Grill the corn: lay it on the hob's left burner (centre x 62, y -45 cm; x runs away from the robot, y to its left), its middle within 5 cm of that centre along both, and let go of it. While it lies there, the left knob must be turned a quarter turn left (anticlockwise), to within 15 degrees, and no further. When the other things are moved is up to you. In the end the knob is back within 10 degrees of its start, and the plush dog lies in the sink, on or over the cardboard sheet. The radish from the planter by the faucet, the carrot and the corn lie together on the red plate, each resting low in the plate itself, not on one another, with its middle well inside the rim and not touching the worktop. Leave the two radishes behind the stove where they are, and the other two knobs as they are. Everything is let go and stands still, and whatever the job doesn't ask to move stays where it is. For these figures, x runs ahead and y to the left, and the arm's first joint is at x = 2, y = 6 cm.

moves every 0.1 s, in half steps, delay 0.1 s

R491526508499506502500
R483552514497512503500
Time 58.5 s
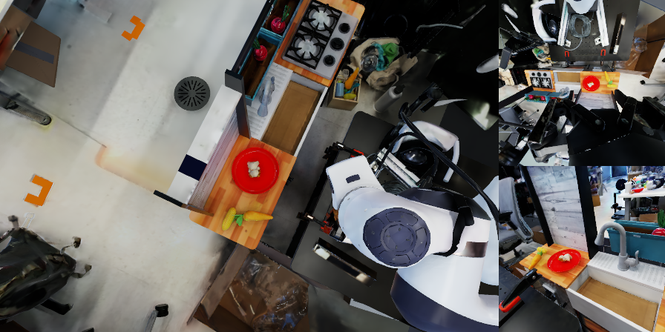C580 R550688268506598521458522412088e662621235

R466602529498524506500
R453642541495532509500
R445670551495538509500
R443682554494542508500
R441684552494544508495
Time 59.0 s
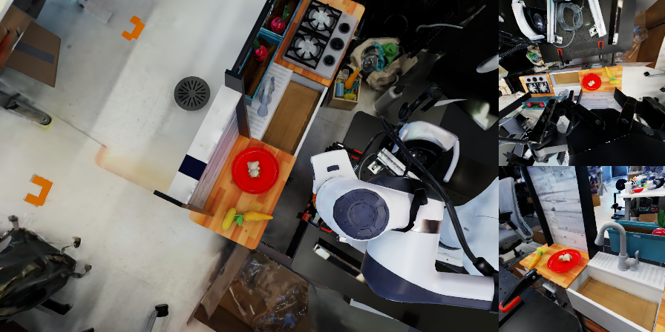C580 R542711275504598518443517420088e652618239

R439682551494544508495
R438680553495544509493
R438680553494544508500
R438682553494546508500
R435682553492548506500
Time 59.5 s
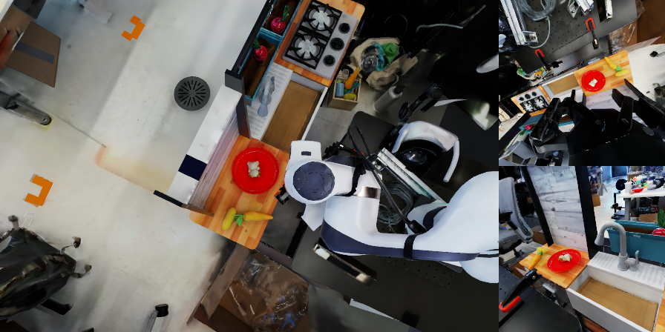C580 R532744284503599512422510438081e628619253

R429682551492548506500
R423680553491546505500
R421682554491542505500
R422686557491540505500
R422688557492536504494
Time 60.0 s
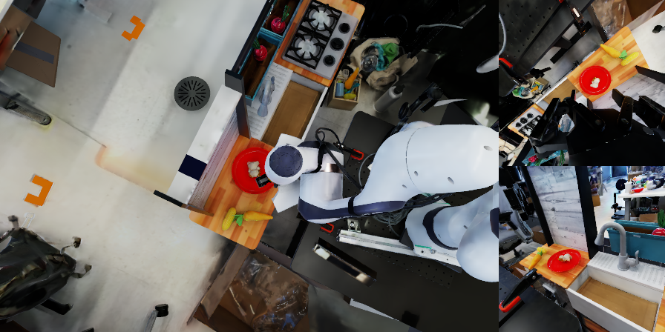C580 R521776293502600506408504461081e603631273

R421688554495534503494
R420684553495530503495
R420682553495530503500
R432652545497526503500
R441622540499522502500
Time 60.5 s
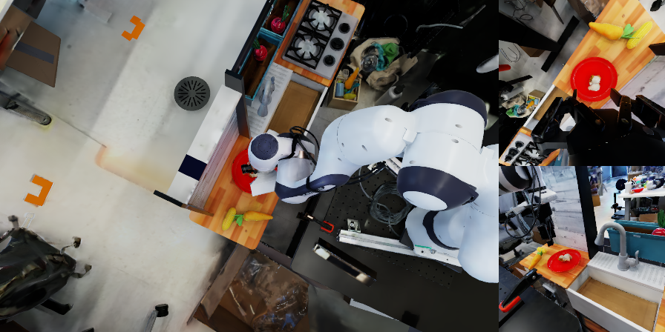C580 R511808302501600500402501478075e584653286

R458574525500514503500
R469536516500510503500
R478510508502506501500
R488498505
R493496502
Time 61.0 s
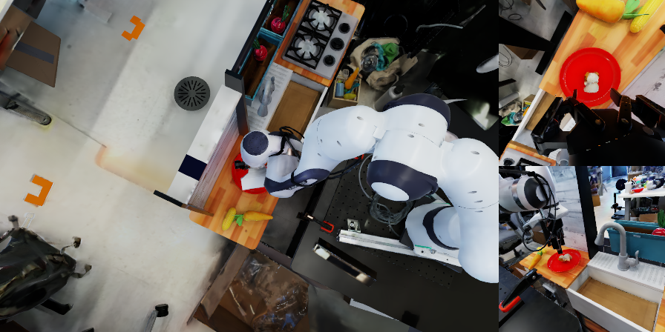C580 R506818305500600499402500482075e578665289

hold
hold
hold
hold
hold
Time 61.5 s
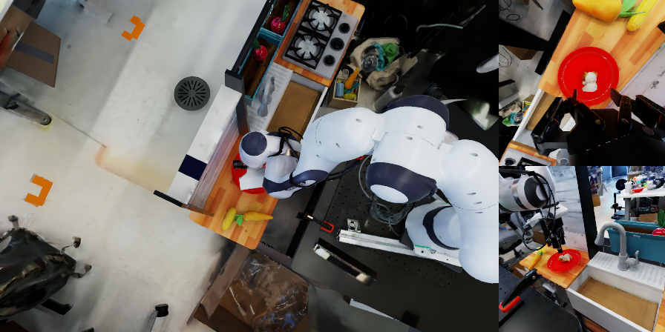C580 R505818305500600500401500484075e577665289

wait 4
R501522498500494500500
R501544498500488500500
R501564498500484500500
R497578500500480500500
R493576502500482503500
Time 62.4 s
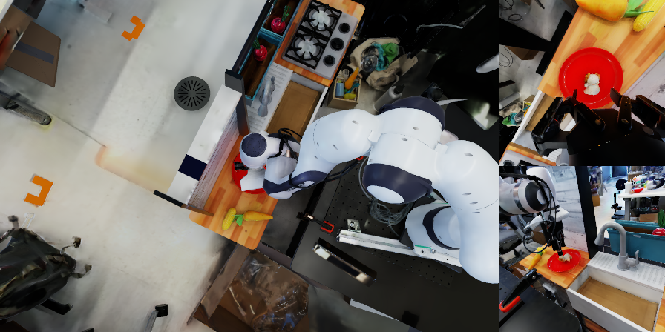C580 R507823304502600499402502482075e576669289

R489570507502486504500
R486558507501490506500
R485548508502490507500
R485532508502490507500
R486522507502490507500
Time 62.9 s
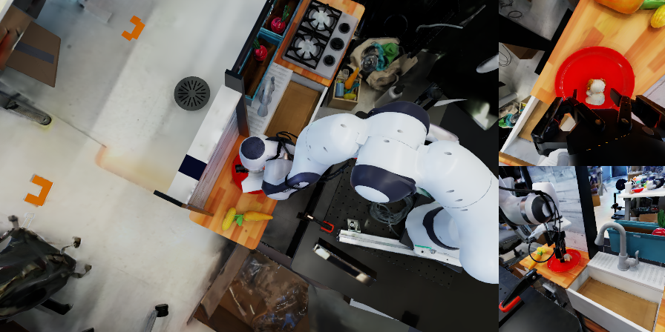C580 R507832304503600499402503480075e573676290

R488514505502490507500
R488510505502490507500
R491508505503492505500
R491508505503492505500
R495508503502492504460
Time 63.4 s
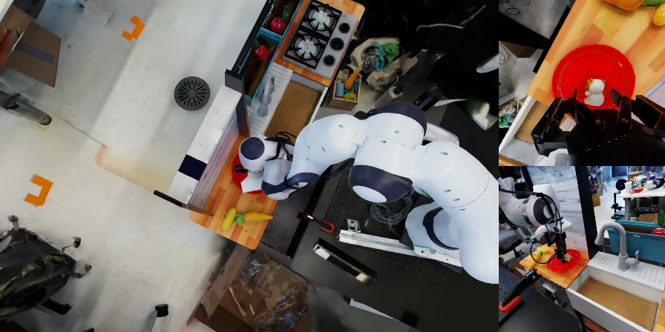C580 R506833305502600500402502478075e573678290

R496508502500494503460
R499504502499498502460
R499500502499500502460
R499498502500500500460
R502498501500500500460
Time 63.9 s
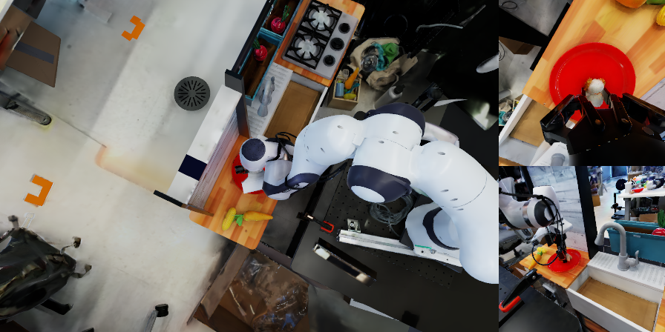C580 R505834305500600500403500475032e573679290

R502498501500500500468
R503498500500502500475
R503498500500502500475
R503498500500500500475
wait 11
R503470500
R503442503498498499490
R529420534498484499490
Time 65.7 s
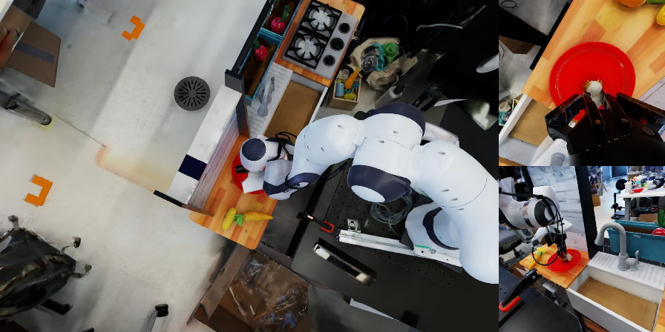C580 R505833305500600501403500475024e574676291

R556406564498470499490
R593424601498458496490
R618446624498452496490
R630468631497448495490
R629480630497446495490
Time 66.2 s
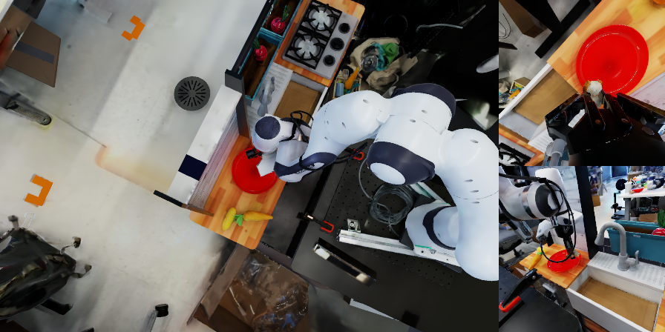C580 R519822325499600501412500453024e584668300

R617494623497446497490
R603504617498446499490
R572540583497462500490
R541576554497478500490
R509608520496488502490
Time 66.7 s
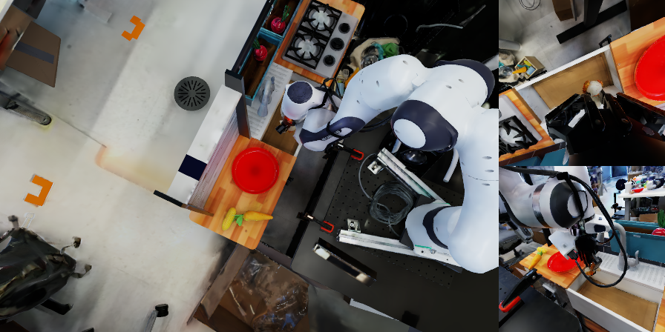C580 R541824347501600501427501431024e596669312

R487630510499494502490
R477630509
R477622515
R476604519
R477588522
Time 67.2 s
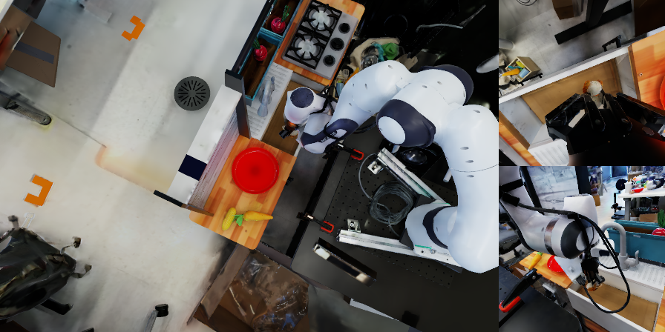C580 R542844345501600498428499430024e595683316

R478572523
R479564522
R483554520
R485550518
R484538516
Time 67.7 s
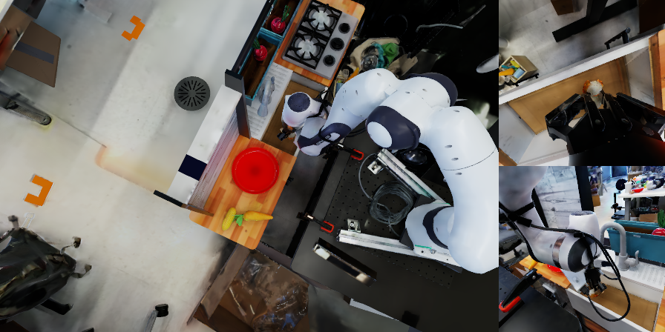C580 R541853346501600498428499430024e593692317

R486528514
R486520514
R489514514
R489512514503498500538
R490512512503498500538
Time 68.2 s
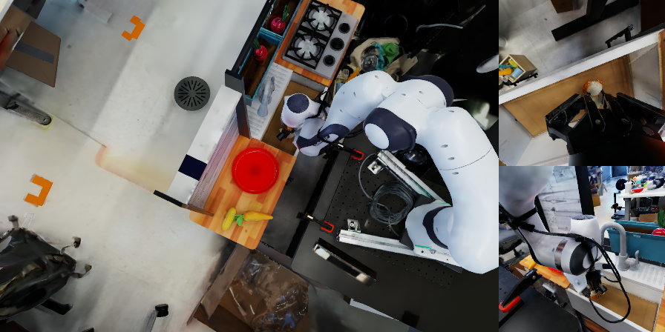C580 R541855347500600499429499430024e593695316

R491512508503498500538
R493512505501498498529
R496508502500500500520
R499504502500500500510
hold
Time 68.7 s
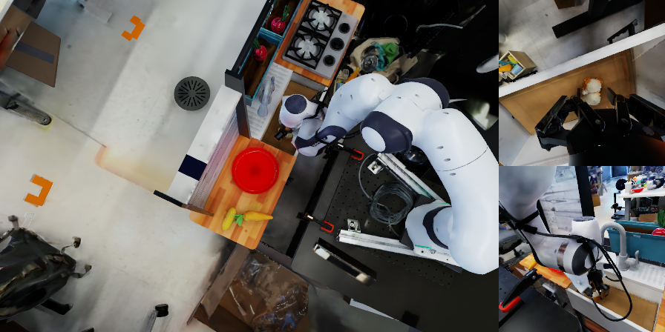C580 R539857348500600500430500429062e592697316

R503496500
R501496498
R503496497
R503496497
R503496497
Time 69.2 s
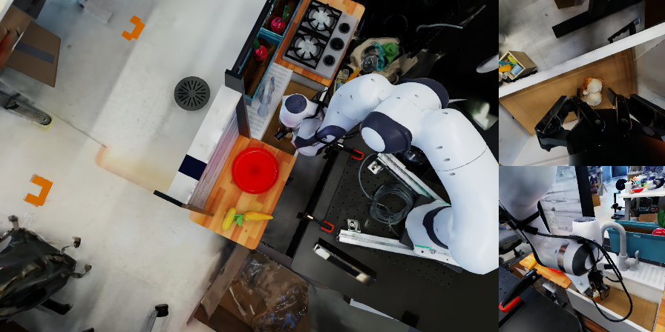C580 R540857348500600500430500429062e592698316

R503496497
R503496497
R503496497
R503496497
R503496497
R503496497
R503496497
R501496498
R501496498
R500496500
R500496500
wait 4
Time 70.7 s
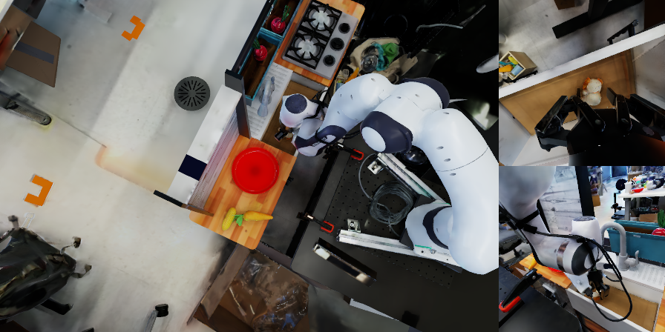C580 R540856348500600500430500429062e592694315

hold
R500474500
R500448500
R500406500500498500500
R501372498
R504350493498496499500
R507340485
R501350449495488496500
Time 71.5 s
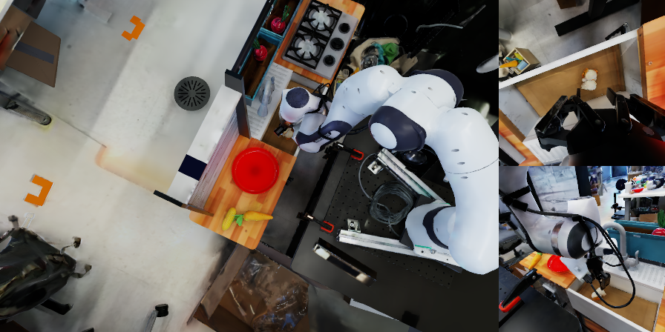C580 R537837349498600502431501428062e593681314

R494364420494480495500
R477406374494470495500
R464440349497462495500
R454470332498458493500
R444486332501456496500
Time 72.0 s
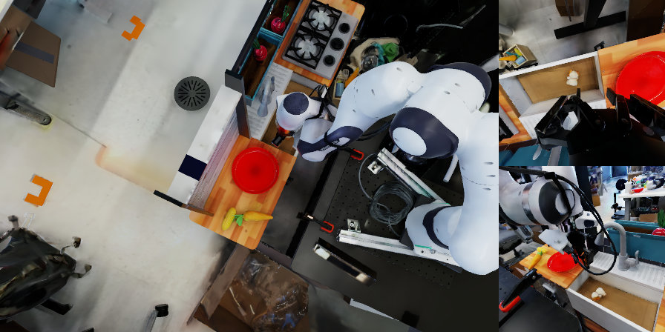C580 R531820328499600499444499417062e592663305

R438490337503456497500
R436490346503456500500
R432490350504456501500
R428490352503458503500
R428490352504462501500
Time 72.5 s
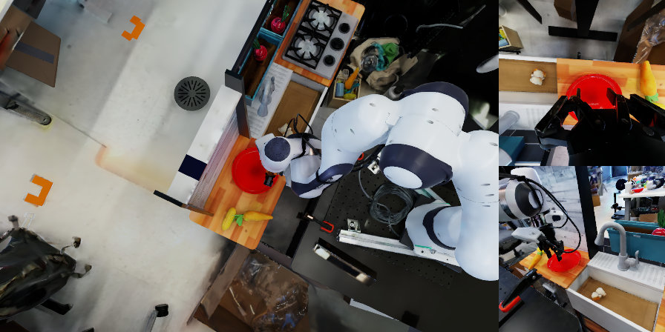C580 R520819295501600498472498404062e582661292

R426490351504464501500
R425492355504468501500
R423492364506470499500
R431496396507478501500
R438500425507484501500
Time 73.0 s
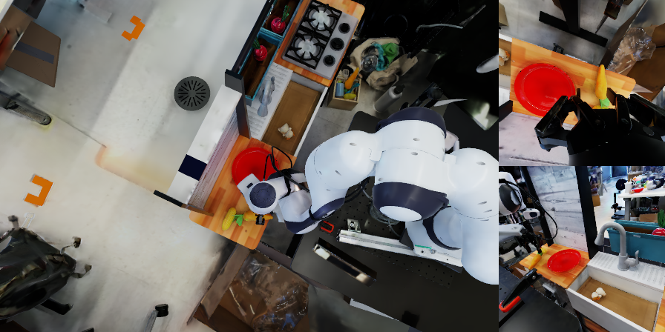C580 R509817264500600497494497400062e575660280

R456506466506492499500
R465512495506498499500
R473514511
R476516514
R477514515
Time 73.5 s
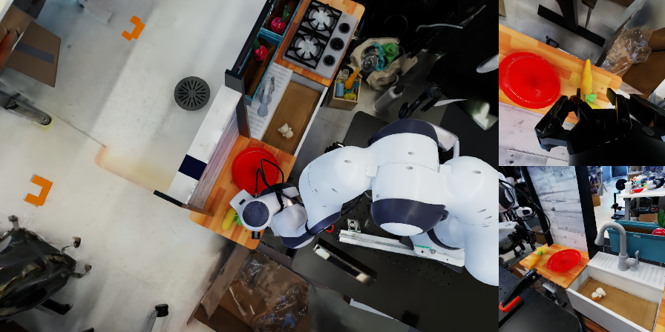C580 R507816258500600498498498400062e573661275

R477514515
R477512512
R479508506
R486502501
R493498496
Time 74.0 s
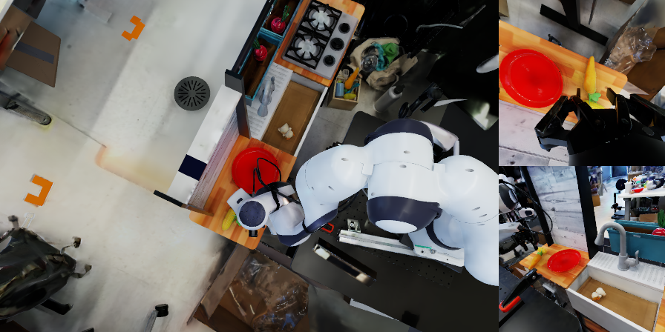C580 R504818260500600500497500400062e572663276

R498496496
R503496497
R504496498
R504498501
R504498501
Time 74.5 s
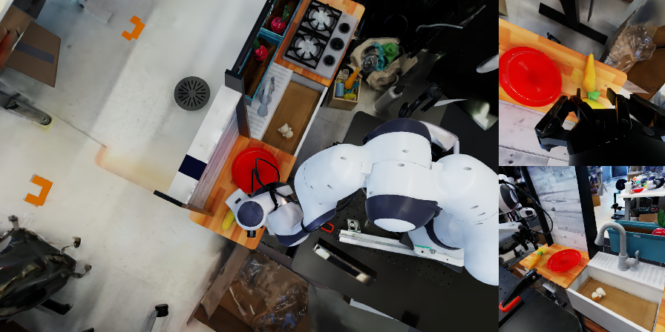C580 R503818259500600500497500400062e572665277

R504498501
R504498501
R504498501
R504498501
R504498501
R506522502
R507546504500502500500
R506566502
R500578500
R487578497
R478572495
R475560495501502506500
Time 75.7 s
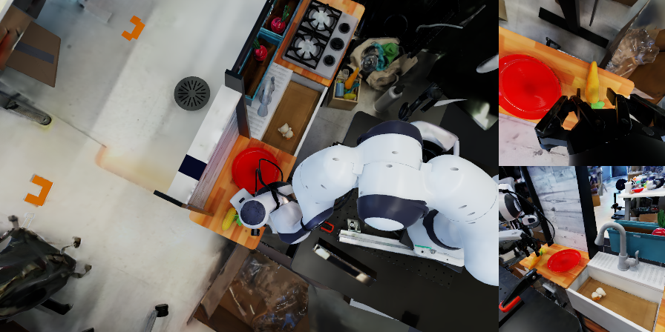C580 R508828260503600500496500400062e570670277

R474552497501502506500
R474536497501502506500
R474526497501500508500
R476516498501500508500
R478512498501500508500
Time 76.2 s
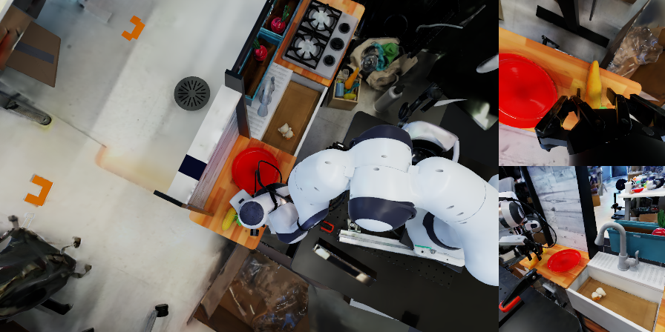C580 R507834260503600500495500400062e568675276

R481512497501500506500
R481512497
R484510497501500506460
R488508498500500503460
R496506499499500502460
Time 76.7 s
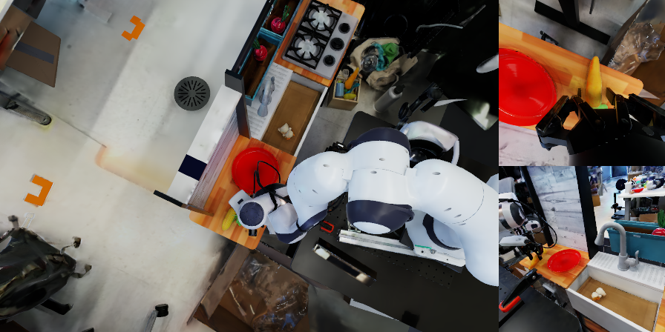C580 R505835260501600500496500400049e567676275

R497502500500500500460
R499500502500500500461
R502498501500500500471
R502498501500500500473
R503498500500500500473
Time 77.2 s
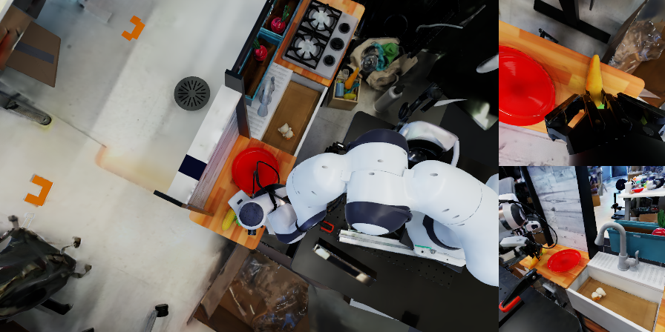C580 R504835260500600500496500400026e567676275

R503498500500500500473
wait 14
R500468503
R500440503500502500490
R500416541500512500490
R502398577498522499490
R508416629498534496490
R513438664497542495490
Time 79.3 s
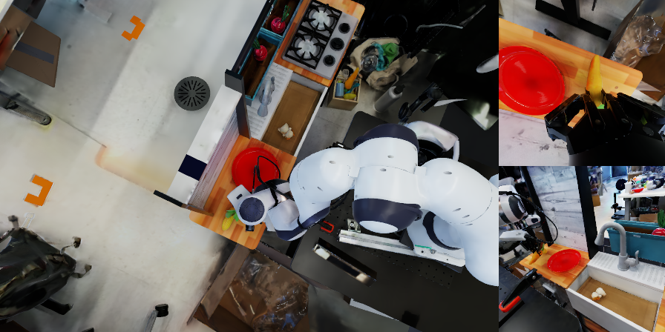C580 R502824269497600502487501401026e570670278

R516462666495540493490
R515478655495536493490
R509498621495526493490
R498514597494520495490
R492538556494512495490
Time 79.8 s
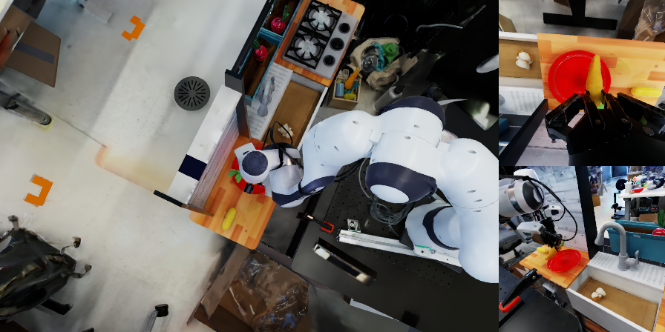C580 R505819299498600503464502407026e577667290

R488560527494504495490
R489572507494500495490
R487572500494498495490
R484562500495498496490
R482554503
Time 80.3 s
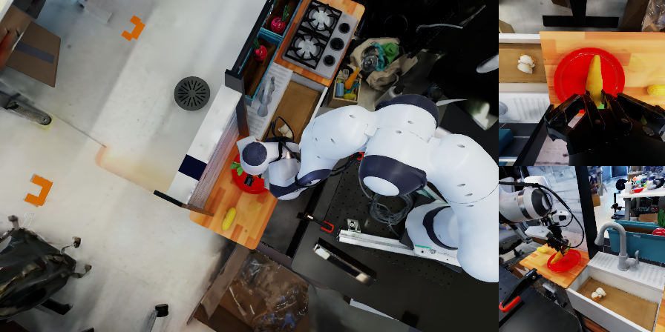C580 R506828302500600501460501408026e576673292

R482538503
R483526504
R485518503
R486514504
R487512503497496500530
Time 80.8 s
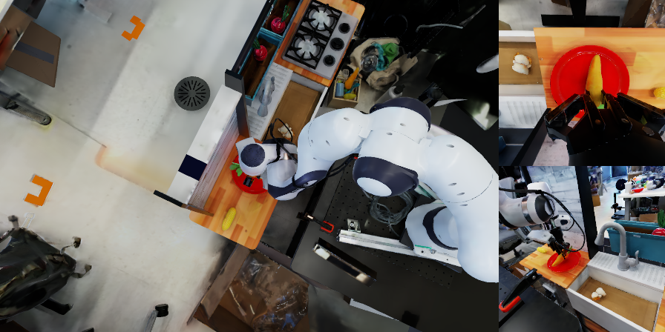C580 R505831302500600501460501408026e575677293

R490512502497496500530
R494510501498498499530
R497506500498498499521
R500502500498500499512
hold
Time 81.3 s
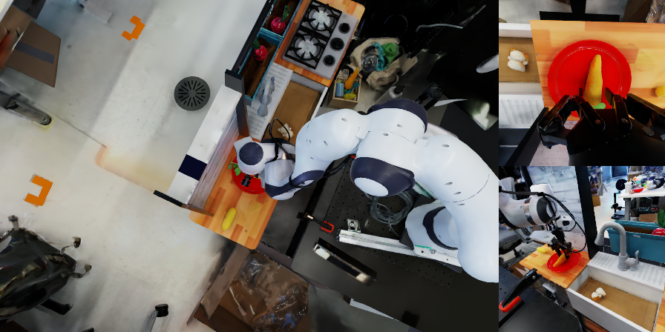C580 R503833302499600500462500408056e574679293

R504496498
R504496498
R503496497
R503496497
R501496498
R501496498
R503496500
R502496501
R502496501
R502496501
R502496501
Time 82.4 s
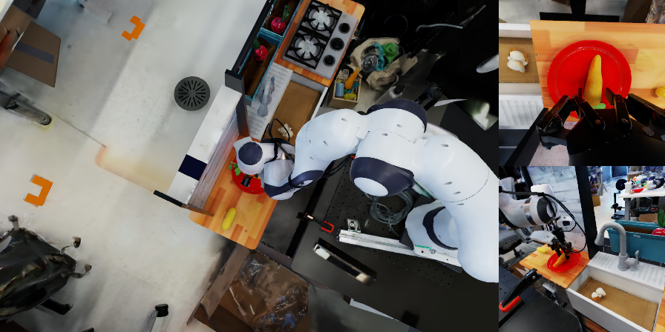C580 R503833302500600500462500408056e574679293

hold
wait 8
R503476497500496500500
R503452497497492500500
R503430481493476505500
R503416468489462507500
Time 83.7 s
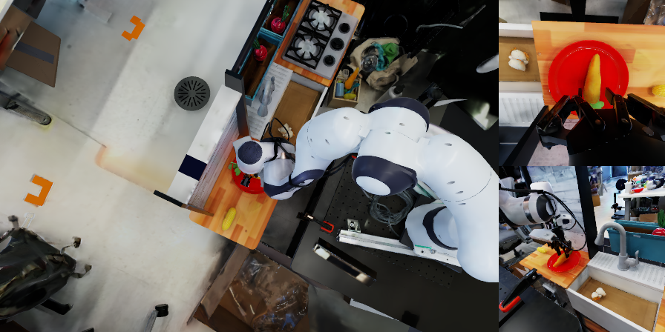C580 R502828301499600499465498406056e576676294

R507434451485444511500
R507456441484430516500
R505480431485424518500
R497496428484420523500
R483502429483422530500
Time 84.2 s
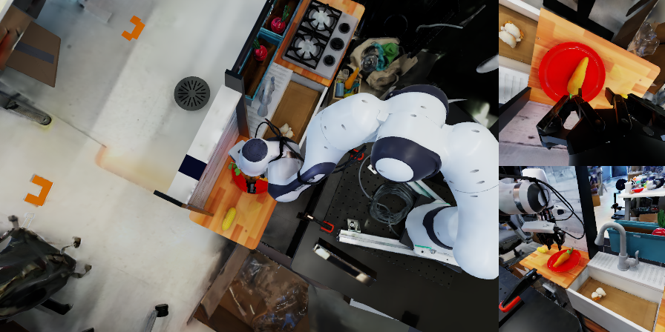C580 R503819290496599487506487401056e582670300

R471508432482422534500
R461512437482424540500
R456516443483426543500
R445516441482430547500
R436516439480432549500
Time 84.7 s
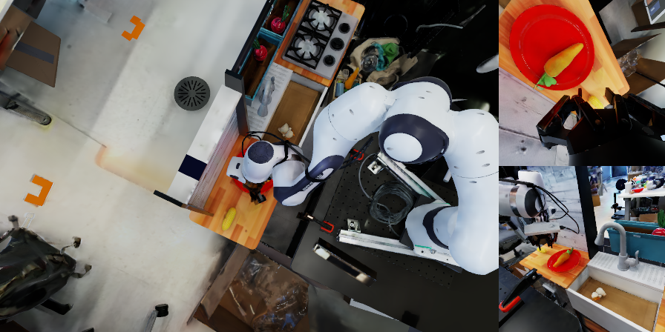C580 R501818277489595472556483419056e588676308

R422514438481436552500
R409516438482440553500
R416518451486452548500
R426522464490464541500
R445524485493480528500
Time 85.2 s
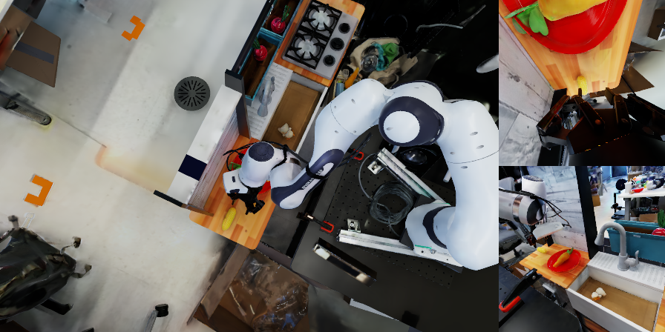C580 R492817264480588456585494448056e592688315

R459522500495492519500
R468520510498498512500
R476516514500502510500
R479516513499502507500
R480516512501504506500
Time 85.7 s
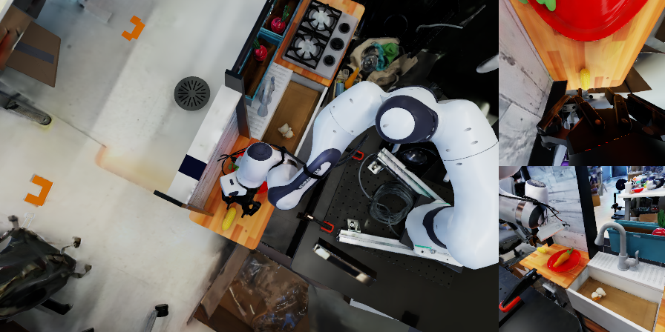C580 R489818263477586453588498453056e592694316

R483514512499504504500
R488512505
R492506501
R496502499
hold
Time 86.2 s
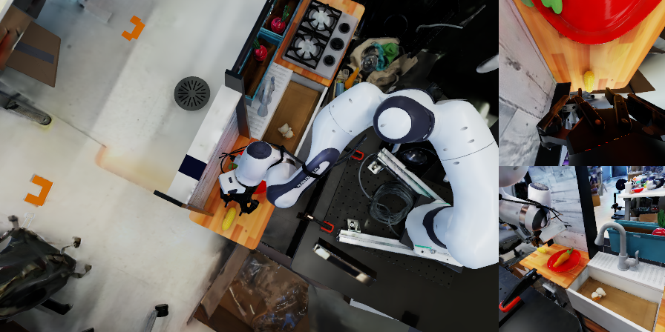C580 R487820264475585453588499452056e593698316

R500496500
R500496500
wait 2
R504498501
R504498501
R504498501
R504498501
R499514492501502498500
R494530482501506498500
R489546473501508498500
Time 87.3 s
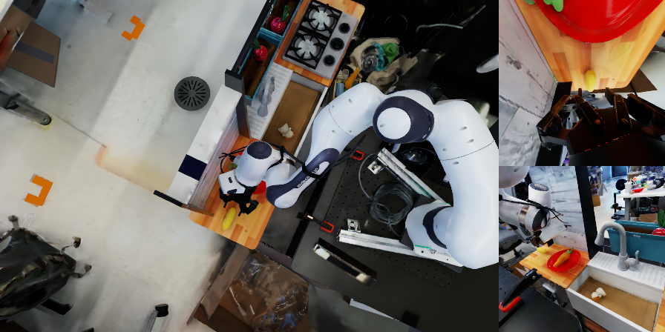C580 R486820264474585453587500451056e592699316

R487558466501512498500
R480560468501510498500
R478558474501508498500
R475552480501506498500
R476548485
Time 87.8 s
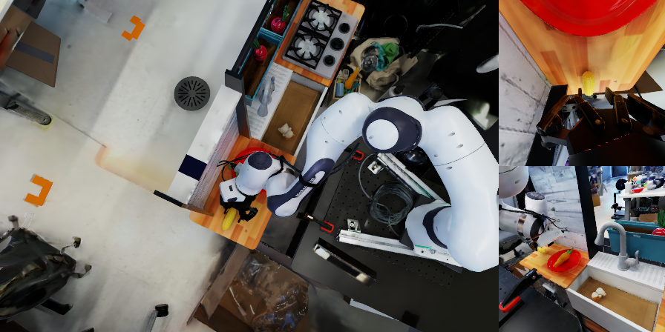C580 R485828258473585454586500449056e587702312

R478542489
R481540492
R484532494e478518477
R487526497e481512479
R490520500
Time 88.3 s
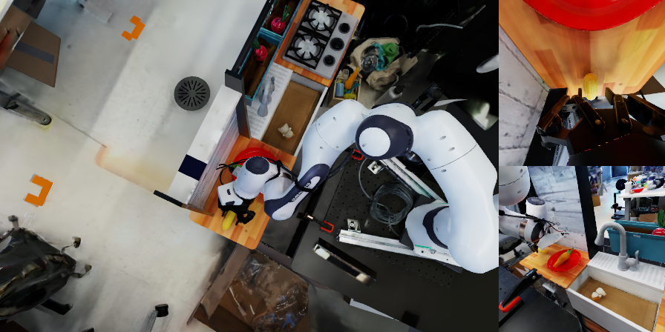C580 R483832256472585455585500448056e585706309

R490516500
R492514501
R494514501
R496512499500500500460
R497508497500500500460
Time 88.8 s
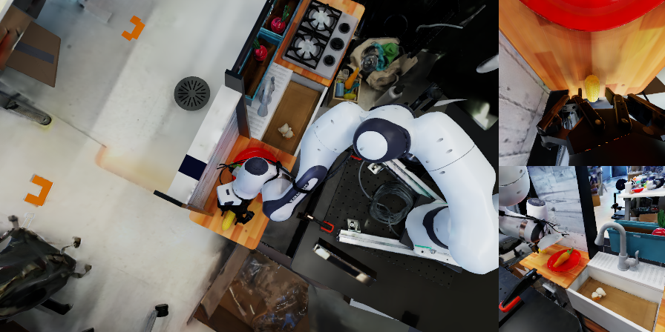C580 R482833257473585456585500447053e584706308

R497506497499500502460
R498502499499500502460
R500502500499500502467
R503502500500500500471
R503502500500500500472
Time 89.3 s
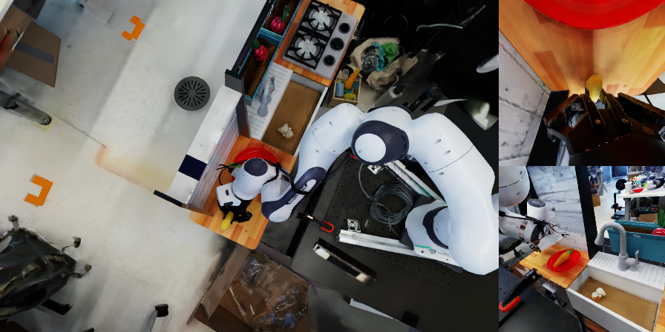C580 R482834256472585455585500447028e583705308

R503502500500500500472
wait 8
R506476508499506494490
R513450516499514492490
R534424549500530482490
R560400581499544473490
R589404618501554467490
R614416641501558464490
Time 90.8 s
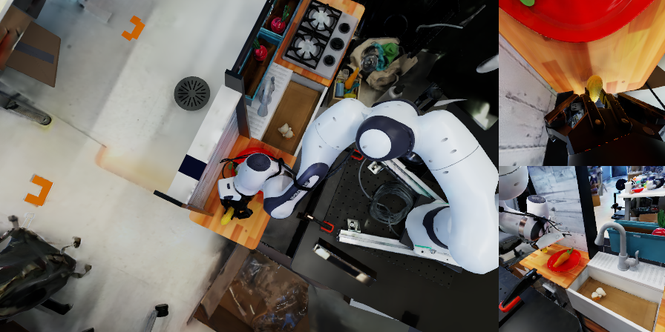C580 R485827265471586458574493433028e587698311

R629434651502562463490
R633446649501564464490
R630450644500564466490
R624450639500564469490
R615448640499566470490
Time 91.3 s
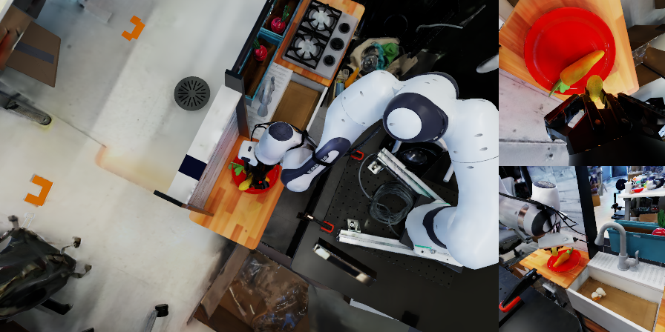C580 R505823296474592469541481411028e597681317

R611448639500568472490
R604450641502568473490e545406490
R601450641503570471490
R594450640503570474490
R589450641505572475490
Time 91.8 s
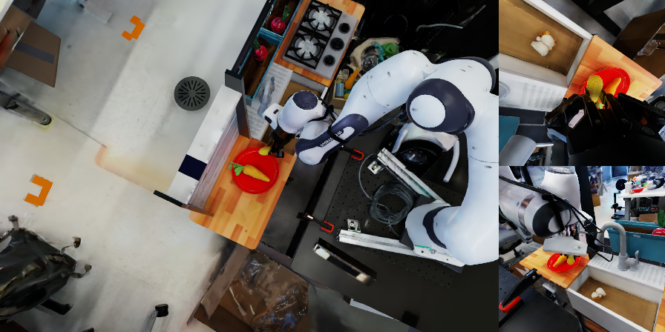C580 R524820327477595481497480402027e606671320

R584452643504572477490
R582454643502574478490
R573456647503574481490
R567458651501574483490
R560460653501572486490
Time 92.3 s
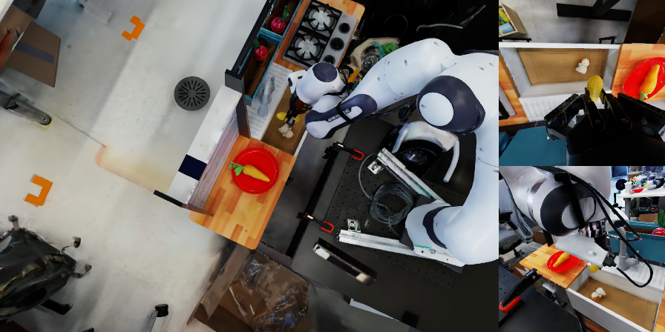C580 R540816358480598495453486413027e610665319

R553462656502568488490
R547464656503566490490
R540468655504564493490
R530476649502560494490
R522484643503556497490
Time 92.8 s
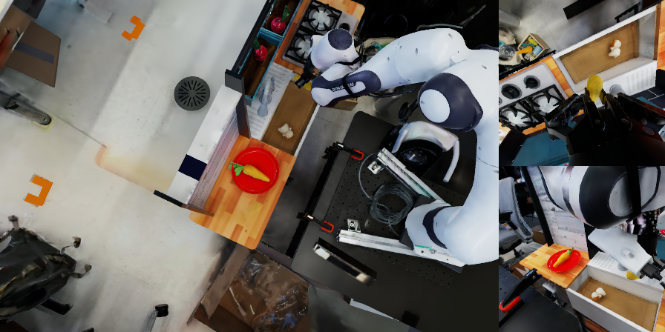C580 R552810390485599508422493438027e612667321

R512492630501552498490
R509496621501548498490
R504498608500542500490
R502498598500538500490
R498502587500534500490
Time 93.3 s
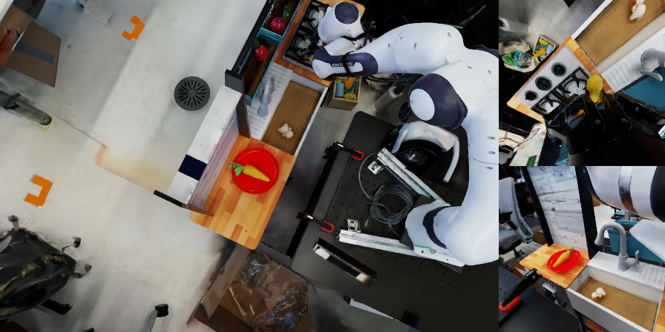C580 R559808414488598517408496461027e611675324

R497504578499532502490
R495514566499530502490
R494522557500530503490
R491534539499524502490
R488544524496516502490
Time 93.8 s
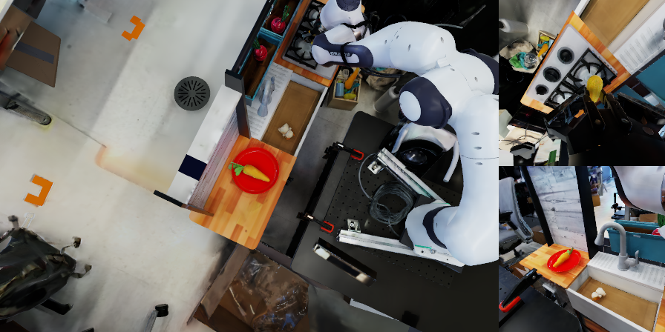C580 R562810428490597522403496475027e611685326

R484546510494512501490
R485544503494510501490
R486538499494508501490
R485534496494508501490
R485528496494508501490
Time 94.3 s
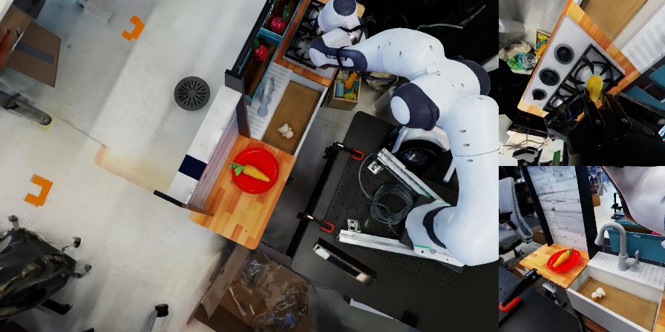C580 R561819429490597523403495477027e610694327

R485524496494508501490
R487514497494508501490
R487506497494506501490
R488500495494506501490
R488496493493506499490
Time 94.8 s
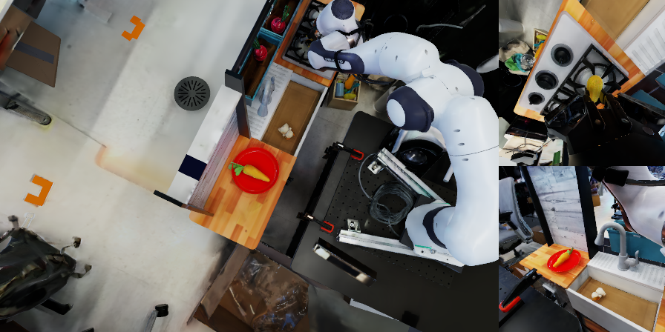C580 R561822430490597523403495477027e610698327

R489496491493506499526
R489496491493506499526
R491496492494506501526
R494498495496506499519
R498500496497504500510
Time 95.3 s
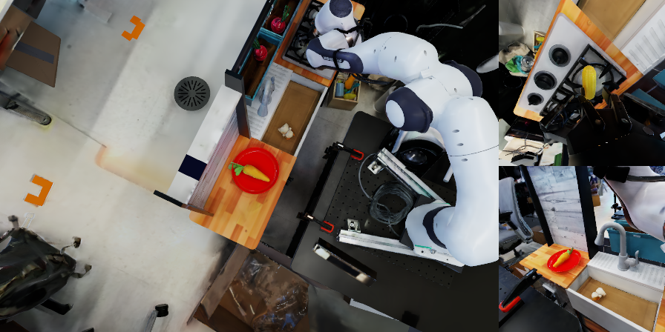C580 R560822429491597521402495479053e609698326

hold
hold
hold
hold
hold
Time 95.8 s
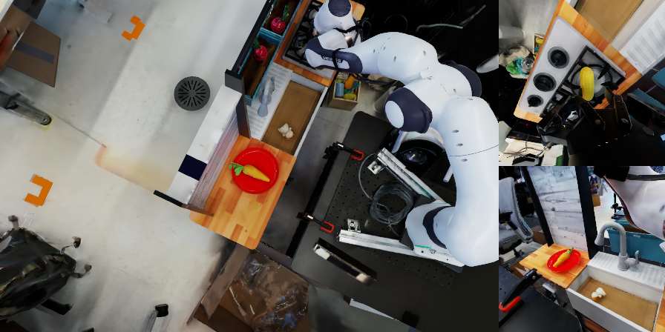C580 R560822429491598520402495481054e609697326

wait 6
R506476487500502500500
R513450475499506502500
R530438460495526503500
R547432446489542504500
R556448442484564507500
R556466445479580506500
R556486448478588505500
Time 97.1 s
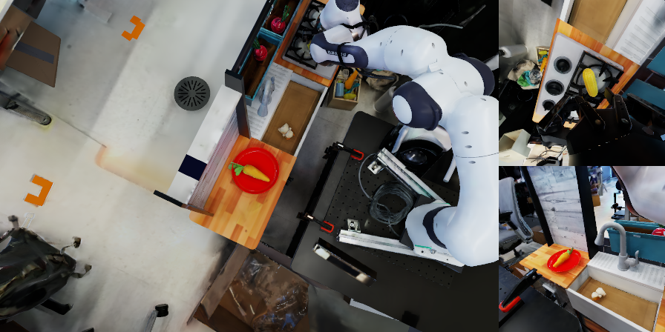C580 R565814426491598517401490509054e610688326

R554500451477592502500
R551512454479588501500
R551518457480584499500
R546518463483576499500
R541520469484570497500
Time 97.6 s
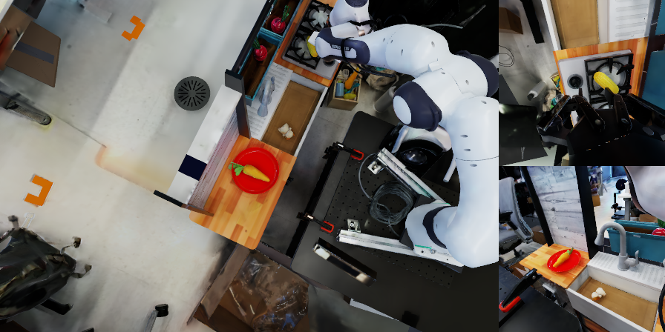C580 R575817421496600508422492561054e609686325

R532520474487562497500
R526520478488558495500
R517520483490550497500
R511518486491546495500
R509524492493534496500
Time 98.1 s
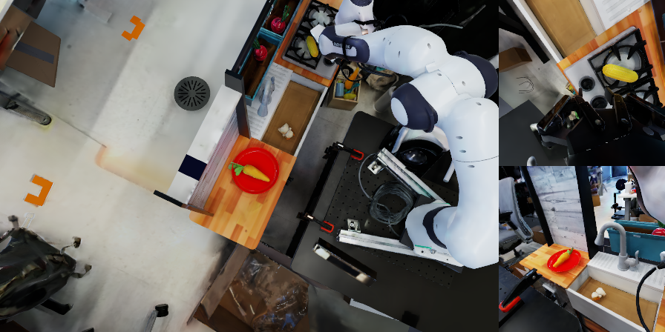C580 R580821418498600502449497586054e608687325

R508528494495526496500
R505536497497516497500
R503544497497510497500
R498544499
R497542500
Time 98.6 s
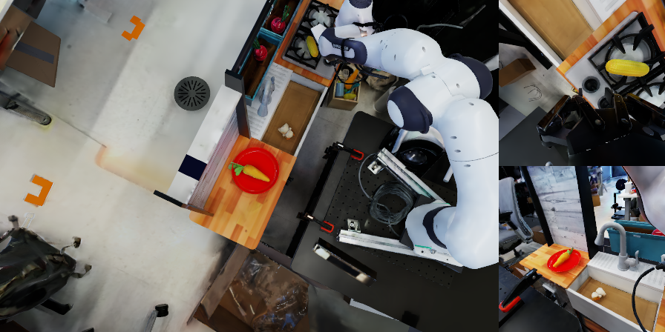C580 R582826417500600500459500591054e608691325

R497538500
R497534503
R497524503
R497514503
R499508502
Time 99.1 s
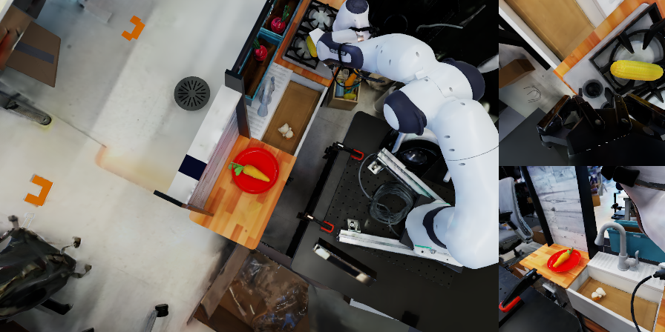C580 R581831417500600500459500591054e608696326

hold
hold
hold
hold
hold
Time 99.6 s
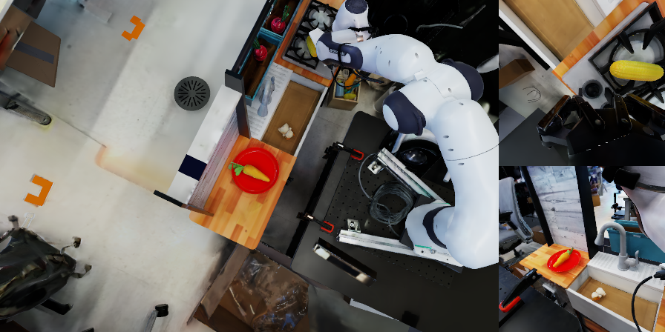C580 R581832417500600500459500591054e608697326

R500502500500500500460
R500500500500500500460
R500500500500500500460
R500498500500500500460
R500498500500500500465
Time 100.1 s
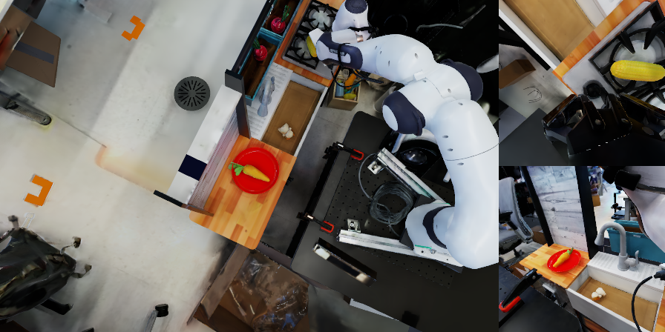C580 R581832417500600499459501591035e608698326

R500498500500500500465
R500498500500500500465
R500498500
R500498500
R500498500
R500498500
R500498500
R500498500
R500498500
R500498500
R500498500500484500490
R500498500500470500490
R500498500500438500490
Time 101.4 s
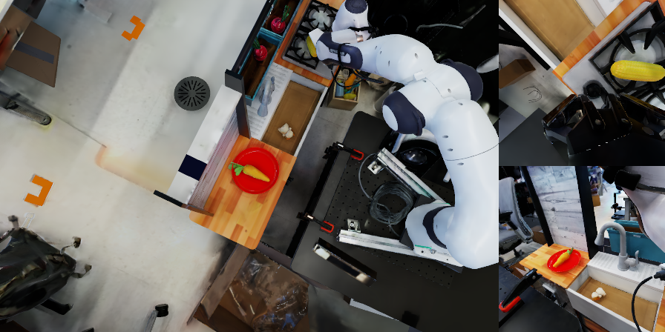C580 R581832417500600499456501590035e608698326

R500498500500412500490
R500498500500386500490
R500500500502372501490
R500500500500362503490
R500500500500360503490
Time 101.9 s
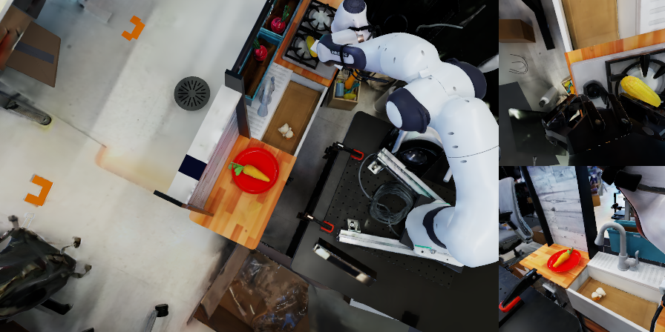C580 R581832417501600499411501545035e611697327

R500500500500364503490
R500500500502368501490
R500500500502386501490
R500500500502402501490
R500500500502434501490
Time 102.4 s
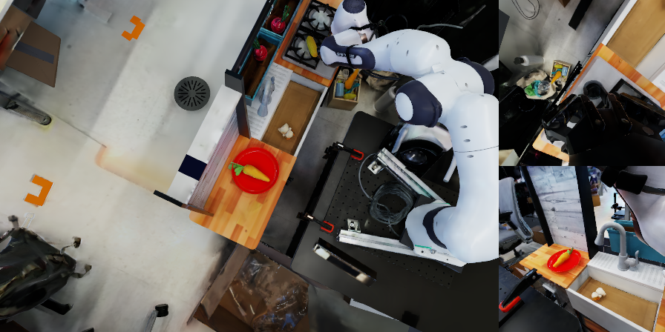C580 R581832417501600499404501472034e616697329

R500500500502460501490
R500500500502476501490
R500500500503484500490
R500500500503488500490
R500500500503504500490
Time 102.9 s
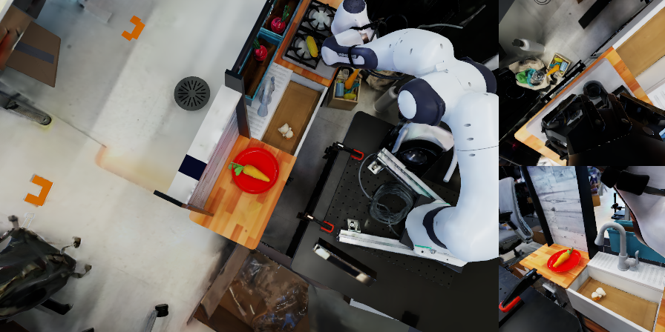C580 R581832417501600499409500459034e617697329

R500500500502522501490
R499500502503556500490
R499500502503584500490
R499500502503610500490
R499500502503626500490
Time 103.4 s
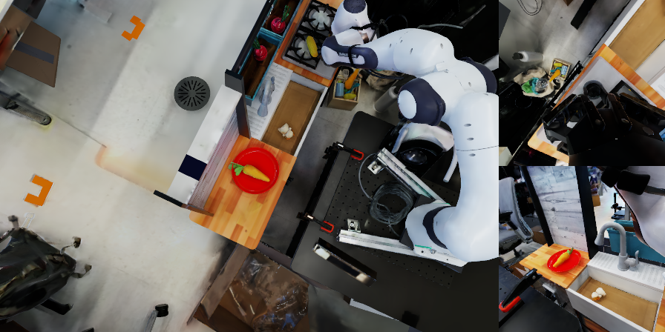C580 R581832417500600498400500490034e616697329

R499500502504636498490
R499500502503640497490
R499500502503636497490
R499500502503630497490
R499502502503610497490
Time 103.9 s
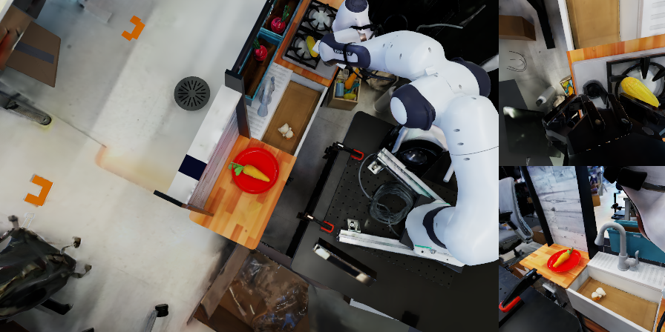C580 R581832417499600498426501568034e612697327

R499502502503594497490
R499502502503562497490
R499502502503538500490
R499502502503520500490
R499502502503514500490
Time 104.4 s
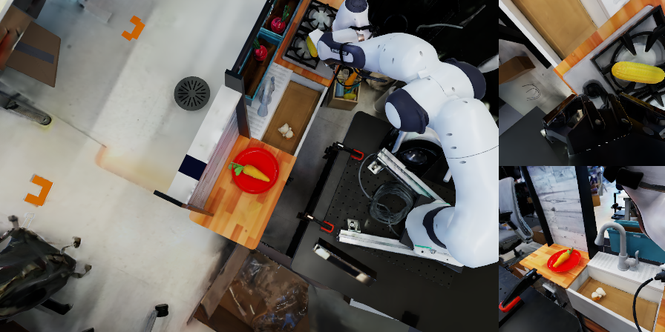C580 R581832417500600499456501590034e609697326

R499502502503510500518
R499502502503508500518
R499502502503506500518
R498502499501504498511
R497504497
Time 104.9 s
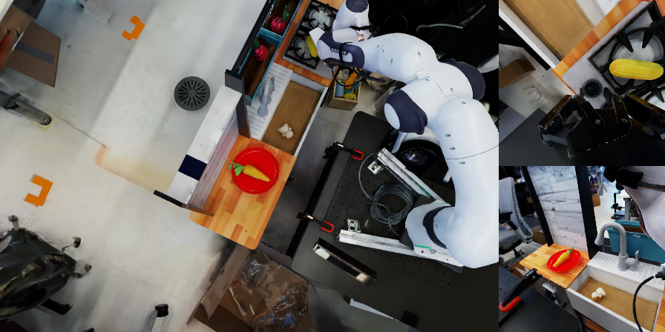C580 R581831417500600500460500592052e609697326

R498504496
hold
hold
hold
hold
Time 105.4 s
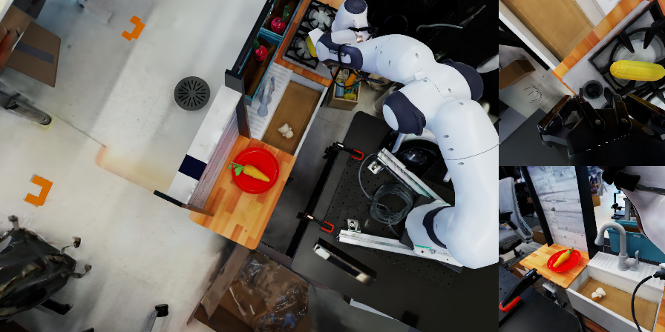C580 R581832417501600500460500592052e608697326

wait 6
R499474502502494501500
R497450500502490501500
R487428503504472501500
R480414502504454501500
R474420500507432501500
R474434494508418499500
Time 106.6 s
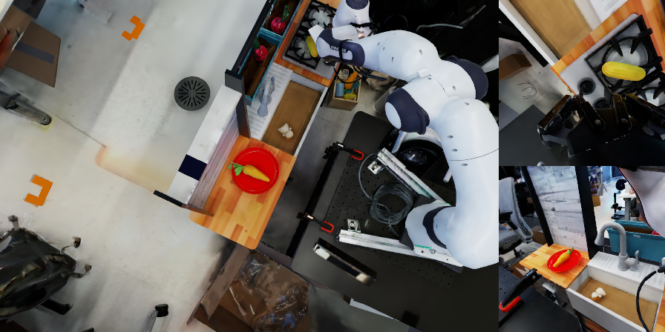C580 R578823420499600504446496584052e608692325

R474450494511410496500
R475460495512406495500
R474462500512406495500
R471462504514404493500
R468460507514404493505
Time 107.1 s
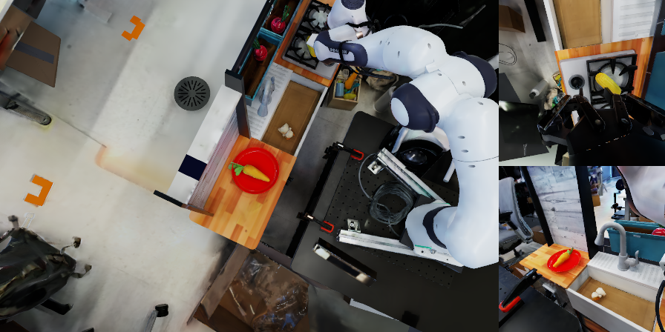C580 R572817421497599512410493543052e608686325

R467462509515404492505
R470464509516406490505
R471466510516408487500
R478470508515424489500
R485474506512438489500
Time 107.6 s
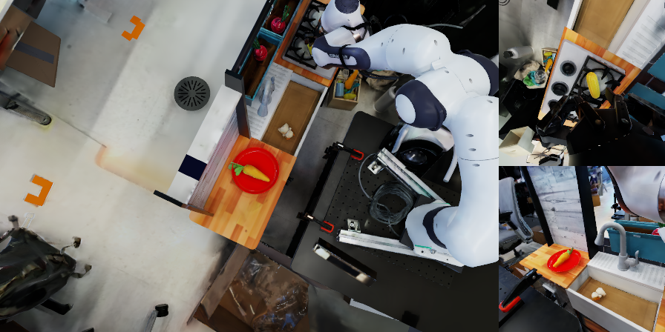C580 R564812424495598519401497489057e609684325

R495478503506458492500
R502482501504474495500
R506484499503484497500
R508486499501490498500
R508486499501492498500
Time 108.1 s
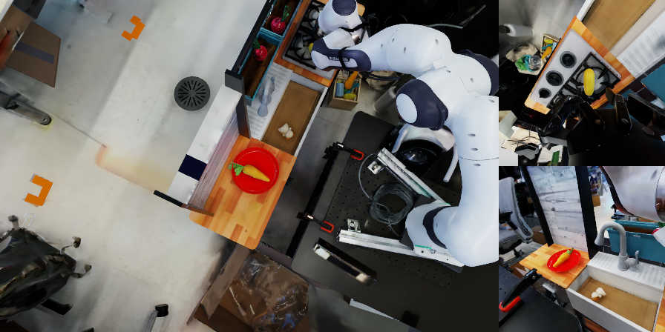C580 R563812424494597521403500474057e610683325

R508486499501492498500
R507486498501494498500
R504490498
R503496497
hold
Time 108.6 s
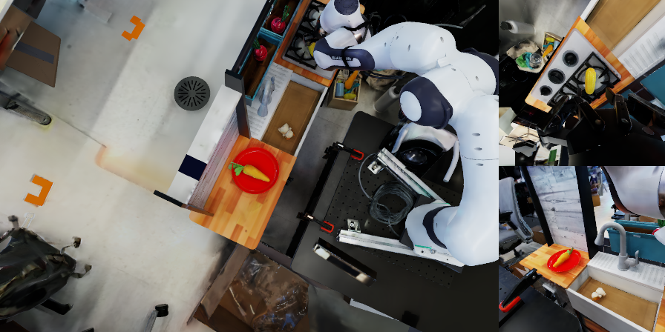C580 R564809424494597522404500471057e611681325

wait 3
R499502504
R499502504
R499502504
R499502504
R499502504
R498516509
R497532513
R496546515
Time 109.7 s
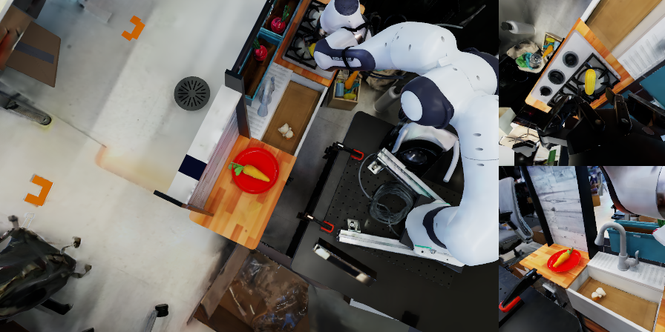C580 R564810424494597521404500471057e611682325

R493558521
R494560523
R491558526
R491554526
R491550526
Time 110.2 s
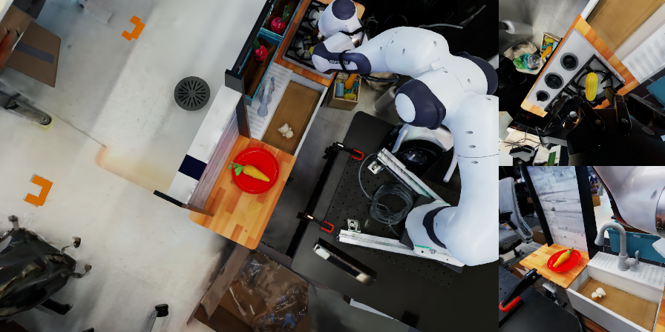C580 R564818425494598521404500471057e610689326

R494544523
R493542521
R495538519
R496536517
R496528515
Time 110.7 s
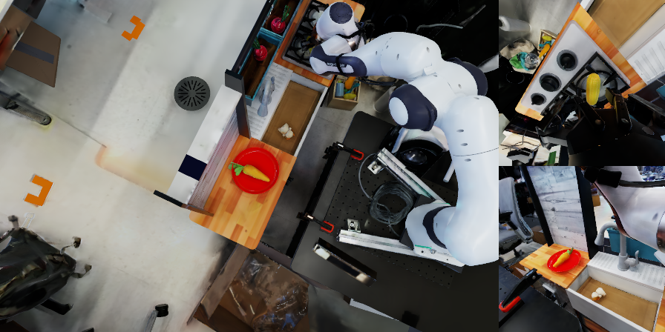C580 R563824427493597523404500472057e610696327

R497520510
R498514509
R498510506
R499510504
R499510502
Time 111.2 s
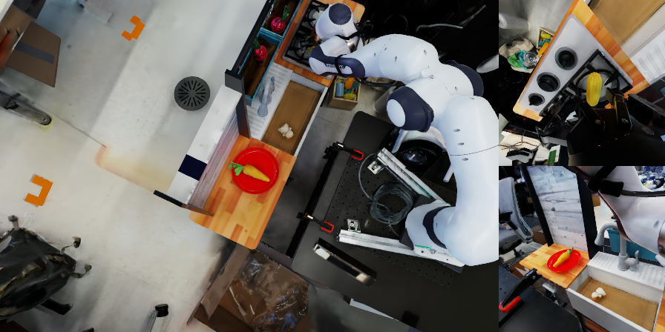C580 R563825428493597523404500471057e610699327

R499510502496500499460
R497506500497500500460
R496504502497500500460
R496502499499502502460
R496500499499502502465
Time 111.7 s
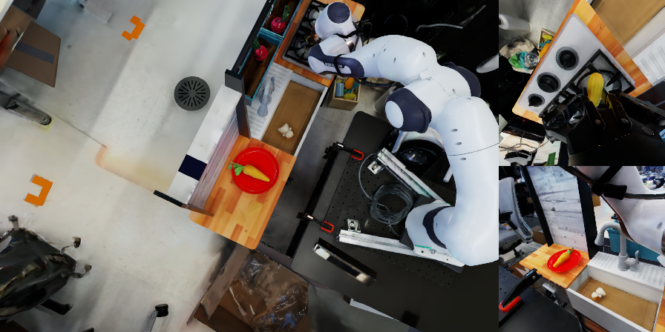C580 R563827429494597522404501471029e610701327

R497500497499502502471
R498500496499502502472
R498500496500500500472
hold
hold
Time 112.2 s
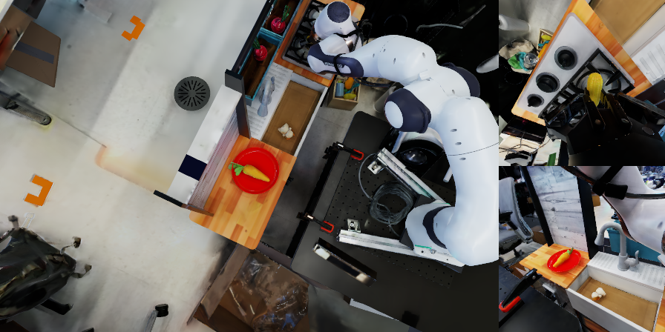C580 R562827428494597521404500472028e610701327

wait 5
R504500498
R504500498
R504500498
R504500498
R504500498
R504500498
R504500498
R504500498
R504500498
R504500498
hold
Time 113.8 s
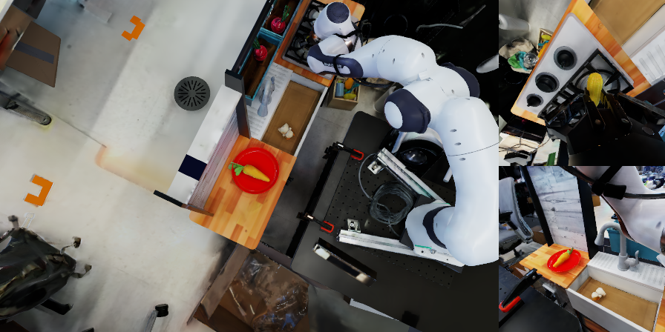C580 R562827428494597522404501471028e610701326

hold
hold
hold
hold
R499472494
R500446490498498499490
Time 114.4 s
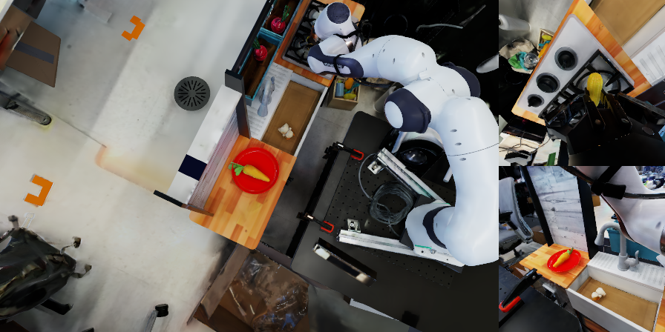C580 R563827428494597522404501471028e610698326

R494424448498492499490
R484406409497486497490
R477422359495482496490
R472442324495478496490
R470462304497478495490
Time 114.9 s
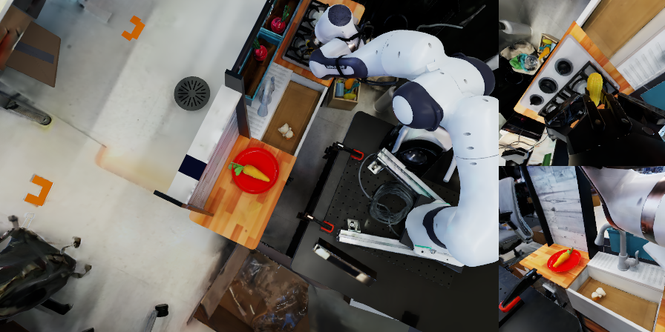C580 R559818414493598519406500465028e607683323

R471476297497478495490
R465478304497480495490
R455474312498480496490
R441472324498480496490
R430472330500480497490
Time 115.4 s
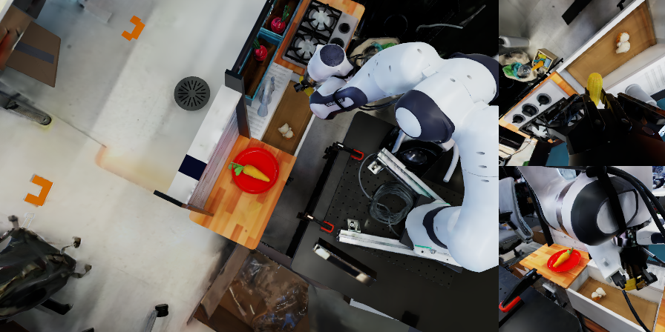C580 R553819376494599513412501452028e599667313

R417474337500478497490
R407476345501478498490
R397478352500480500490
R389480358500482500490
R378482365500482500490
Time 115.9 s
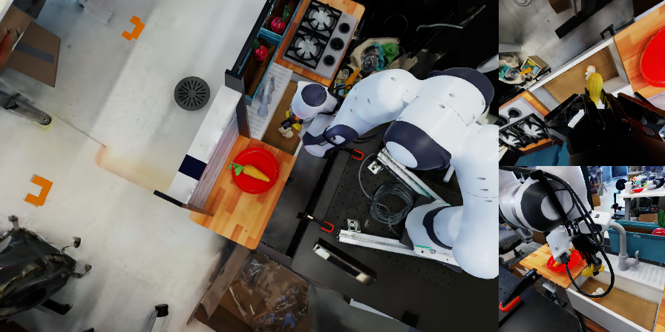C580 R539818343495599509420502440028e588660300

R371484370499482502490
R372490378499484502490
R376494387500486500490
R391510412498490499490
R400526433498492499490
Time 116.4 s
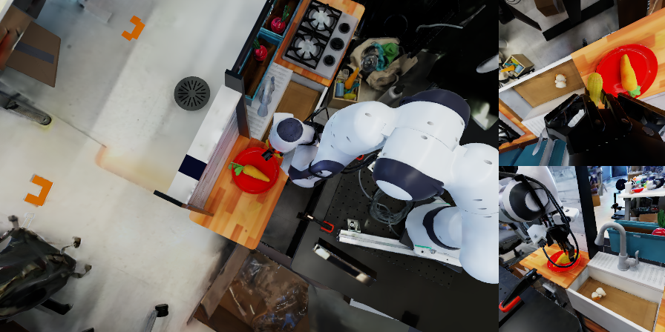C580 R522818317494600507427500432028e580660289

R422548466
R440566491
R451570506
R453566510
R451556512
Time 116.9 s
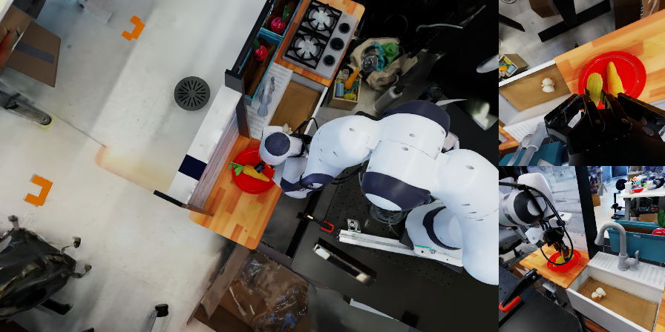C580 R518826312496600505429501430028e575666286

R450546510
R448532509503502505490
R448520509502502507490
R450512508502502507490
R450508508502502507490
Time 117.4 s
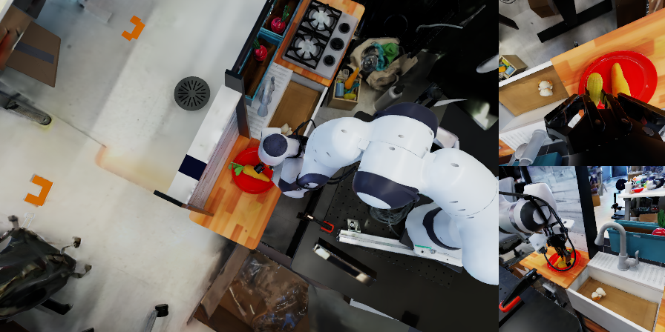C580 R518831312497600505429501430028e573671287

R451506506502502507514
R452508507502502507509
R456506506503500505509
R463504503
R473502504
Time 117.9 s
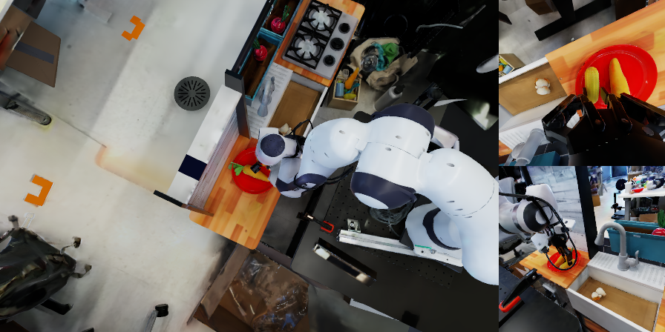C580 R514832313495600506428501431036e573673286

R486498504
R496498505
R503496503
R506496502
R506496502
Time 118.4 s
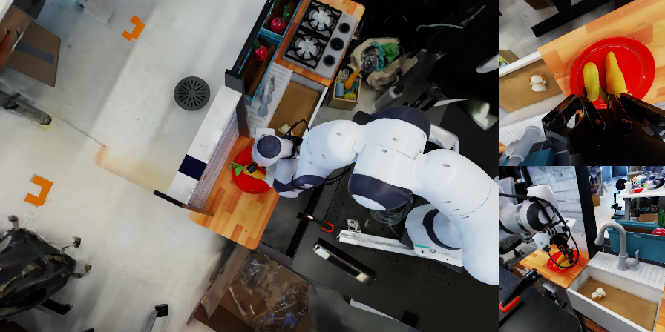C580 R511832313494600507429500430036e572674286

R506496502
R506496502
R506496502
R506496499
R504496498
R504496498
R504496498
R504496498
R504496498
R504496498
R504496498
R503496497
R501496498
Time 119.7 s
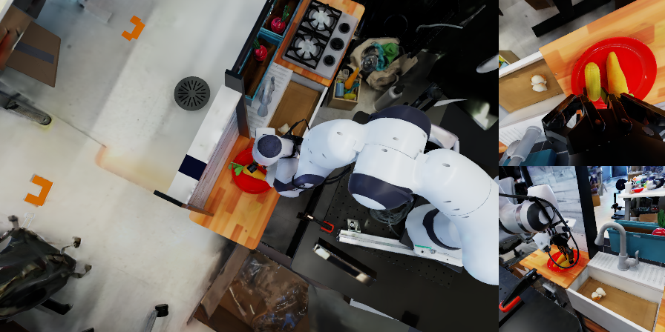C580 R512832313494600507428501430036e572674286

hold
hold
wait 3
R501476498
R503450497
R513410506500496503500
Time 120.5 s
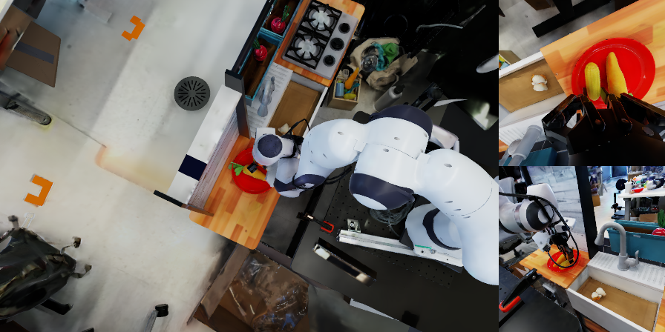C580 R512830313494600507428501430036e573672286

R525380513500494503500
R553362536501490506506
R578356557502486507506
R598362576502482507508
R608370586504482508500
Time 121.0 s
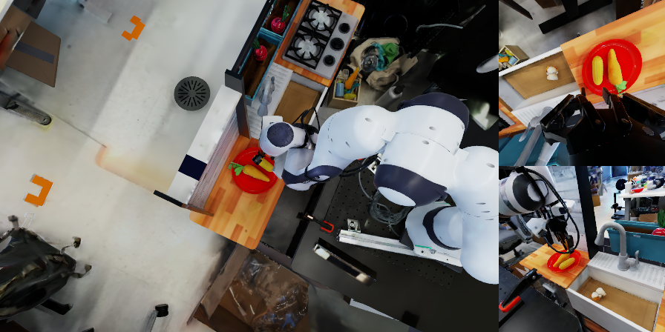C580 R519808322491599509431500427043e585655288

R607382594504480511508
R600390599505478512505
R591400607507476516508
R583408616510476519505
R566422633512474520509
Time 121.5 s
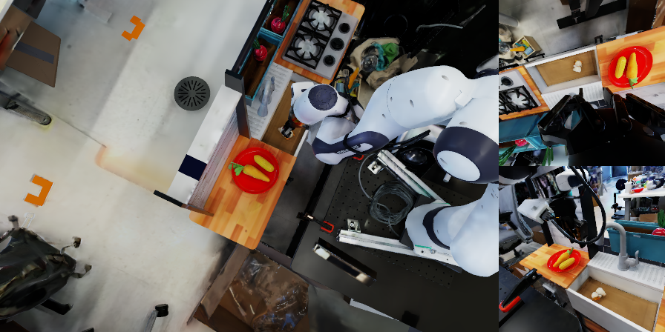C580 R539789342485598510440499420056e606640296

R552434647512474520505
R522452661512476520508
R496468674512478520505
R463486682512480520509
R438506685509482520505
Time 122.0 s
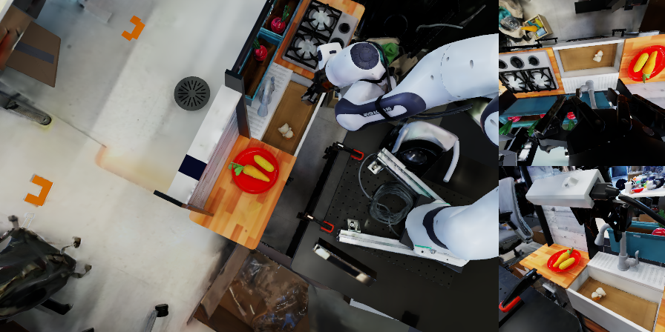C580 R550778370475596515452501412066e623639305

R417524663506486518506
R408534642503490515500
R400538617501494511500
R399538600500496510500
R395538587501498508500
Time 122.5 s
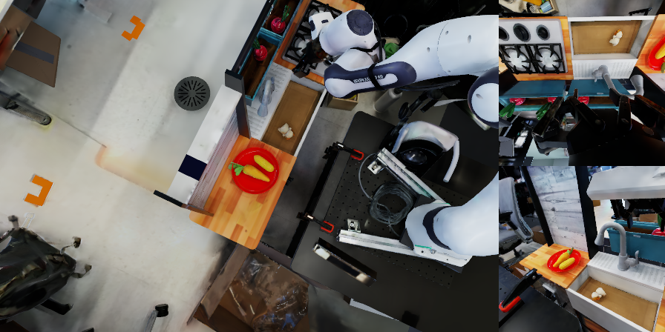C580 R539780391469594516457501410072e623651316

R394538578501498506500
R393540573
R396542572
R407542568
R415542565
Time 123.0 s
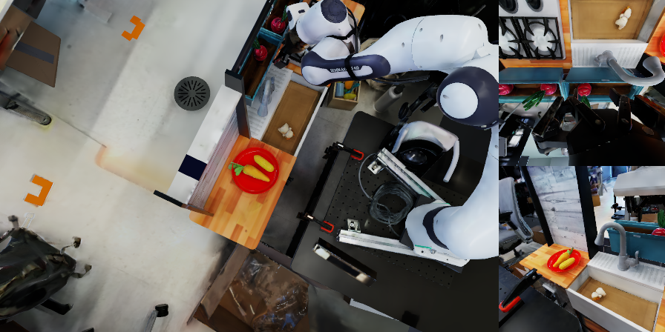C580 R522783399468594515460500409072e616663320

R441536552
R461530543502504504500
R479526535500504503500
R490522528
R491518524
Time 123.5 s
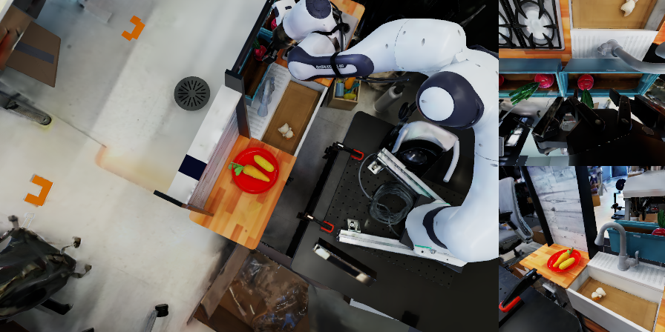C580 R516785403467593515459500409072e611671322

R491518521
R490516518
R490510512
R494504508
R496498505
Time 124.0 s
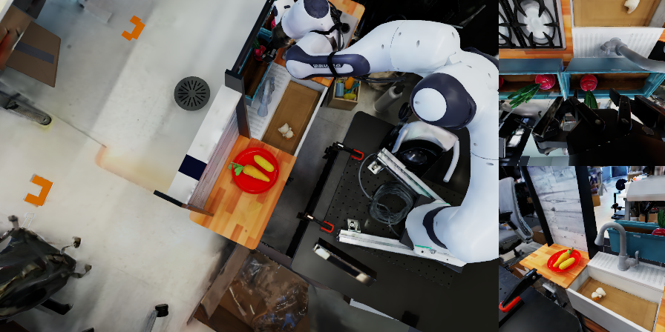C580 R515788405467593515458500409072e610674323

R500496500
R503496500
R504498495
R504498495
R504498495
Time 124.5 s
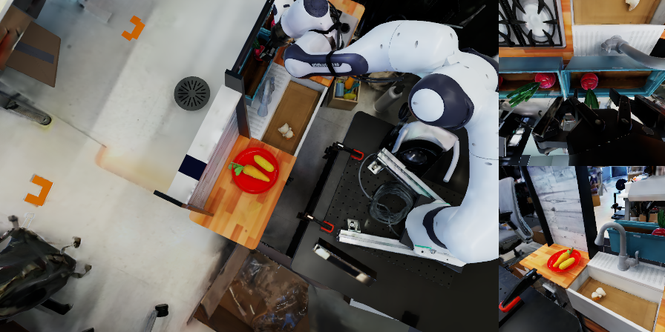C580 R515788406466593516458500409072e609675323

R504498495
R504498495
R504498495
R504498495
R493510505504490498500
R481524513508480496500
R476538516508478496500
R471550523510480498500
R477556522507488501500
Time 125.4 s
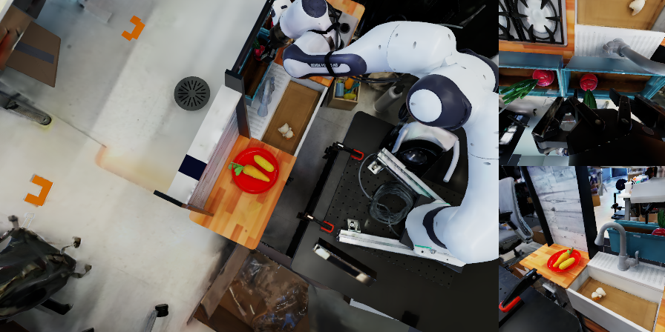C580 R513790405467593514467503406072e608678323

R484558523506492499500
R488554524506496499500
R488548524
R486542523
R484536523
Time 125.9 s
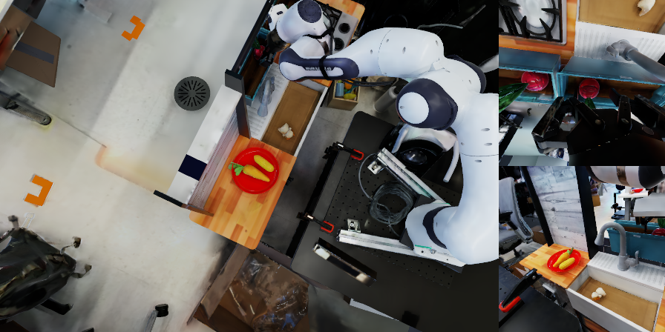C580 R512799406467593513470503405072e606685324

R486526523
R491518521
R495514519
R496510517
R497510516
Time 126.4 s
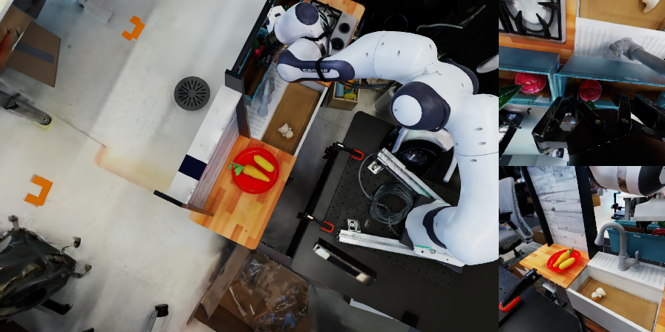C580 R511801407466593514470503405072e605689324

R497510516
R497510513503502500460
R498508509502502501460
R497504503500502500460
R497500500499502502460
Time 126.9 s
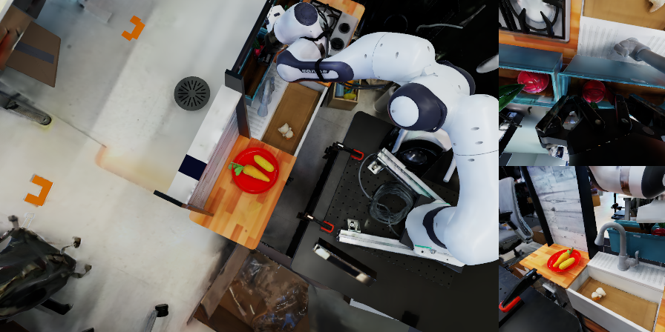C580 R511802409467593516471506404050e605691324

R498492496499502502460
R498492496499502502460
R498492496499502502460
R498492496
R499492494
R499492494
R499494494
R499494494
R499494494
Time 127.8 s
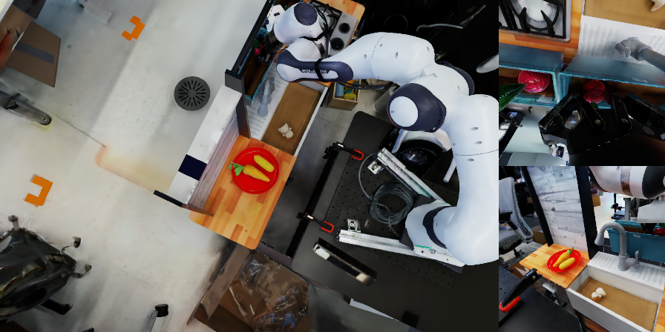C580 R510802409466593516471506404049e605691324

R499494494
R501494496
R503494497
R503496497
R503496497
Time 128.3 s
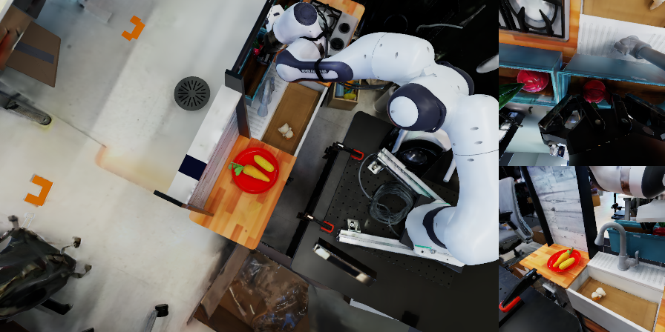C580 R510801409466593516470505405049e605691324

R504498495
R505498497
R504500498
R504500501
hold
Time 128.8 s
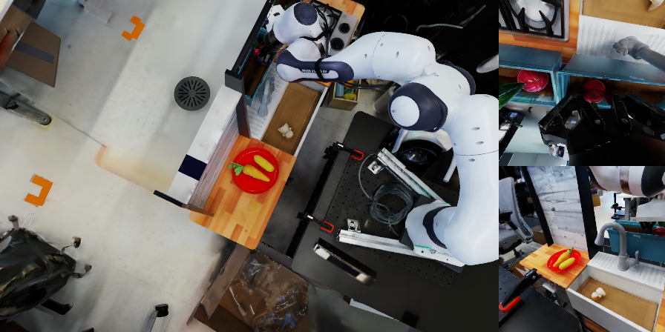C580 R510801409466593515471505405049e605690324

hold
hold
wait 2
R501472498
R505446497
R520408488
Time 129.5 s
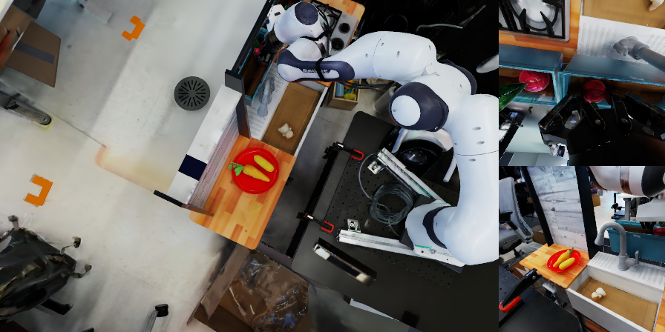C580 R511799409466593516470506405049e607686324

R535378480
R572390461
R605412442
R630446418
R638472402497502497490
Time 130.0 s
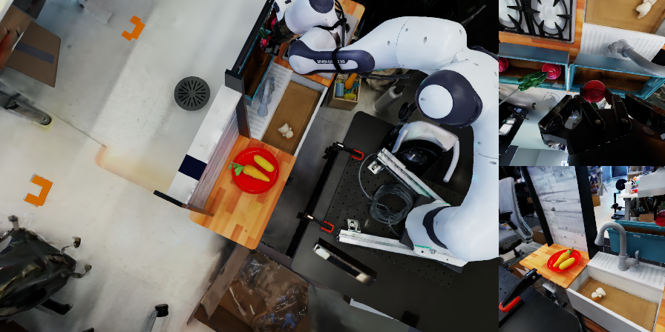C580 R521782406465592517470506405049e614669322

R623494368495512496490
R603506341495522493490
R583514322496528492490
R572514316498532490490
R557514316500534490490
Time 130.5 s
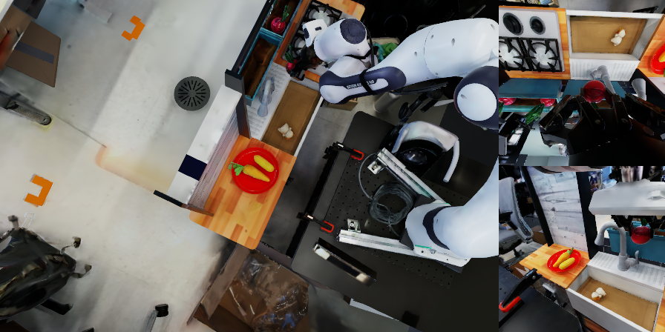C580 R541787380470594517457503410049e618651313

R541512319500534490490
R508514327502534491490
R489504379504524495490
R466510381503528497490
R434520388504534495490
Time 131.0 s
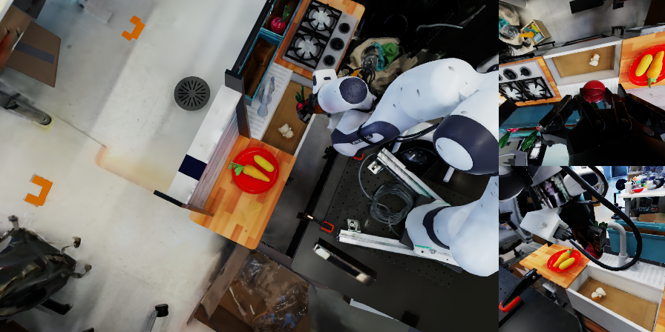C580 R547792349480596521439505421049e601641292

R402532380505540494490
R366540376508538494490
R345552377506536492490
R345562382508534491490
R343568391509534489490
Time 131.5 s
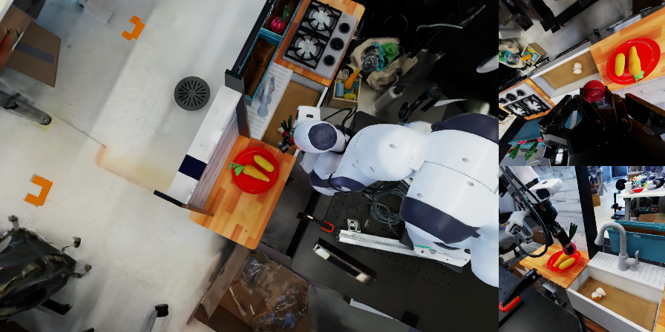C580 R532797323489596526420507441049e583645266

R349570391512532489490
R351572382513532490490
R362576381513528490490
R372578381513524490490
R396584403512518492490
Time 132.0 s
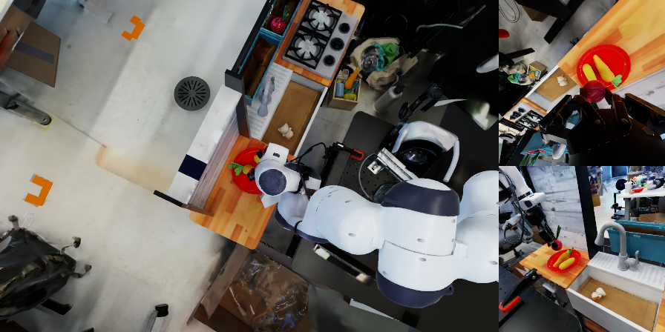C580 R512806300500595531408513462049e572657243

R416588423512514492490
R443590450509506495490
R461588468507500495490
R473582480504496495490
R474574478503494497490
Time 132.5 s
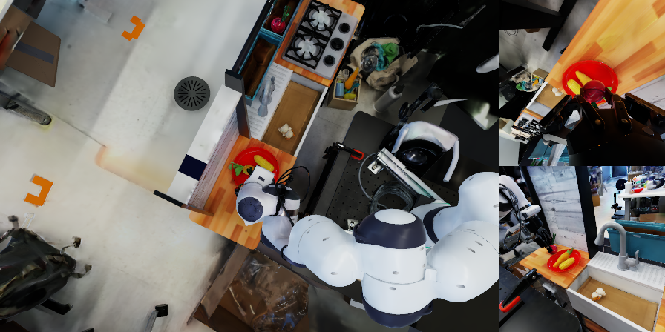C580 R508818293506593535406516471049e568670233

R469564474501492498490
R465560471500492500490
R462548471498492499490
R462538471497492500490
R462532471497492500490
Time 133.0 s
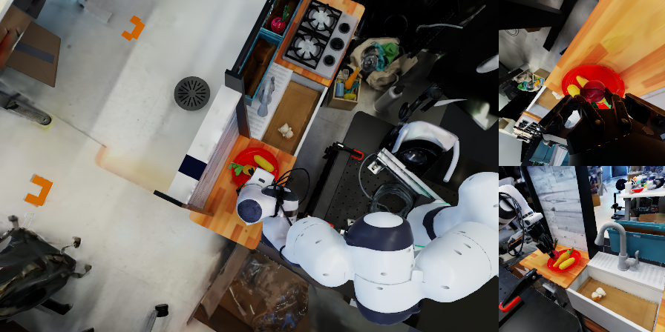C580 R508824293507593537406518472049e566675232

R463528472497492500490
R465528471497492500514
R465528471497492500513
R466524475497492500513
R471516481499494502507
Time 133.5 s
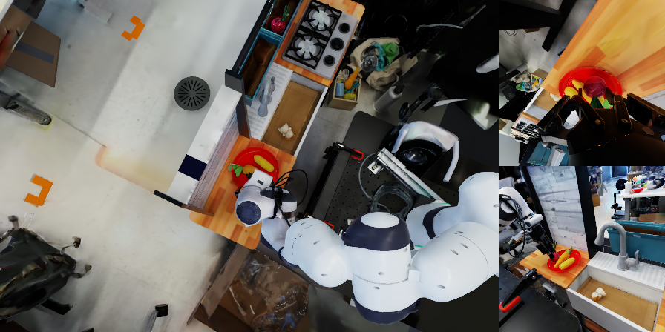C580 R507827291506593536406518470062e566678232

R476506491
R485498496
R493494499
R500494500
R503494500
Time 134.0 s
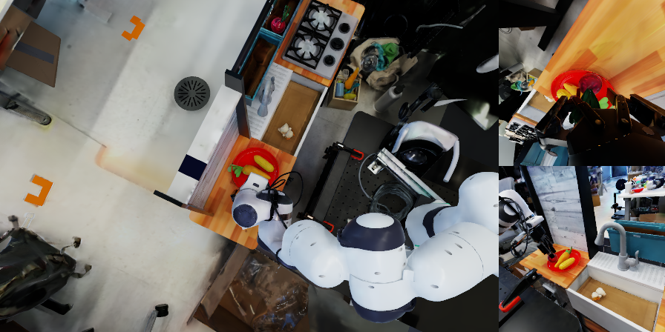C580 R503828290504593536406516469062e565680232

R506496499
R507496498
R505496497
R504494498
R504494498
R504494498
R503494497
R503494497
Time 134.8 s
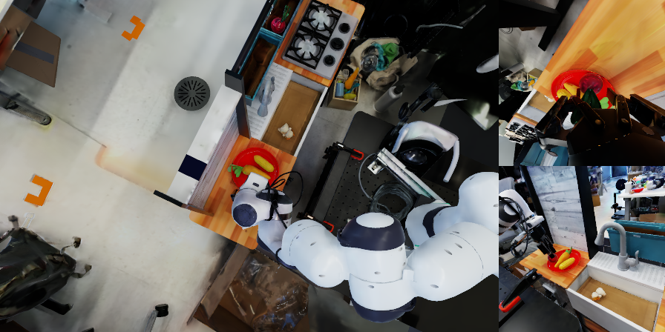C580 R504828290505593536407517469062e565680232

R504494498
R504496498
R504498498
R506498499
R503500500
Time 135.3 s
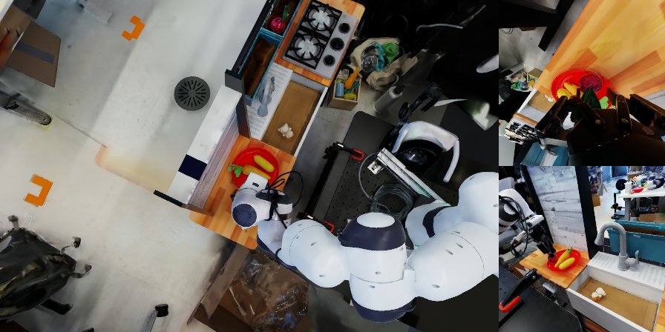C580 R504828290505593536407517469062e565679232

R503500500
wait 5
R499472502
R499442502
R500398500497500500500
R507364498
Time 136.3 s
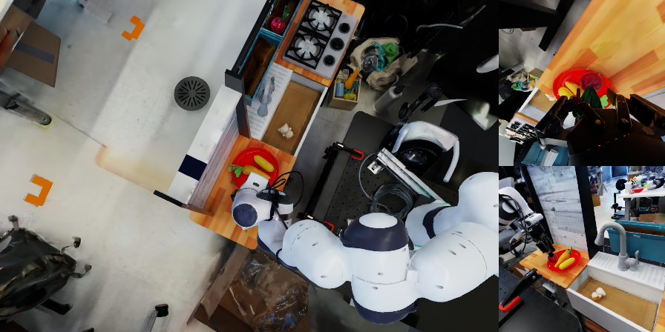C580 R503823290504593536407516468062e567674233

R516350493483500499508
R527348489472500500508
R537356487456500503518
R540362486444500505512
R536386488447500508515
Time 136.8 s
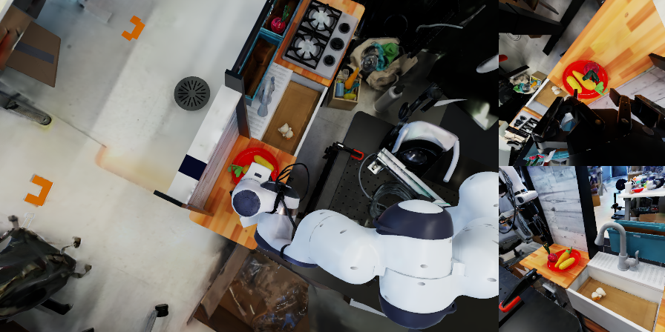C580 R506798287504598520406510466082e576653240

R529402490455500507506
R519438493472500505505
R510470490485500503500
R505494491494502501500
R501506496
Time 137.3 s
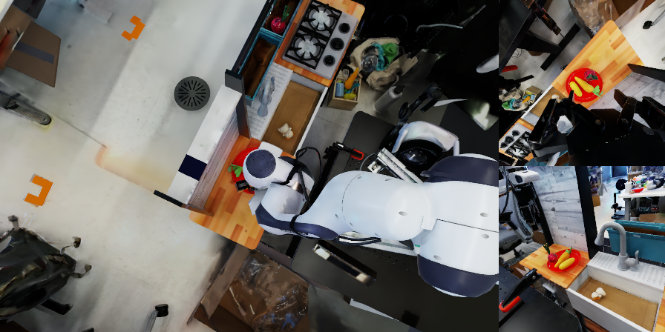C580 R510785286500600500407500464088e585639253

R497508503
R495504509
R494504511
R494504511
R494504508
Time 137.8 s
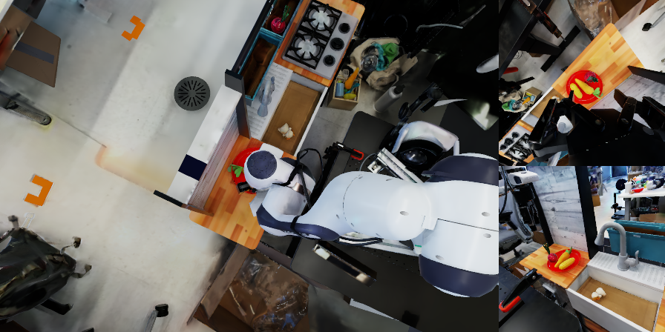C580 R510786286501600500406501465088e586639254

R492504504
R492504501
R492504501
R494504501
R496504502
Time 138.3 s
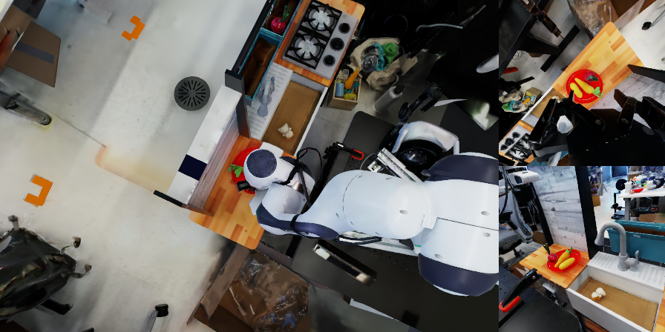C580 R510786286501600500406500465088e585639254

R497504500
hold
hold
hold
hold
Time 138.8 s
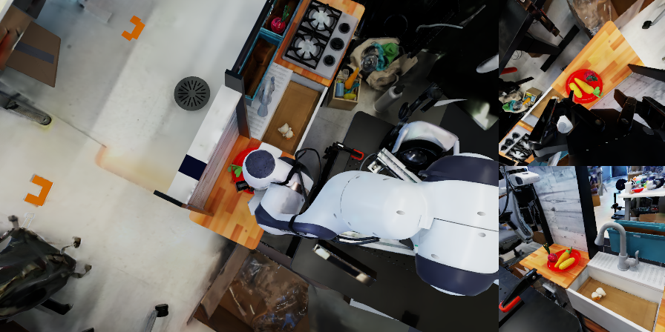C580 R509787286501600500406501466088e584641255

hold
R499518502492508501500
R497540500482516500500
R493576502467530499491
R489604507457538498491
R484624510450540495487
R480632509448542494494
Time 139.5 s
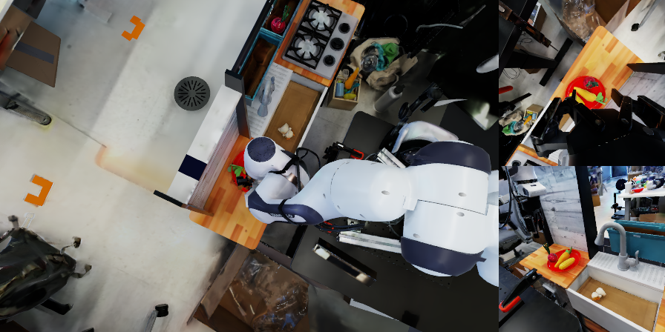C580 R509798285500598481401497487077e580648263

R476616506455534491492
R475596502464526493500
R476560498477514496500
R479532493487506500500
R485510493493502502500
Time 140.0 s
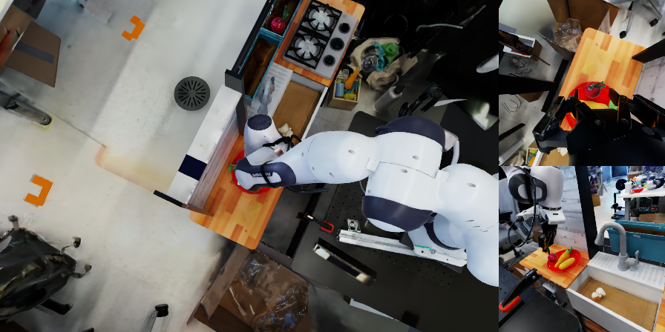C580 R507815287499592461400501505069e573662276

R491500492
R497498495
hold
R506500499
R504502501
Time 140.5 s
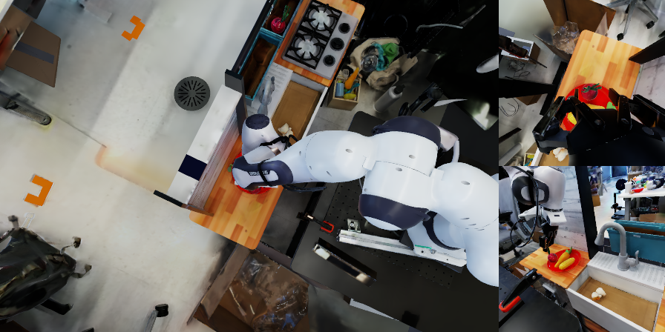C580 R506814286498591459400501506069e572664277

R504502501
R504502501
R504502501
R504502501
hold
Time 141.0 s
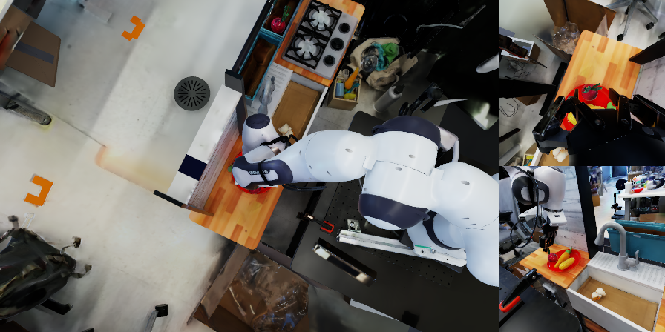C580 R506815286498591459400500505069e572665277

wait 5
R503520500
R502542501
R502560501
R495570503
R486568507
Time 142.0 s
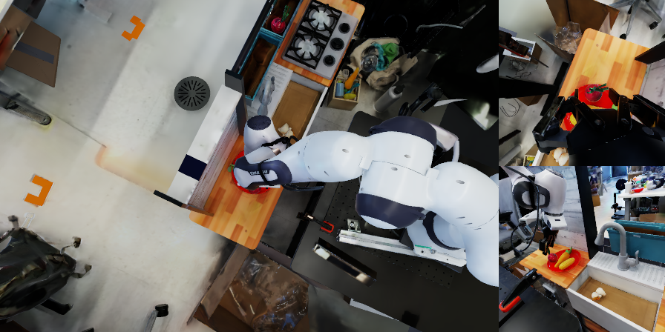C580 R509820285500591458400502505069e571668278

R481562507
R476552506503500505500
R476542506503500505500
R476530506503502505500
R476518506503502505500
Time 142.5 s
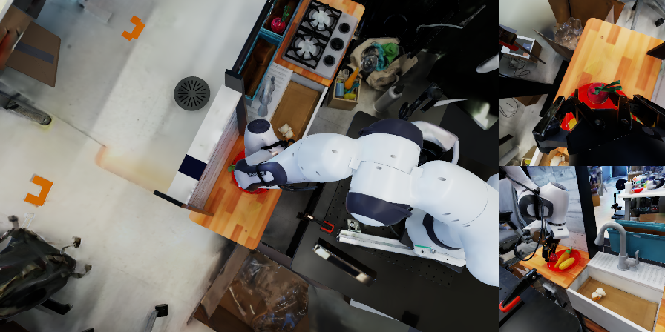C580 R509828286501591458400503504069e569674279

R478512508503502505500
R479508506503502505500
R481506505503502505500
R482506506503502505500
R486506504502502504460
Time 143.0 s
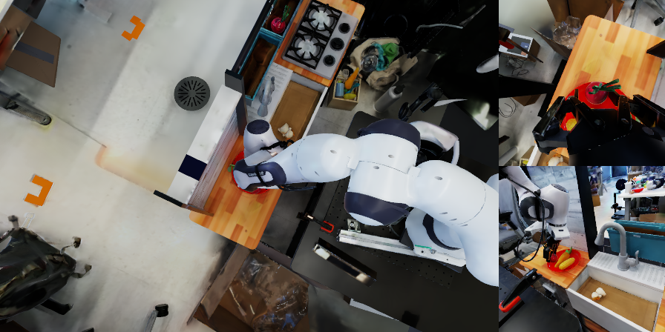C580 R507829286499591459400501504069e569676279

R492506504502500501460
R496504502500500500460
R499502502500500500460
R500502500500500500460
R503502500501500498460
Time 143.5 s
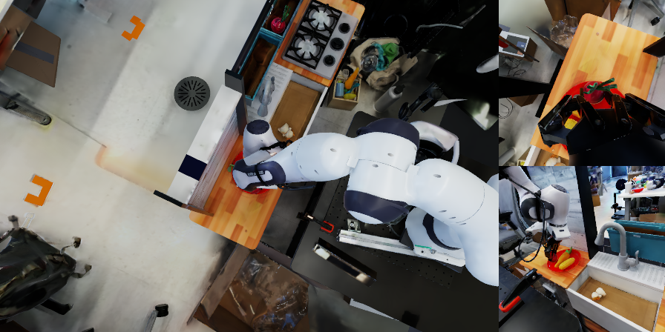C580 R506830286498591459400500505050e569676280

R503502500501500498460
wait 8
R502496501498506499490
R502490501496514499490
R500482503492524501490
R499476507485534503490
R498476509479540506490
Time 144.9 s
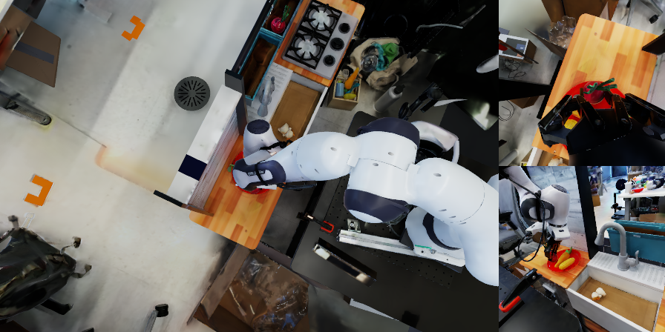C580 R506830287496591458401501512050e570676282

R500476510475540508490
R498476509474538510490
R498480506474534510490
R497484500477524509490
R495488496482516509490
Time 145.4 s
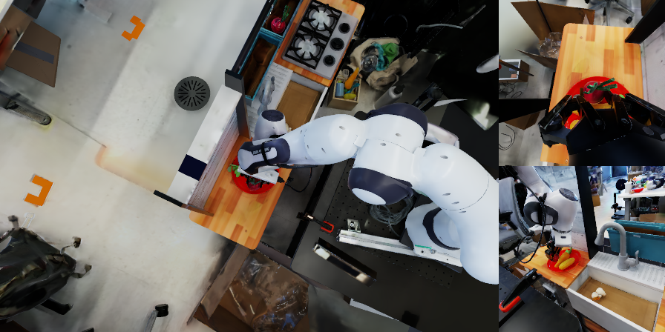C580 R506829290483585450406501534050e573677289

R494492492486508507490
R493496489489504507490
R493496489492502506490
R493496489492502506490
R493496489492502506490
R494496492492502506490
R494496492492500506514
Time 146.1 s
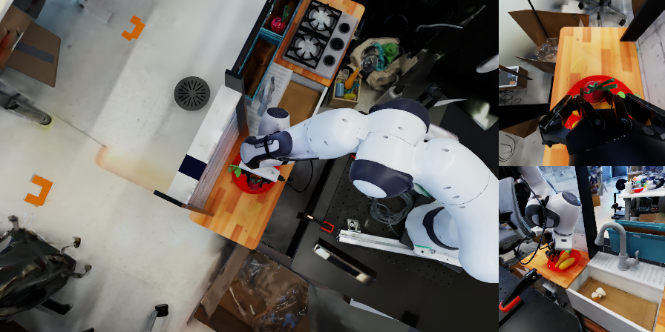C580 R506829290481583448407502537050e574678292

R494496492492500506514
R495496493493500505514
R495494496495500503509
R494490501
R493488502
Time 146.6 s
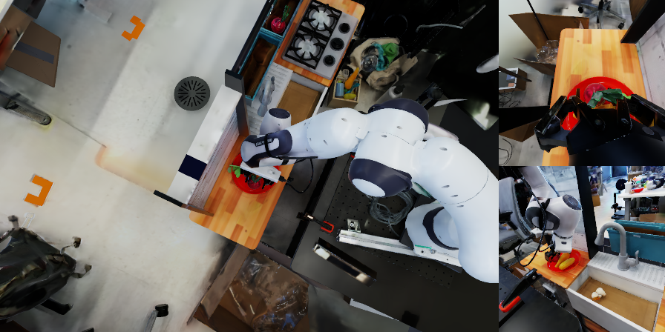C580 R506830289479581446407501537064e574679293

R496490502
R500494500
R503496500
R504496498
R503496500
R504496498
R504496498
R504496498
R503496500
R504496498
R504496498
R504498498
R504498498
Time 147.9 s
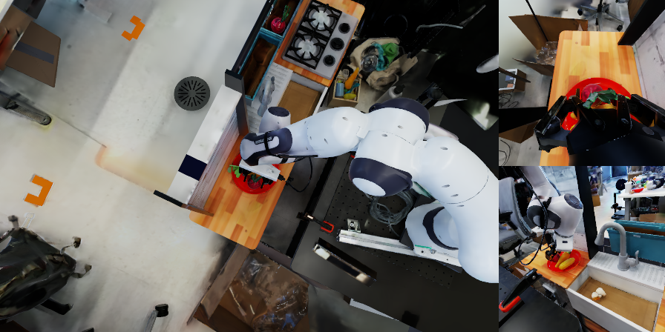C580 R505829289478581445407500537064e574679293

R504498498
hold
hold
hold
hold
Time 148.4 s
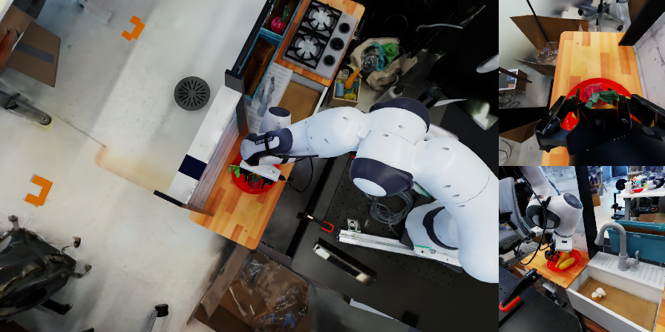C580 R505829289479581445407500537064e575677293

hold
R506482515
R513462529
R521434541
R530412548
R539380535511500493510
R544358519523498488510
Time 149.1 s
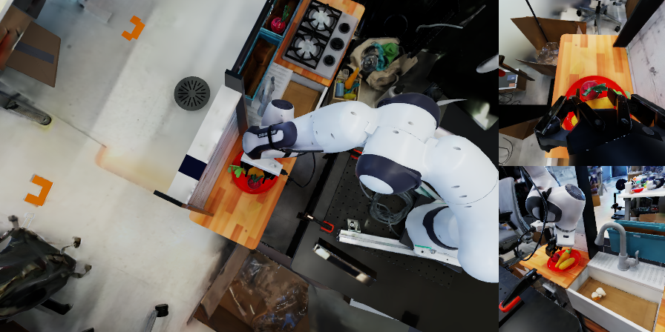C580 R507819295477582447407499538066e578668291

R540356492538494482514
R535364477551488480506
R527380468559484479510
R522392467562482479505
R518416476552486484507
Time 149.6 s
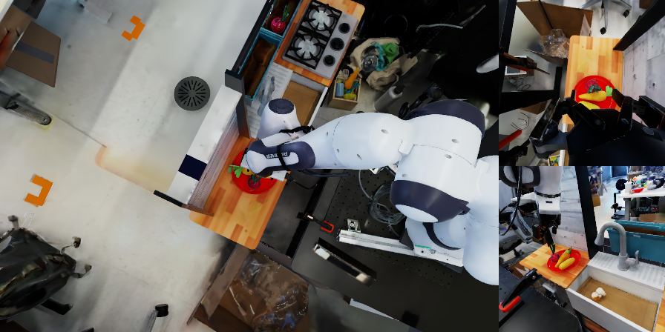C580 R511795292491594468405501530086e584648277

R513434487544490487500
R510462503529494493500
R504482517520498498500
R499494520512500502500
R495500522509500502500
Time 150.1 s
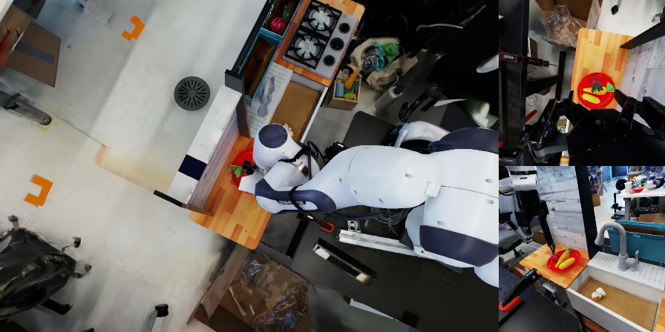C580 R514787288497599483403502526088e587639264

R490500518507500501500
R487498515507498501500
R487498510506498502500
R488500505
R490500502
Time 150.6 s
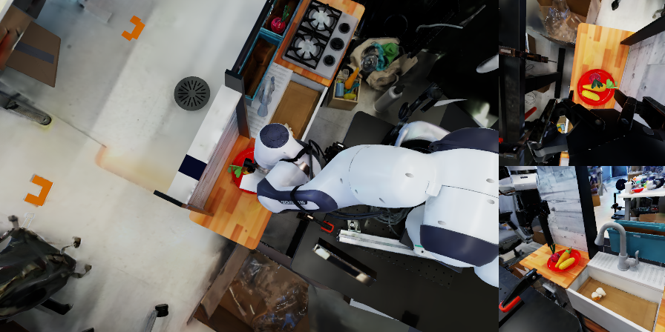C580 R514787290497599486403501525088e588638264

R493500499
R494502501
R496502502
R497502503
hold
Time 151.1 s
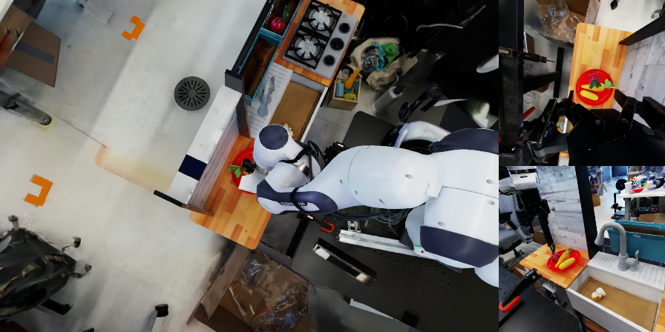C580 R513786290496599487403500525088e587638264

hold
hold
hold
hold
hold
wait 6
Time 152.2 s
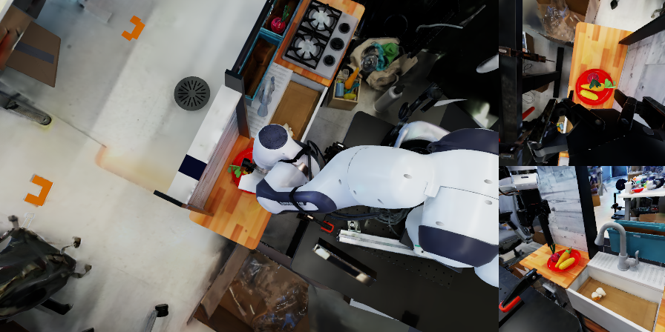C580 R513787291497599487403500525088e587639264

hold
hold
hold
hold
hold
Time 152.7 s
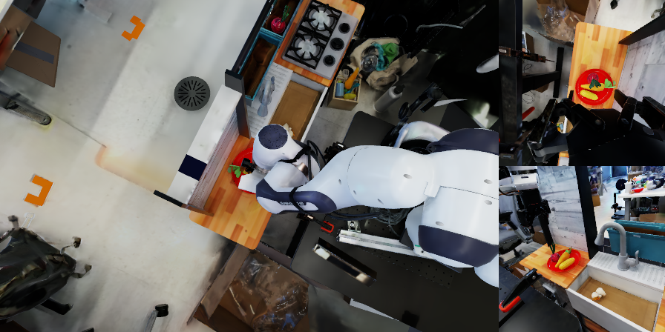C580 R513787291497599487403500525088e587639264

hold
hold
hold
hold
hold
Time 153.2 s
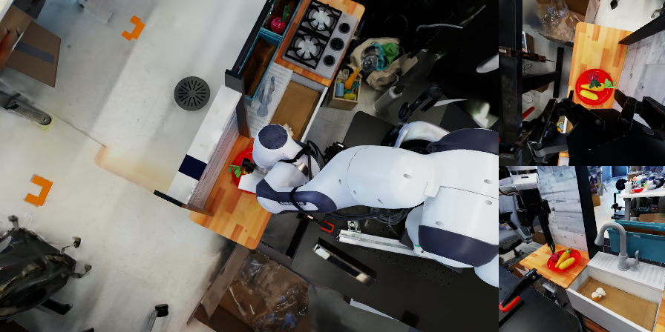C580 R513787291497599487403500525088e587639264

done
